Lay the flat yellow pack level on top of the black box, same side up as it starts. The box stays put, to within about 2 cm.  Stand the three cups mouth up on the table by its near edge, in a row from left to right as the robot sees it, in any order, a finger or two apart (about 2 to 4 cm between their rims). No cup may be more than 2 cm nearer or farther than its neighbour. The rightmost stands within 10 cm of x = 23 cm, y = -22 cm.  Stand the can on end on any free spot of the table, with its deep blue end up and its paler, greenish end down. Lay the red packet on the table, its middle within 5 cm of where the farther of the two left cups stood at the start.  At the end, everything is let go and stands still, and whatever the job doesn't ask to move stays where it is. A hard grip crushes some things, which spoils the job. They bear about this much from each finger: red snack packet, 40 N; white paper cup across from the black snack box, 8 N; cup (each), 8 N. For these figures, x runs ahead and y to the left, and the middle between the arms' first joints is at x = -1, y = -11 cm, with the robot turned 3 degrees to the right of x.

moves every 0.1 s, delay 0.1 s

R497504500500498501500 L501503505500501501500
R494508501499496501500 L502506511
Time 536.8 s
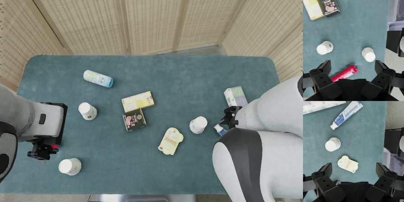C569 R556641274497600500496500400085e553556155 L431639276500600502498502400085e428557156

R486519501499490503500 L505514524500503504500
R478530502498486505500 L508522536500504507500
R467547503496479507500 L511534554499506511500
R460559504494475509500 L514542568498507513500
R454569505493470510500 L516549581497507515500
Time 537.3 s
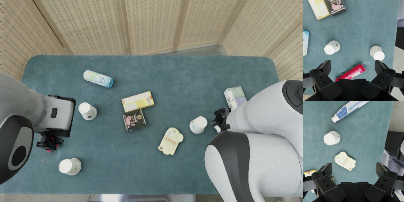C569 R551648274495600499512500401085e555555159 L432643285494600507493507400085e429554165

R451574506492468511500 L518553589497507516500
R449576507492467511500 L518555593497507516500
R449577507492466511500 L518556595498507515500
R452577507492467510500 L516555595498507514500
R455577508492467509500 L515554595499507514500
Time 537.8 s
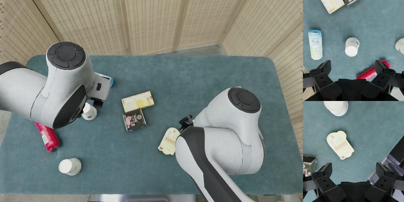C569 R532672274484598488552498415085e557550180 L439660314475596510481505402085e433550202

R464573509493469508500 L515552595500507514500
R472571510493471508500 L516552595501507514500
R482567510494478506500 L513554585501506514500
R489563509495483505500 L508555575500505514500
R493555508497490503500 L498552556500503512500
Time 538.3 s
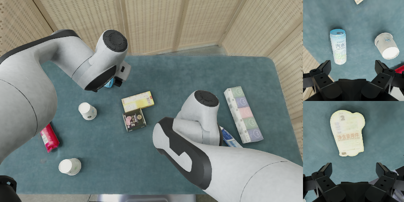C569 R521696275481595474580500440085e549551209 L445678346460591515469502405085e435562237

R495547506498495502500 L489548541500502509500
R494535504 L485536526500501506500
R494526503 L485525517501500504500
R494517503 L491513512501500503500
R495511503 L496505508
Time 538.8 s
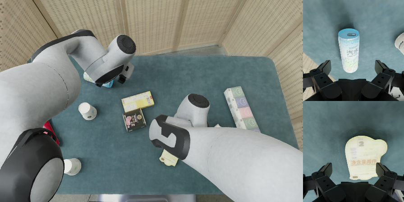C569 R521709276482594471584499445085e543557224 L442693357454588515466499406085e438575252

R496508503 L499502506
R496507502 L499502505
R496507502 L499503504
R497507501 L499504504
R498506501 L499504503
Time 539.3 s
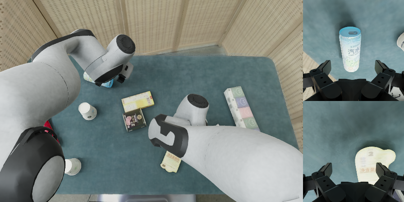C569 R520710276481594471584500445085e543558225 L441693358454587516466499406085e438576252

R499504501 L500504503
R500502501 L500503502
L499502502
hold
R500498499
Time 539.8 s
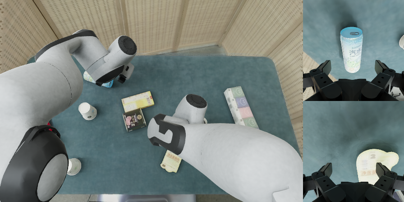C569 R520712277481594471584500445085e542559227 L442695359453587516466499406085e438577253

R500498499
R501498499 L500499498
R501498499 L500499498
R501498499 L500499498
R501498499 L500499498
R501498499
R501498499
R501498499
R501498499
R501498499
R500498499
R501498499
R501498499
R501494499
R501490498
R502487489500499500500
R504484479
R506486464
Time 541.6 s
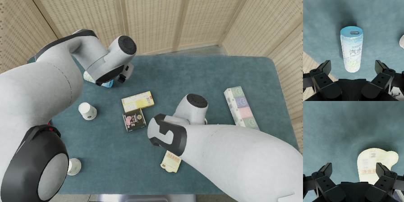C569 R519710277481594472584501445085e543558225 L441695359452586516466499406085e438577253

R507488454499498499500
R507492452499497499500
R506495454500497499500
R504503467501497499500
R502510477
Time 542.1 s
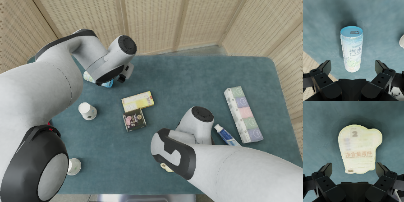C569 R522708262481593470585500447085e546554216 L441694359452586516466499406085e438577253

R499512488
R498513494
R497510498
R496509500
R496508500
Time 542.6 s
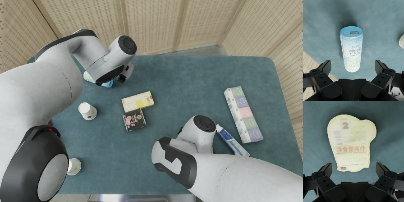C569 R523709258481594471585501448085e546553214 L441694359452586516466499406085e438577253

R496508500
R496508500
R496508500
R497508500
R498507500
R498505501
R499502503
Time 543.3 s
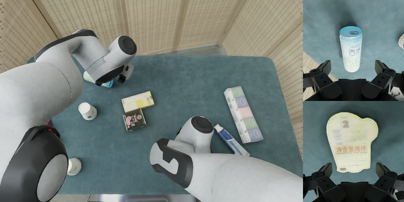C569 R523711257482594471586500448085e545553215 L441694359452586516466499406085e438577253

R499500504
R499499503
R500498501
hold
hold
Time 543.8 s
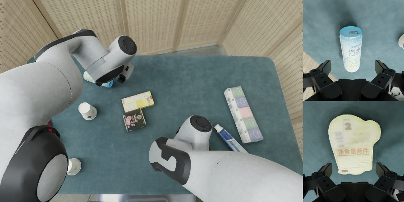C569 R522712258482594470586500448085e544554217 L441694359452586516466499406085e438577253

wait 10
R501498499
R501498498
R501501499
R501504499
R501508499
R501511500
R501513501
R501514502
R501514502
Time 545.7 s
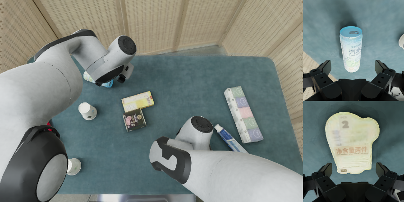C569 R522712257481593470585500447085e544554217 L441694359452586516466499406085e438577253

R501513503
R501511504
R500510505
R500510505
R500509504
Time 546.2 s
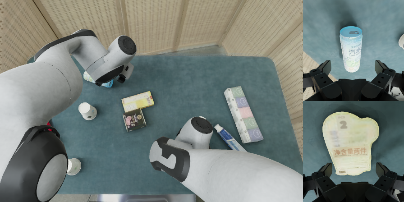C569 R523714257481594470585500447085e544555218 L441694359452586516466499406085e438577253

R500507503
R499504504
R499501504
R499499503
R499498501
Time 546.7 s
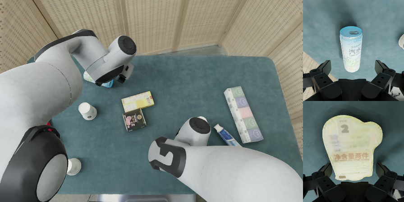C569 R523716258482594470586500448085e542556221 L441694359452586516466499406085e438577253

R500498499
R500498498
R500498498
R500498498
R500498498
R500498498
R500498498
R500498498
R500498498
R500498498
R500498498
R500498498
R500498499
R500498499
R500498500
R500498500
R500498500 L499503501
R500498500 L497506502
L492515505
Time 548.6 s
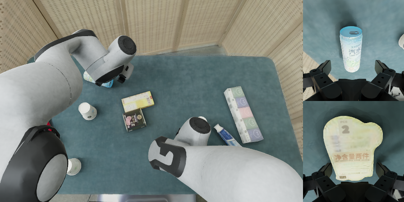C569 R523716258482594470586500448085e543556221 L441694359452586516466499406085e438577253

L488523507
R500500500500500500480 L483532510500500500490
R500500500500500500480 L479539513501500501490
R500500500500500500481 L478539515501500502491
L479537516
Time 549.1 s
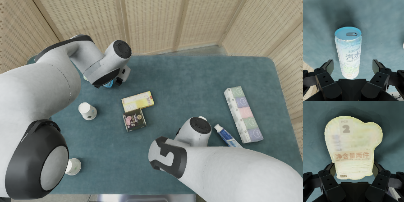C569 R522715258482594471586500448069e543556221 L437703359454587515466499406075e437580256

R500503499 L484530517
R500503500 L487524518
R500502501 L489517516
R500501501 L491512515
R500495501 L494506514502500502460
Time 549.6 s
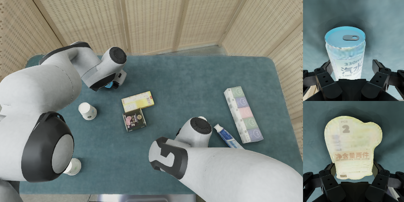C569 R523715258482594471585500448068e543555220 L432713360454588515467498406075e436586261

R500489501 L495502513502500502460
R500473501 L497500513502500502460
R500457502 L497500511502500502460
R495438509 L497499510502500502460
R490425514 L497498510502500502460
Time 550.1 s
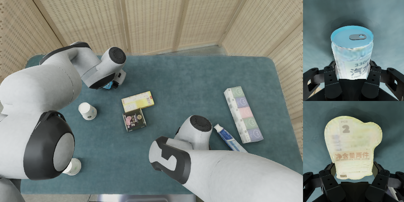C569 R521710258482593469586500449068e545554215 L432714361454588515467499406051e436587261

R472437532 L498497510502500502460
R456454548 L498495509
R443475561 L498489510
R435491566499500496500 L499483511
R432503569497499496500 L499468513
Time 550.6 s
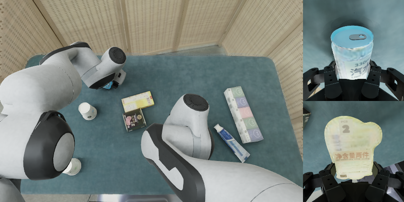C569 R508688271478594473585505448068e548550204 L432714361454588515467499406051e435587261

R432510571496499495500 L500453515
R438516570496500495500 L501443514500498493490
R442518567497500495500 L502439511497497484490
R455529556497500496500 L502444509495496475490
R465539545498500496500 L500451507494495470490
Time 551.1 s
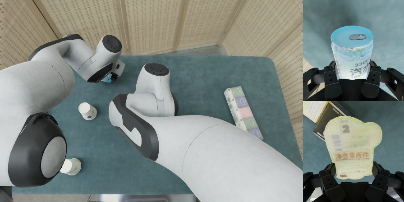C569 R484687293478594472586504449068e538558222 L434702365463592515469503405051e432582258

R480545530498500495500 L503460507494495467490
R490546520499501495500 L509468507493495466490
R495538514500501495500 L518473508493495465490
R497529512502501496500 L525476509494495464490
R498518511502500496500 L530480512494496463490
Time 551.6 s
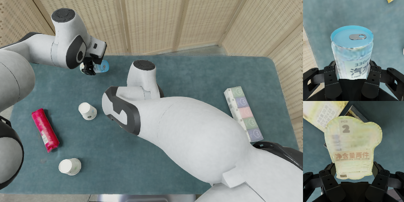C569 R477700300479593468586502449068e532567235 L435689366505600506480506402051e418578254

R498511511502500497500 L532485514494496463490
R498507511503500497500 L533490516495496462490
R499507511503500497500 L534493518495495461490
R499507510502500497500 L533499518495495461490
R499508510502500497500 L531503518495496460490
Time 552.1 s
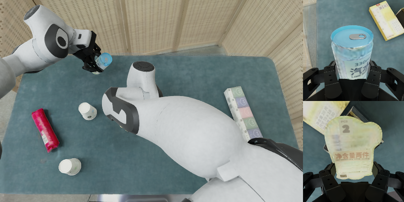C569 R477701300480593469586502449068e531568237 L445685367547588501492505400051e407584256

R499507508502501497500 L526508517496496462490
R499507506501501497500 L521511516497496463490
R499505503 L515516514498496468490
R500502502 L512519513498497472490
L509521512500498480490
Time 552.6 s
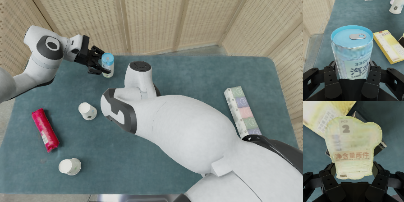C569 R476703302482594470586500448068e530569238 L452692368578563500500500400051e396599260

R502498501 L508522511501500486490
R503498500 L508515510502501490490
R502499499 L508508509502501493490
R501499498 L508502508502501495490
R501499498 L508502507502501496490
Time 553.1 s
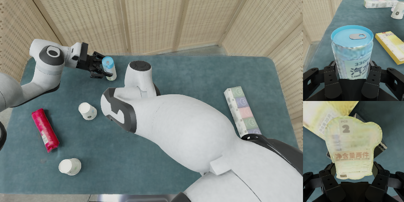C569 R476704303482594470585500448068e530570239 L452700370585553501502499400051e393610263

R501499498 L508502506501501496490
R501499498 L508502506501501496490
R501499498 L508502506501501496490
R501499498 L508502506501501496490
R501499498 L507502506501501497490
R501499498 L505502504
R501499498 L503502502
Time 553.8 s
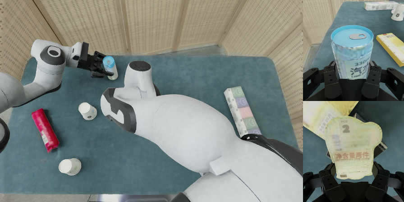C569 R476704303482594470585500448068e530570239 L454700371586551501502499400051e393612263

R501499498
R501499498
R501499498
R501499498
R501498498
R501498499
R501498499
R501498499
hold
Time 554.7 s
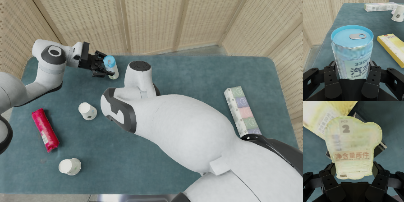C569 R476704303482594470585499448068e530570239 L454700372587550501502500400051e394613264

hold
hold
hold
hold
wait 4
R500501501500500500517 L499501499500501501534
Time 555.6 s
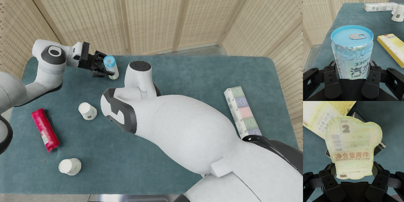C569 R477703302482594470585499448068e530569238 L454700372587550501502500400051e394613264

R500500501500500500517 L499501499500501501534
R500500501500500500517 L498501499500500501534
R500499501500500500506 L498499499500500500527
R501494502 L497495501501500500514
R501488504 L497493501
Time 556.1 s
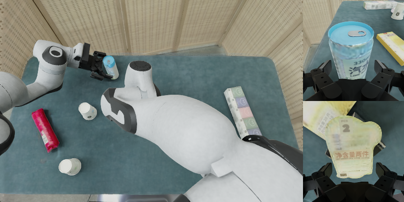C569 R477703302482594470585499448085e530569238 L454702371586551500501499400084e394613264

R504474507499501502500 L492491501
R505462511498502504500 L487490500
R508455512494508512500 L474485499500499501500
R509454511490513519500 L462481498499500502500
R514457507486516525500 L449468496497499509500
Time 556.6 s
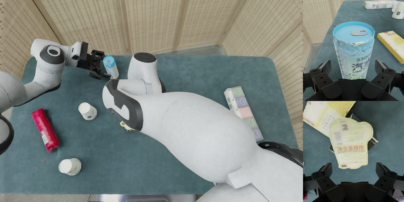C569 R479693304477592468583501445085e534566235 L451700372586552501501500400085e394612264

R518462504485518528500 L441457496496498516500
R520466499485519530500 L448442484493496526500
R521469495485519530500 L459430472491496532500
R522471491485519530500 L475444442490495537500
R522470490485519530500 L485463415489495539500
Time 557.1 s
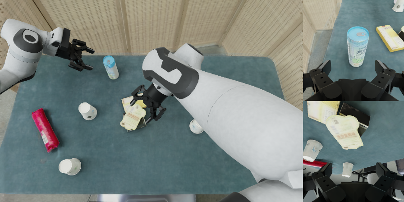C569 R488678304441570461565513425085e545563234 L433683372573569503506498400085e396597258

R523469491485520530500 L490489395489494541500
R524468492486521530500 L491506384489493541500
R526468494486521529500 L490513381490493541500
R527468495486521529500 L490513383491493540500
R527468496486522528500 L490510386492493540500
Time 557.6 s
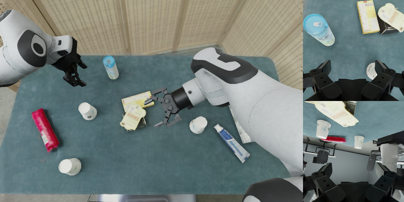C569 R499667299412534467540514409085e555562234 L430676342534594495513490401085e412565237

R526468497486522528500 L491508389493493540500
R522470497487521526500 L491506392494494539500
R518470497488520525500 L491505394495494539500
R500476498491516520500 L491505396496495538500
R484481499493514515500 L490504395495495538500
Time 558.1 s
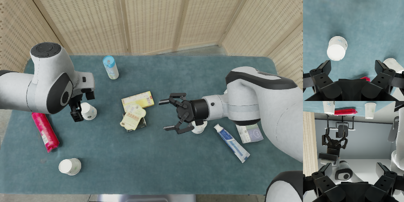C569 R508655296401497486514504401085e563562233 L429678305488598485526488404085e429552214

R476489501497509509500 L490504396495495538500
R474493502499506505500 L488503398495496539500
R482495505501504502500 L483511411496497536500
R490497507501504500500 L477519423497498533500
R495499509502504500500 L473527446499499524500
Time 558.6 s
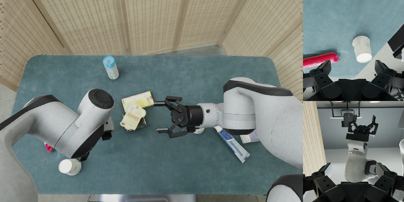C569 R502651294401486492508499400085e562561232 L427681270449582474536493407085e439550198

R498500509501505499500 L472533463499499517500
R498500509501505499500 L477531478499499510500
R498501509501505499500 L484529488499499505500
R498502507501504499500 L491523494
R498502504 L495517497
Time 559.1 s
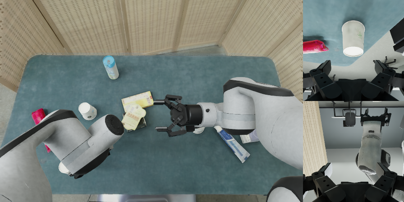C569 R502651295401485495505499400085e562561232 L419688258435571473538499408085e439550201

R498502501 L497512498
L497509500
L497508500
L498508499
L500507497
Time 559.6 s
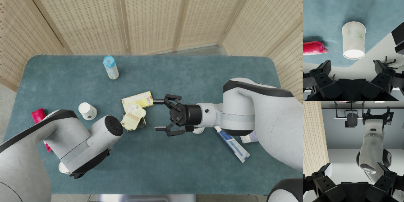C569 R501651296401486497503500400085e562561232 L418690258435571473538500408085e438550205

L500505497
L500502498
hold
hold
L499498500
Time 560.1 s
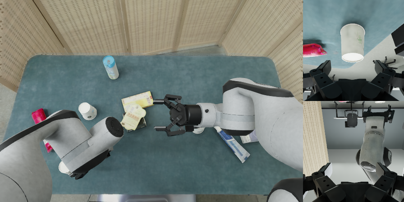C569 R501651296401486497503500400085e562561232 L419692257435571472538499408085e437550207

L499498500
L499498500
L499498500
L499498500
L499498500
L499498500
L499498500
L499498500
L499498500
L499498500
L499498500
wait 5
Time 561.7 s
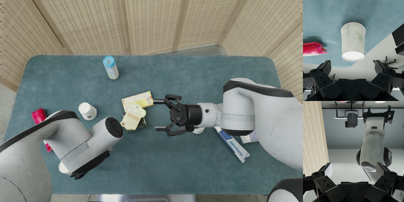C569 R501651296401486497503500400085e562561232 L418691257434570473538500408085e438550206

hold
L498504499
L495507497
L488515495
L481523492
L476530489
L475536487498497498500
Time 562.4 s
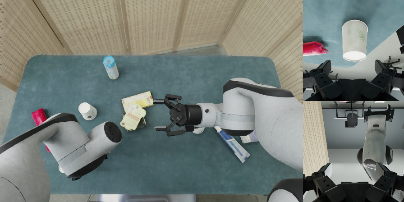C569 R501651296401486497503500400085e562561232 L414693257432570476535502406085e437550207

L479537487497496498485
L484536488497496497485
L490530491497496497486
L494525494498496498500
L497518497498496498500
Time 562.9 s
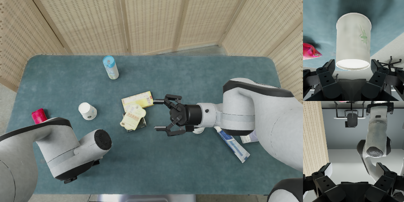C569 R501651296401486497503500400085e562561232 L406702253433570476535501406070e431552215

L499513500499497499500
L500510501499497499488
L499509502499497499488
L500509502499497499484
L500509502499497499495
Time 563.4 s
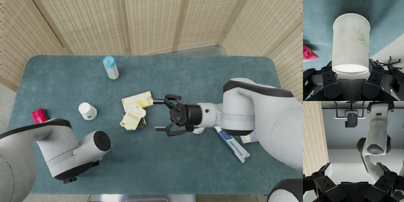C569 R501651296401486497503500400085e562561232 L406703252433570475535501406058e429553218

L500508502499497499490
L501507502499498498494
L501504501499498499494
L501502501
L501494501
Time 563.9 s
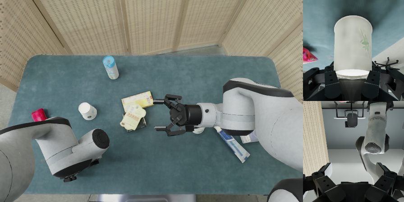C569 R501651296401486497503500400085e562561232 L405705252434570473538500407047e428553220

L501488501
L501472501500500498500
L501457500500501496500
L505442515503504488500
L508431529508507482500
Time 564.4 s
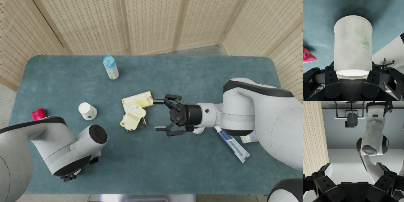C569 R501651296401486497503500400085e562561232 L407702253439573469540495409047e429552215

L515437547512509475500
L521448557514509471500
L531463562513509468500
L541475566511509465500
L554484566509509464500
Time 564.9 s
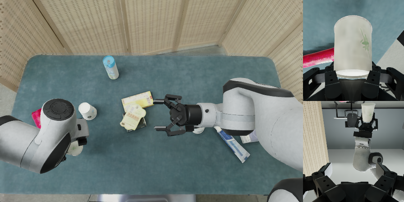C569 R501651296401486497503500400085e562561232 L412684273466592483532494405047e437549193

L563488564508509463500
L574494559508509463500
L580497555508510463500
L585497548509510463500
L587496543509510464500
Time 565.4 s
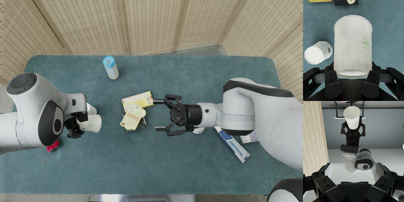C569 R501651296401486497503500400085e562561232 L434680294511599494521492403047e432549201

L588489529510509464500
L588482516511509464500
L578473494510509466500
L567465478510509468500
L557464477510507475500
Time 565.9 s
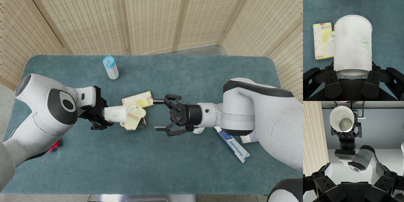C569 R501651296401486497503500400085e562561232 L463679301553584499510493401047e431551210

L552465478510505481500
L544469482508504488500
L538473486507503492500
L527477489507503495500
L520480490506502496500
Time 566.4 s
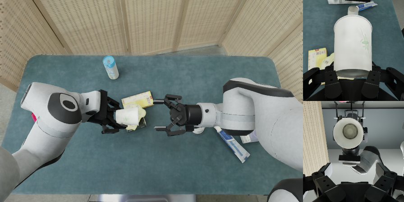C569 R501651296401486497503500400085e562561232 L476674297568574500506495400047e432550208

L515482490506502496500
L514483490506502496500
L513483490506502496500
L513483490506502497500
L511484491505501498500
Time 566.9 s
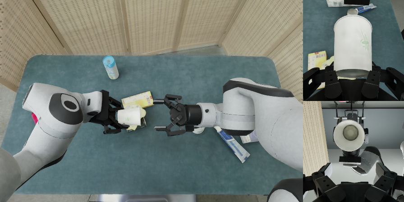C569 R501651296401486497503500400085e562561232 L478673297569572500505496400047e432550206

L508486494504501499500
L504489497503500499500
L501493500
L499498502
L499501502
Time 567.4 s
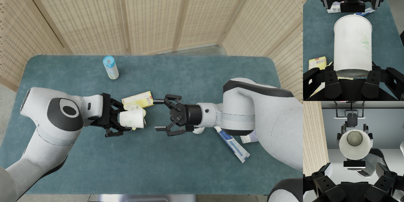C569 R501651296401486497503500400085e562561232 L481668294570571503504500400047e433549201

L500503503
L500503503
L500503503
L500503503
L500503503
L500503503
L500503503
L500502503
L500501504
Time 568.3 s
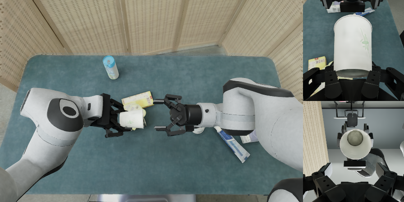C569 R501651296401486497503500400085e562561232 L481669294570571502504499400047e433549201

L499499504
L499498504
L499499503
L499499502
hold
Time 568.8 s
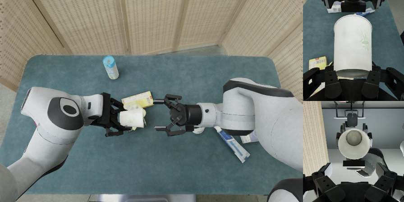C569 R501651296401486497503500400085e562561232 L481669295570571503504500400047e433549202

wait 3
R494499500
R488499500
R475498500
R463497501
R454499502
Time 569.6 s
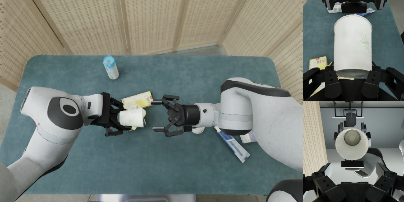C569 R498650295401485495505500400085e561561232 L481669295570571503504500400047e433549202

R449504501500502497500
R457513501500502493500
R468521501500503490500
R483525502500504488500
R494525504500504488500
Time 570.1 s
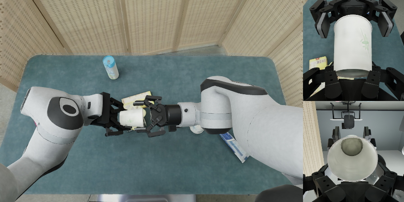C569 R483653294401489493507501400085e557561232 L481669295570571503504500400047e433549202

R499520504500504491500
R500515503500504493500
R499510501500503495500
R498508500500503496500
R498507499500502496500
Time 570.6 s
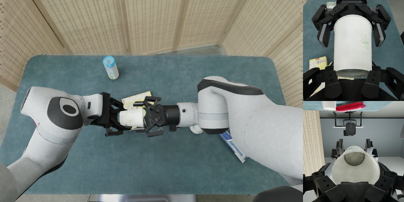C569 R483658296400496494506500400085e556561232 L481669295571571503504500400047e433549202

R498506499500502496500
R498506499500502496500
R498506499500502497500
R498504498499502497500
R499501498
hold
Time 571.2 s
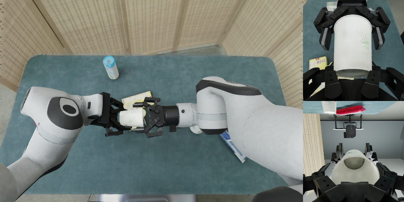C569 R483660295400499495505500400085e555561232 L481669295571571503504500400047e433549202

R501496500
R501495500
R501496500
R500497500
hold
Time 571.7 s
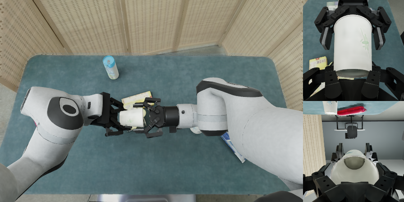C569 R483659295400500496504500400085e555560231 L481669295571571503504500400047e433549202

hold
hold
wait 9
R499501501500500501493
R499501501500500501493
R499501501500500501487
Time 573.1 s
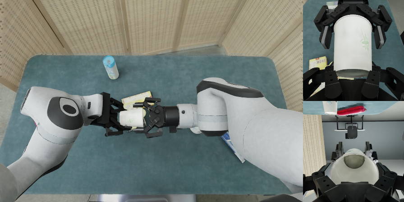C569 R483659295400500497503499400082e555560230 L480669295570571503504500400047e433549202

R500501500500500500493
R500501500500500500488
R499501500500500500494
R499501500500500500494
hold
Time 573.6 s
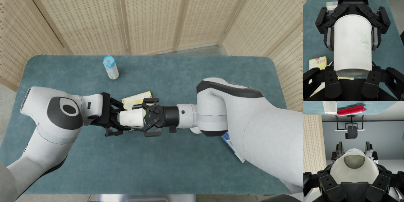C569 R483659295400500497503499400066e555560230 L481669295570571502504500400047e433549202

L500500500500500500537
L499499500500500500537
R506501501 L495495500500500500536
R512501501 L491491499500500500524
R526502501501500497500 L481481499500500502512
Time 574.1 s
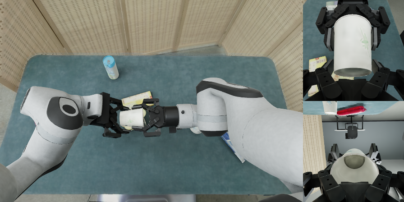C569 R483659295400500497503499400066e555560230 L480669295570571502503499400078e432549201

R540502500501499493500 L473470499500500504500
R545506493501499483500 L466467502500499513500
R545508487502499475500 L464467505500498522500
R534509476502498467500 L465480510500497529500
R525508465503498463500 L469492516501497533500
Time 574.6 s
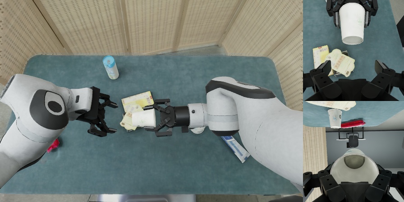C569 R494666296401516498502499400066e556558227 L467663296558581499501498400084e432549196

R517509457503498461500 L472507522501497535500
R512511452503498460500 L474517525500498535500
R510514450503498460500 L476522528500498534500
R512516451504498460500 L477525532500498533500
R514518454504498461500 L478527535500498533500
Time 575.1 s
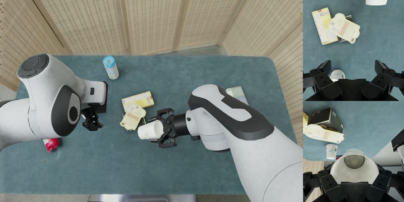C569 R499674285420560497503498400066e551550205 L453665301512599499502499400084e435549196

R516519457504499461500 L480528536500498532500
R516521463504499463500 L482528536500498531500
R516522468504499464500 L483528534499498531500
R515523474504499467500 L483529531498498531500
R514524480504499469500 L485530530498498531500
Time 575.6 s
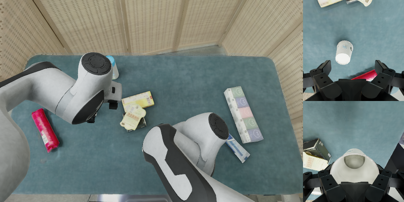C569 R501683271457590497503498400066e546549189 L440674310464593499502500400084e434552214

R513523486503499472500 L489531525499498529500
R513523491503499474500 L494532521499499527500
R513527496502500478500 L495535516500499520500
R512532500502500481500 L493536512500499514500
R509537501500500488500 L494530509501499508500
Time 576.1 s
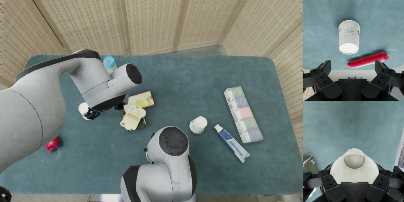C569 R503691266491600500504501400066e541550188 L431685316432574497502498400084e433561234

R506539501499500494500 L495522507502498504500
R504536501 L501511506
R503532501 L507503506
R502525501 L510500506
R501518501 L512499505
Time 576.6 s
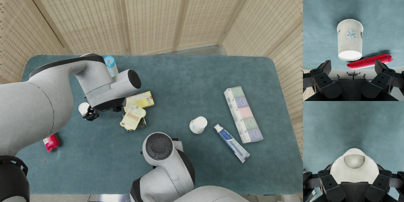C569 R505703265500600501504501400066e542551204 L427692317429570495504497400084e433565242

R501511502 L511500504
R502506504 L511500503
R503503505 L509501503
R504502504 L506501502
R504502504 L502502501
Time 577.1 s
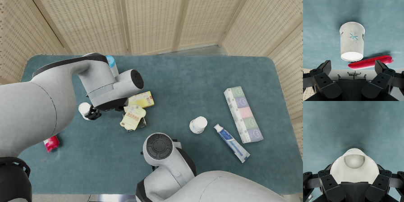C569 R504706265499600500503500400066e544552211 L429692318429570497504500400084e434565242

R504502503 L499502501
R504502503 L498502500
R503502502
R501502501
hold
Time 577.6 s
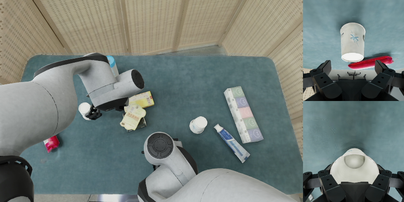C569 R505706266500600500504500400066e545552212 L429692318429570497504500400084e434566242

hold
hold
hold
hold
hold
R501499500500500499519 L498502500
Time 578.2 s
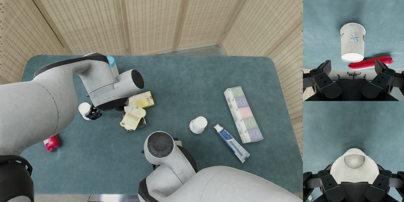C569 R505707266499600500504500400066e545553213 L429692318429570497504500400084e434566242

R501498500500500499519 L495506500
R501498500500500499519 L487514500
R501497500500500499506 L480522500
R501492499 L473529499
R501487499 L471534498
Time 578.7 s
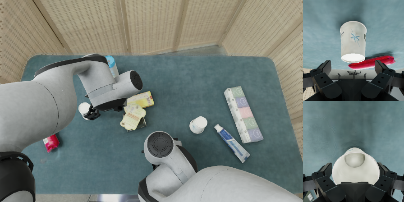C569 R505706266499600500503500400085e545552212 L426695318427569497504500400084e434567244

R502472499500499500500 L473532497500500497485
R505459500 L476529496500500497485
R507448502502498508500 L483521496500500497486
R506442503504498516500 L488514496
R506443505504498525500 L494508497
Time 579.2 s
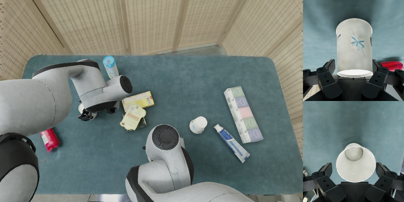C569 R504699267492600496501496400085e542551202 L417705319428569496505498400070e431571248

R507446507504498530500 L497504497
R508453510503498533500 L498503498501501498489
R507459512502498535500 L498503497501501498489
R505463516501498536500 L498503497501501498484
R501463520501499537500 L498503497501501498494
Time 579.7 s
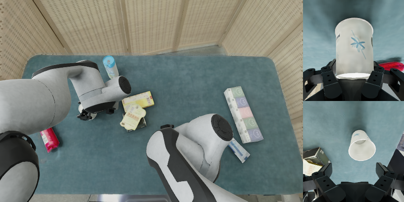C569 R508682272455589497503498400085e547549187 L416706319428569496504498400059e430572249

R498462525501499538500 L498502496501500498489
R498464529502500539500 L498500496501500499494
R499467532501500539500 L498498497501500499495
R500470535501500539500 L499496497
R501471536501500539500 L499489498
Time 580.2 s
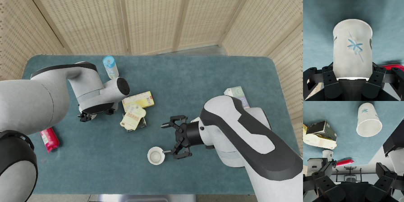C569 R510668278420559496503497400085e553549195 L416707318429570497504499400047e430571249

R501472538502500539500 L500483498
R499471539502500539500 L501470499500500498500
R498470539502501538500 L502457499500500497500
R491472536503501536500 L509448495499500487500
R486474533503501533500 L517444489499500477500
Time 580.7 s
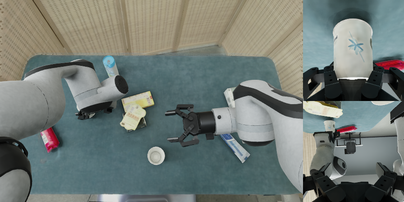C569 R512658288401516495504496400085e560554217 L416701319430571498504501400047e430568244

R476479526504501527500 L530450482500501470500
R468483521504502521500 L537456476501501466500
R468486515505502514500 L545466471501501465500
R471487510505502509500 L550474469501501465500
R480487508506502505500 L552478470501502465500
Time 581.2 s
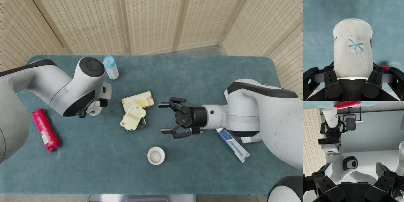C569 R505654294401490495505495400085e562561232 L428687315465593498505500400047e428556225

R487487508506502504500 L553480471502502465500
R492488508506502503500 L552480473503502466500
R493489508505503503500 L552479475503502466500
R493489507505503503500 L553478476504502466500
R493489507505503503500 L556477477504502465500
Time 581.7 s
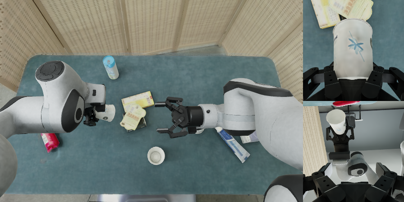C569 R503654294401489495506496400085e561561232 L446681305511599499506498400047e432551210

R493490505504502503500 L558477477503503465500
R495493502503501502500 L559476477503503464500
R497495501 L557476481503503466500
R499497500 L555476486504503468500
R501498500 L553477491504503473500
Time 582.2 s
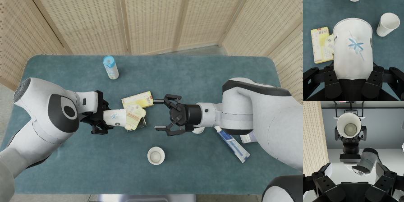C569 R501651296401486496504500400085e561561233 L464676297552586501506498400047e434549203

L552477495504503478500
L545479498503502485500
L538482500503502489500
L529484501503503492500
L522485502503503493500
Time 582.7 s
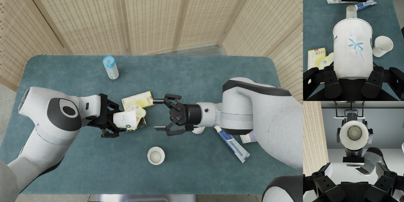C569 R501651296401486496504500400085e561561232 L476673294566575502506497400047e434549202

L518486503503502494500
L517486504503502494500
L517486504503502494500
L517486504503502494500
L514487504503502495500
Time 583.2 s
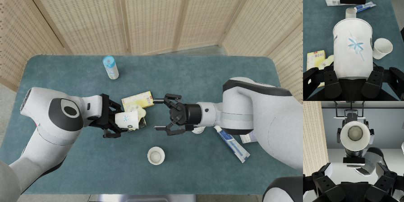C569 R501651296401486496504501400085e561561232 L478672294568574502505498400047e434549202

L510490503503502497500
L505494502
L501498501
hold
L498502500
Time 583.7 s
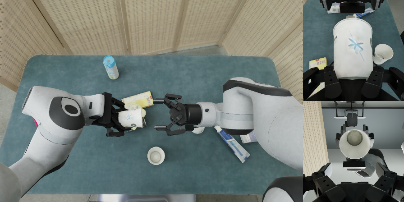C569 R501651296401486496504501400085e561561232 L481669295570571503503500400047e434549201

L499502500
hold
L500502499
L500502499
L500502499
L500502499
L500502499
L500502499
L500502499
L500502499
L500502499
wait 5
R493500499
R487499499
R472497498
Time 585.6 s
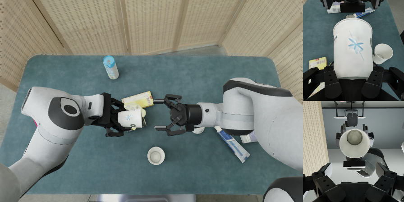C569 R501651296401486496504500400085e560561232 L481669295570571503503500400047e434549201

R459496498
R449499498
R445503498500500497500
R454512498500500494500
R466519500500501491500
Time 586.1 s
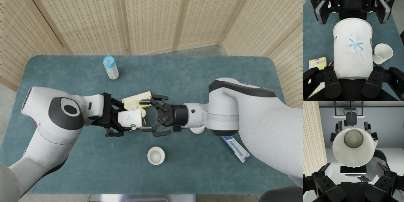C569 R487650294401486495505500400085e557560231 L481669295570571502503500400047e434549201

R482524502500502489500
R492525504500502489500
R497519504500502492500
R498513503500501494500
R497508501500501496500
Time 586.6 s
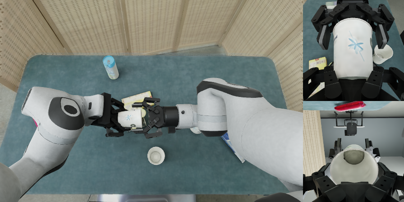C569 R482657295400497496504500400085e554560231 L481669295570571502503500400047e434549201

R496506500500500497500
R496505500
R496504500
R496504500
R496504500
R496503500
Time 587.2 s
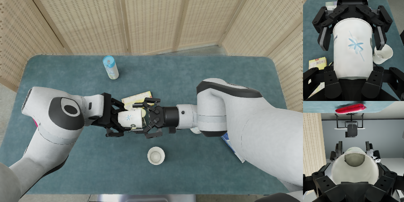C569 R482659295400498497503499400085e554560231 L481669295570571502503500400047e434549201

R497501500
hold
R500499502
R501499502
R500500502
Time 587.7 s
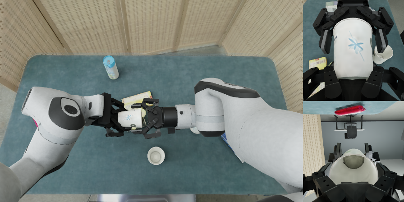C569 R481659294400500496504499400085e553560230 L481669295570571502503500400047e434549201

hold
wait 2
R499500501500500500493
R499500501500500500493
R499500501500501500487
R500500501500501500494
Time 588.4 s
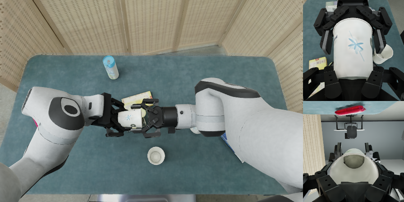C569 R481659295400500496504499400078e553560230 L481669295570571502503500400047e434549201

R500500500500500500488
R499500500500500500494
R499500500500500500494
hold
L499500500499499499537
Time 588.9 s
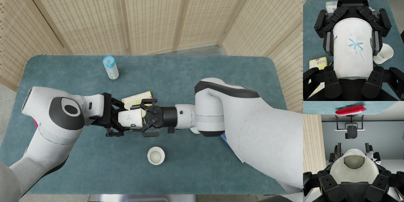C569 R481659295400500496504499400066e553560230 L481669295570571503503501400047e434549201

L499499500499499499537
R506500500 L495495500499499499536
R512500500 L492491500499499500524
R528501500501500497500 L482481499500500500512
R542503498501500493500 L473472498500501501500
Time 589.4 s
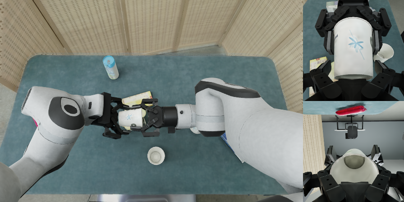C569 R482659295400500497503499400066e553559230 L481669296570571503504501400084e434549201

R530510487501499483500 L454466495502507505500
R512515476501499475500 L439463493503512510500
R486517464501498468500 L424475493505516514500
R468517455502496464500 L416489494507519517500
R459516452502496462500 L413503495508521518500
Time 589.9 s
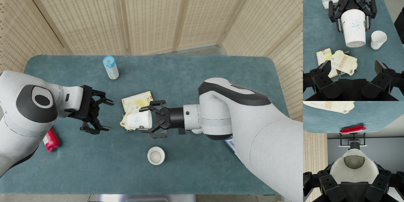C569 R487666293403525499500499400066e552555221 L462661297563577498491505401084e432549197

R459516453503496461500 L412512495507523518500
R462518457503497462500 L413516496507524517500
R465520460503497463500 L413518499506525517500
R468523463502497463500 L412519501506525518500
R468525466502497463500 L411520504507524518500
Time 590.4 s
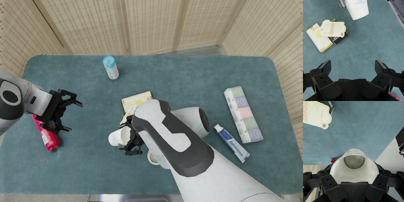C569 R470673279428569498501499400066e545550200 L429665297542590493461511409084e429549200

R469526469502498465500 L411519505507524518500
R470525475502498470500 L411519504507524519500
R477522484501498479500 L437512502504517513500
R481530489499498480500 L438512502504517513500
R484535493498497480500 L433513503505519515500
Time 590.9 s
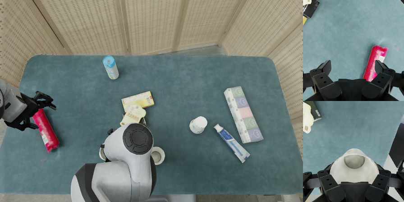C569 R459678267463593502501502400066e540550197 L398673299521598494436509424084e424550207

R485533496498498484500 L446509502504515512500
R483537494497498484500 L450517500504514511500
R485540494497497482500 L452524500504514512500
R490545496497498481500 L461532500503512511500
R493549497496498481500 L473538497502509508500
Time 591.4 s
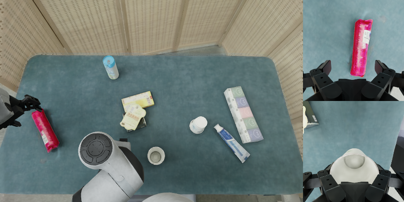C569 R455686264484599504502504400066e536553206 L379679301505600499422504438084e420552212

R497550501496498485500 L485533495500506505500
R500550503496498489500 L492525494500504504500
R502545505496498492500 L495512493500503503500
R504540505497498494500 L496502494500502503500
R503531506498498496500 L496496493500502503500
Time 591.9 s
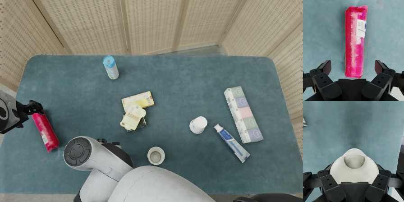C569 R453699262497600501502501400066e529558218 L375691302502600500419501442084e415555220

R502525505499498497500 L496494493500502503500
R502519504499497497500 L496494493500502503500
R502516504500497497500 L496494493
R502514503500497497500 L497495494
R502513504500497497500 L499495494
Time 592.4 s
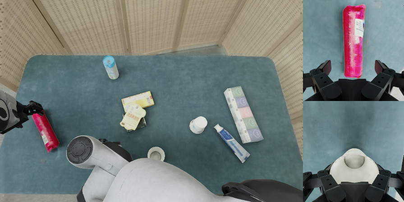C569 R453703263498600500502500400066e526560222 L374691302500600499417500444084e415555220

R502513503499498497500 L501495495
R503513504499498498500 L502496496
R502513503499498498500 L501497497
R501510502
R500506501
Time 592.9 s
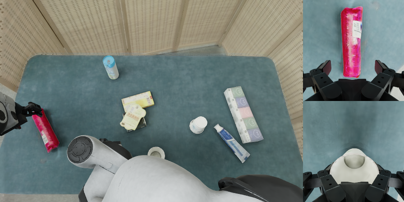C569 R454706264499600500503500400066e525562223 L374690300499600500417499444084e416554218

hold
R500497500 L500502502
R501496500 L500502502
R501496499 L500502502
R502496499 L500502502
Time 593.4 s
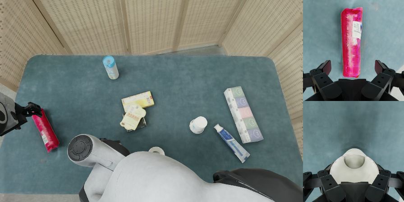C569 R453707264499600500504500400066e524563225 L374689300499600500418499443084e416554218

R502497499 L500502502
R503497499 L500502502
R503497499 L500502502
R503497499 L500502502
R503497499 L500502502
R503497499 L500502502
R503497499 L500502502
R503498498 L500502502
R502499498 L500501502
R502500498
hold
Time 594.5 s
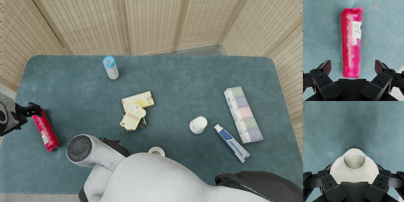C569 R453706264500600500504500400066e525562224 L374690300499600500418499443084e416554218

L500499502
L500499502
hold
hold
hold
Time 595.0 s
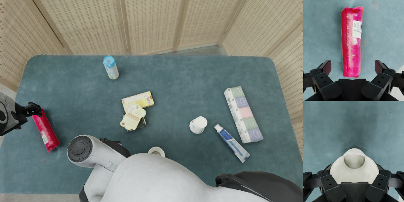C569 R454706264500600500504500400066e525562224 L374690300499600500418499443084e416554218

hold
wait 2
R499500500500500500519 L501503498
R499499500500500500519 L502507497
R499499500500500500519 L505517495
R499499500500500500506 L508525493
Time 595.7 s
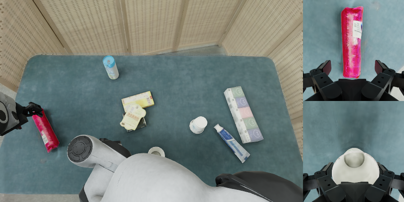C569 R454706264500600500504500400082e525562224 L374691300499600499417499444084e416555219

R499493500 L509537492501501500500
R499488500 L510545490
R500474500 L508547490501502500500
R501461500499501499500 L506545492
R513447506500500495500 L503537494
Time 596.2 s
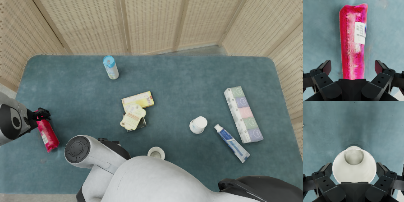C569 R453703263500600500503500400085e526560221 L377704299499600499417499444084e413558227

R524438512500499491500 L502529496
R548451522501499486500 L501519497501501500489
R566467530500499484500 L500512499501501500489
R579484535500499483500 L499505500501501500473
R587496540500499482500 L498500501501501500483
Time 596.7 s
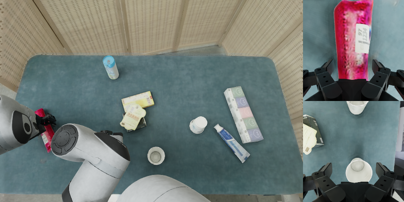C569 R466684268515599501502501400085e534554210 L378715297499600499417499445073e409563234

R589501540500498481500 L498498501502501500484
R589501538500498481500 L498498501
R587498537500498481500 L498498500501501500494
R586496536500498481500 L498498500501501500494
R585495536500498481500 L498498500501501500494
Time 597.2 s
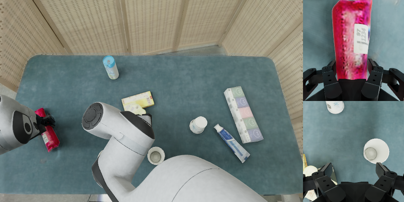C569 R499683283539592501502501400085e539553211 L378715297499600499417499445054e409563234

R585495536500498481500 L498498499
R584497537500498481500 L499497499
R583499537499498482500 L499497499
R575512532498498483500 L499492499
R567524527497498485500 L499487498
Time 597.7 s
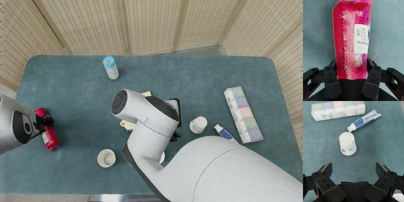C569 R532679295561580503502503400085e542553214 L378715298499600500416499446051e409563234

R551536520497498488500 L499473498
R538543514497499492500 L499459498
R523541510498499495500 L512446502
R513535510 L526438506
R506525510 L550450515
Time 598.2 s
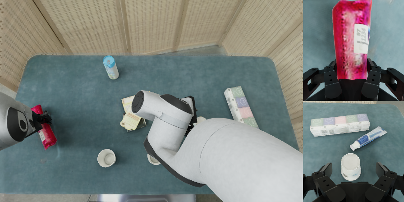C569 R550687299571571502503499400085e543556222 L378707300499600500416499446051e412560230

R502518511 L572465522
R501513512 L584482525
R501512512 L586493525
R501512511 L576498522498498500500
R501512510 L566499522498498500500
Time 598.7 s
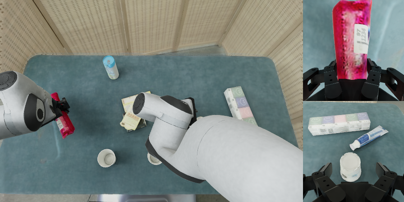C569 R551689299571570502503499400085e542558225 L404696310500600502415501447051e421556225

R502512508 L551509521498498501500
R501510506 L541520520497498501500
R501506504 L527532515497498501500
R500502502 L516540512497498501500
L507539509498498502500
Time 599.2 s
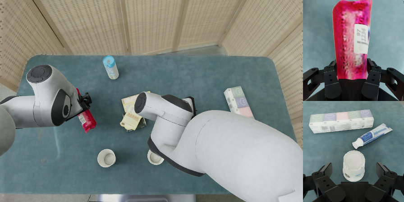C569 R551693301571571502504499400085e542559228 L423700316501600501415502447051e425558230

R499497500 L502535507499498502500
R499497499 L500526506
R500497498 L499517505
R500497498 L498508504
R500497498 L498503504
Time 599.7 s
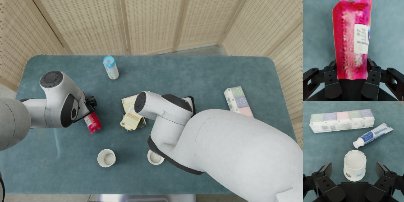C569 R551693302571571502504499400085e542559228 L425711317501600500415501447051e424564239

R500497498 L498500504
R500497498 L498500504
R500497498 L498500503
R500497498 L499500502
R500497498
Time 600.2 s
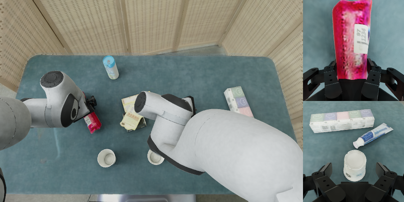C569 R551693302571571502504499400085e542559228 L425711318501600501416501446051e424564240

R500497498
R500498498
R500499497
R500500497
R500500498
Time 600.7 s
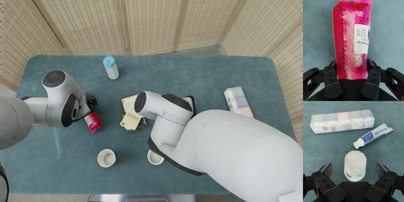C569 R551692302570571502504500400085e542559228 L425711318499600501416500445051e424564240

hold
hold
hold
hold
R503503500 L500499500499500500534
R506505500 L500499500500500500534
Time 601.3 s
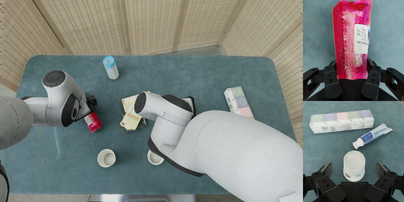C569 R551692301571571502504500400085e542559227 L425712318499600500416499445052e424564240

R515513500 L500499500500500500533
R523520501 L500499500500500500521
R529528502 L500499499500500500509
R533534503 L500498499
R529536503500502501485 L500492499
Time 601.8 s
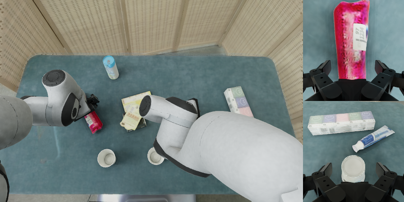C569 R557695301571570504506500400085e543559228 L424711318499600500416499445085e424564240

R525535504500502501485 L500487499
R518530504500502501486 L500472499500499499500
R513525505 L501458498499499498500
R508519505 L504448495496494491500
R505515506 L507443493493490483500
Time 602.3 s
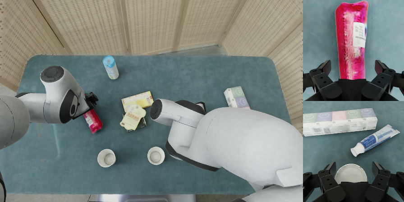C569 R564702300571570503505500400070e544562232 L424706319499600498417498444085e424562237

R503513506500501501488 L513446488491487476500
R503512506500501501488 L517453486490485472500
R504512506500501501483 L524463482489484471500
R504511506500501501494 L531471480489483470500
R504510506500501501489 L536476480489483470500
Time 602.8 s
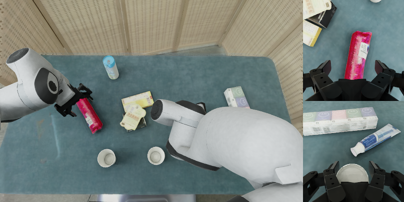C569 R565703300571571504505500400056e544562233 L429689314529595486431510428085e422557229

R503508506500501500495 L538478480489483470500
R501504505500501500495 L538477480489483470500
R499501504 L537476481490483470500
R499494502 L536477481490482470500
R499488500 L535478480490481470500
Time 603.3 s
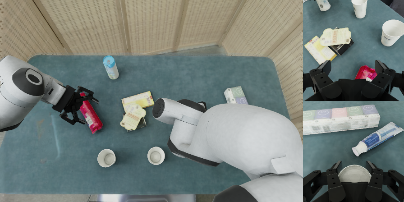C569 R566705302570571503504500400048e545563235 L442681306564574480455515412085e420557228

R499473498499500502500 L536481478490481470500
R499459497499500503500 L536482478489480470500
R491446494498500513500 L537484480489480471500
R483437491498500522500 L537485482489480471500
R468441486498499530500 L536488486490481474500
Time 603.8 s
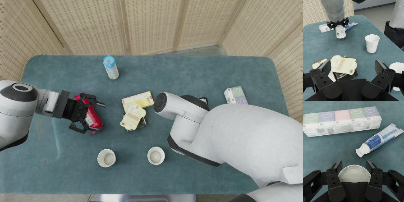C569 R564699305566575502503500400048e546561231 L456673298589543487481510402085e417557227

R458449480499498534500 L535490490491482476500
R450460475499498536500 L535493494493484481500
R444470474499498536500 L536495497495487484500
R443476475499498536500 L530498500498490490500
R442478476499497536500 L524499501500493494500
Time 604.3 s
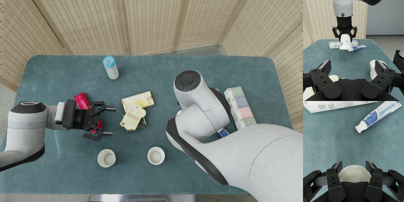C569 R547685304526596500501500400048e550552213 L469669294598518498499499400085e416558229

R443478477499497536500 L515500502502495497500
R442477478500497535500 L508501502502495498500
R440476479500497535500 L504502502502495499500
R439476479501497536500 L503502502502495499500
R439475478500497536500 L503503502502495499500
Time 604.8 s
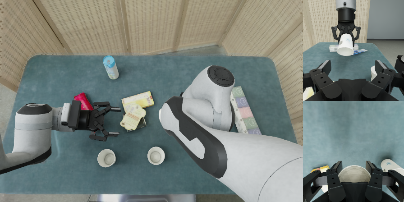C569 R526680302480598499501499400048e551551207 L473669294599515499500497400085e417559229

R439474477499497537500 L503503502502495499500
R442474478499497535500 L503503501502496500500
R445473481500497533500 L502503500502498500500
R448474485501497527500 L501502500
R449476487501497522500
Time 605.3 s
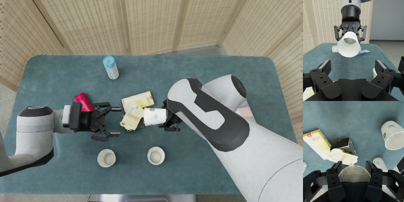C569 R508675298442581498501498400048e551551207 L474669294599514503503499400085e417559229

R456480489502497515500
R462483491502496510500
R472486492502496507500
R479488493502497506500
R483489493501497506500
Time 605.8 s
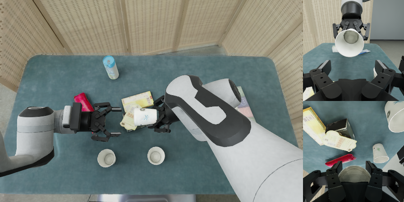C569 R498671297433574498502498400048e550551207 L474669295599514503504499400085e417559229

R485490493501498506500
R485490493501498506500
R486490493501498506500
R488492494502497504500
R492493495502498502500
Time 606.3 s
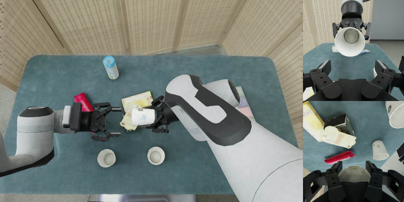C569 R496670297430572497502499400048e550551207 L474669295599514503504499400085e417559229

R496495497
R499495498
R501496498
R502496498
R502497498
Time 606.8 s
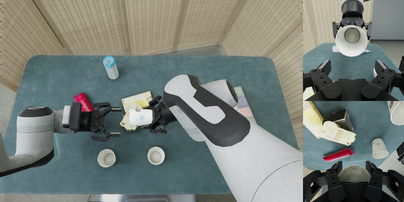C569 R494669296429571497504500400048e550551206 L474669295599514504504499400085e417559229

R502499497
R502501497
R502502497
R502502498
R501501499
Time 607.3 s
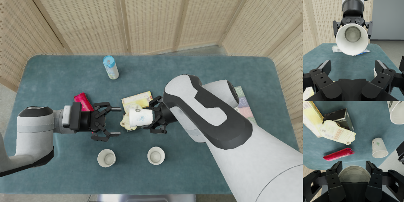C569 R494668296429571497504500400048e550550205 L474669295599514504504499400085e417559229

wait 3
L504500500
L509499500
L518499501
L527499502
L534499503
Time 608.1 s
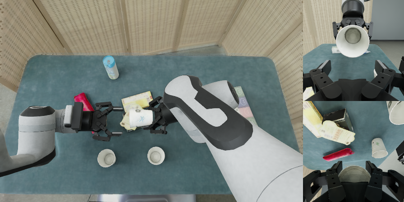C569 R494669295429571497504500400048e550550205 L476669295599513503503500400085e417559229

L538499501
L536493500500499497500
L532486499500499494500
L523482498500499492500
L517479497500499491500
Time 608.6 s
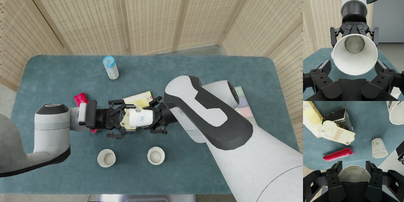C569 R494669295429571497504500400048e550550205 L489666296600509503503500400085e421558230

L510483497500499492500
L507487497500499494500
L504492497500499497500
L503496497
L503497497
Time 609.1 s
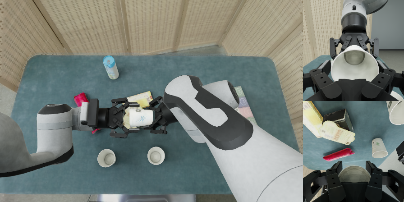C569 R494669295429571498504500400048e550550205 L492661296600502503503500400085e421558230

L503497497
L503497497
L503497497
L503498496
L502499496
L500500496
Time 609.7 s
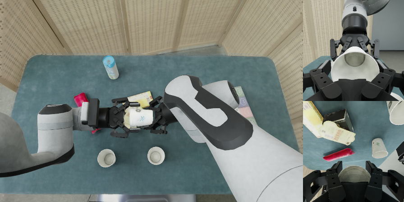C569 R494669296429571498504500400048e550550205 L492660297600501504504500400085e421558230

L499499497
L497499499
L498499500
L499499500
hold
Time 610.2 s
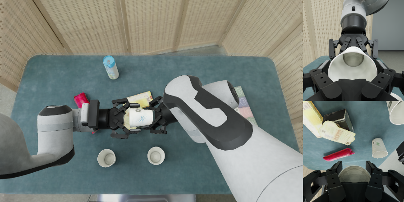C569 R494669296429571498504500400048e550550205 L492660296600501504504500400085e422558230

hold
hold
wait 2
L500501501500500499493
L500501501500500499493
L500501500500500500487
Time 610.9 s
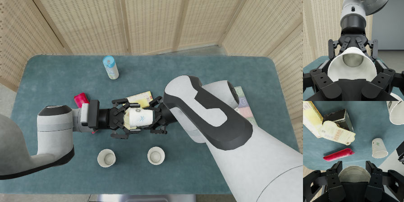C569 R494669296429571498504500400048e550550205 L492660296600501504504500400081e422558229

L500501500500500500493
L500501500500500500488
L500501500500500500494
L500501500500500500494
hold
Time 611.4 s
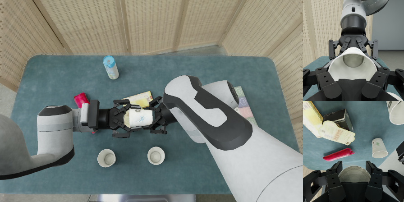C569 R494669295429571498504500400048e550550205 L493660296600501504504500400066e422558229

R501500501500500501537
R502499501500500501537
R506495501500500501537 L494501500
R509491500500500501524 L488501500
R519480500500499501511 L473502501500501503500
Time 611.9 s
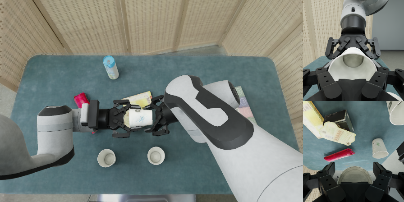C569 R495669296429571498503500400080e551550204 L492660296600501504504500400066e422558229

R528469499 L460502500500501507500
R548462495 L470509512499502516500
R564459492 L485513526499502525500
R579468487 L511516528498503533500
R588478482 L532516524497504538500
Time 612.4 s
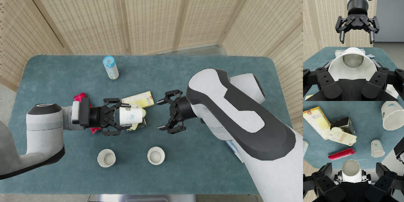C569 R510659297429571499502501400085e554549198 L483665300599516507507500400066e422557226

R584489479 L535511495497504540500
R578495477 L528507469498504541500
R563498479499496500500 L508507450499502541500
R551499482499496500500 L490510439499500541500
R536497487500495500500 L476515437500499542500
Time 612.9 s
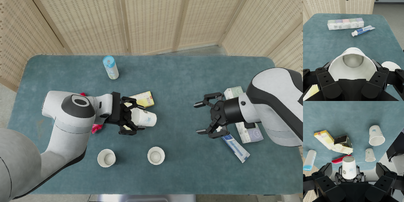C569 R541655292429570500500500400085e559549192 L495672296581559501503499400066e434552212

R525496491500495500500 L470518439500499542500
R515496493500495500500 L469520446501499540500
R508497494499495500500 L470520452501499538500
R504498495499495500500 L473523461502499535500
R504499495499495500500 L476525468502499533500
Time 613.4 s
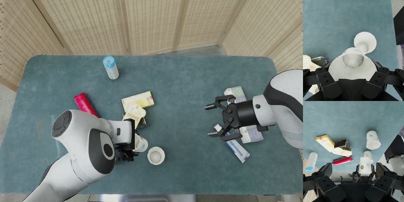C569 R548655290429570501499500400085e560549191 L487681273543590498503497400066e442550187

R504499495499495500500 L481528478502500530500
R504499495499495500500 L485529486502500527500
R503499497500496500500 L488532495502500523500
R503500499 L492536502502499520500
R501502500 L499538505501499512500
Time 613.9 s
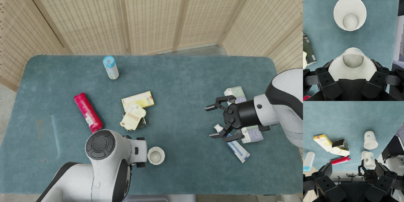C569 R549654289429571498503500400085e560549191 L479692263507600499503499400066e447551183

R500502500 L506539506500499505500
R499503501 L512534506
R499503501 L515529505498499495500
R499503501 L519520505498499492500
R499502501 L520514504498499491500e453506563
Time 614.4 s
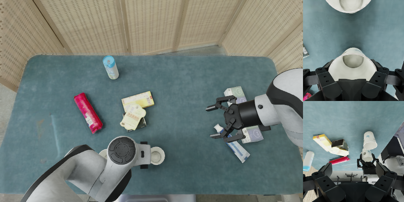C569 R549654289429570498504500400085e561549191 L475704264492600501502501400066e446551202

R499501502 L521508504499498491500
L519502506499499493500
L518498508501499495500
L516496509502500497500
L515495510503500498500
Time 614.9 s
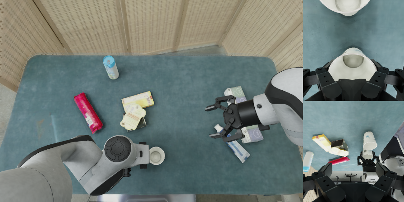C569 R549654289429571497504500400085e561549192 L476708262497600498504498400066e436552215

L514495510502500498500
L512496509
L508498505
L505500501
L502502498
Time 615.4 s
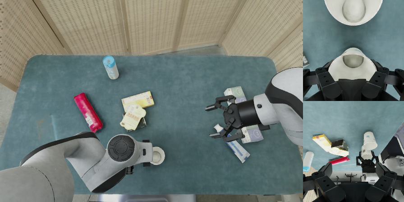C569 R549654289429571497504500400085e561549192 L480706265498600501503501400066e436552215

L500502498
hold
hold
hold
hold
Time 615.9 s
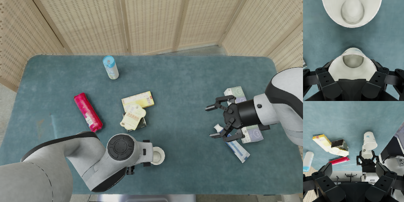C569 R549654289429571497504500400085e561549192 L480707264500600499504499400066e435553217

hold
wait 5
L499499501501500500519
L499499501501500500519
L499498501501500500518
L499498501501500500506
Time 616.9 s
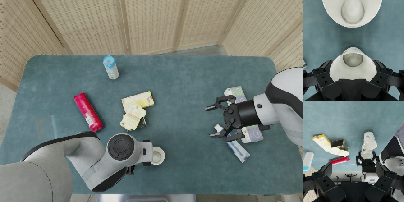C569 R549654289429571497504500400085e561549192 L480707264499600499504499400081e435553217

L499492501
L499487500
L496473501
L489462502503501504500e561498394
L482443507505502506500e556504371
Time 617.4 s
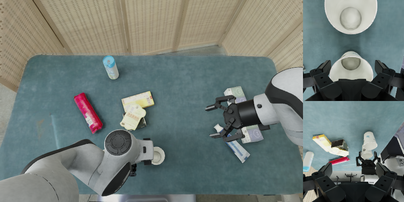C569 R549654289429571497504500400085e561549192 L482705263504600494505494400084e439552209

L482423514508502505500e543511360
L469417527511502504500
L453422533510501502500
L438435534507500500500
L431448533504500499500
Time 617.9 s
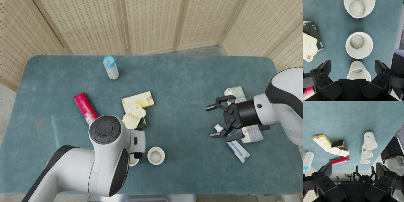C569 R549654289429571497504500400085e561549192 L471681270498600497503497400084e451553177

L429455534
L430457535
L438460533
L445462531
L457468525
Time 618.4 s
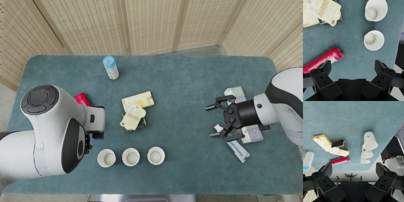C569 R549654289429571497504500400085e561549192 L444664283499600500504500400084e452554173

L466474522
L477483517
L485490514
L493496509
L498500506
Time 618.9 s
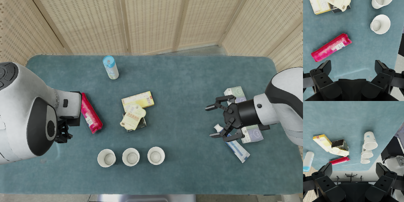C569 R549654289429571497504500400085e561549192 L432655289498600501505501400084e451554176

L501501504
L501501504
L501500504
L501500504
L501500503
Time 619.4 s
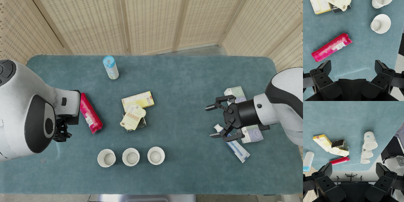C569 R549654289429571497504500400085e561549192 L431655290498600500504500400084e451553177

L501501502
hold
hold
hold
hold
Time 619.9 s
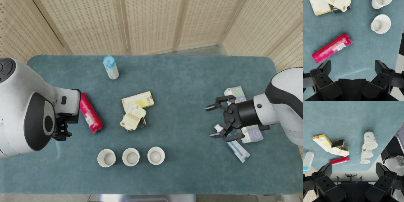C569 R549654289429571497504500400085e561549192 L431655290499600500503500400084e450553178

hold
hold
hold
hold
hold
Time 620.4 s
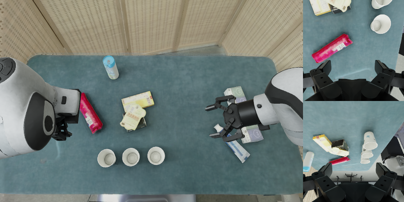C569 R549654289429571497504500400085e561549192 L431655290499600500503500400084e450553178

hold
hold
hold
hold
hold
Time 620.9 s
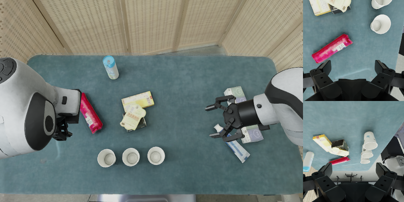C569 R549654289429571497504500400085e561549192 L432655290499600500503500400084e450553178

hold
hold
hold
hold
hold
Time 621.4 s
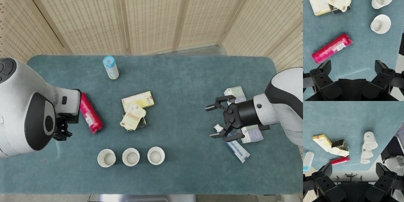C569 R549654289429571497504500400085e561549192 L432655290499600500503500400084e450553178

done
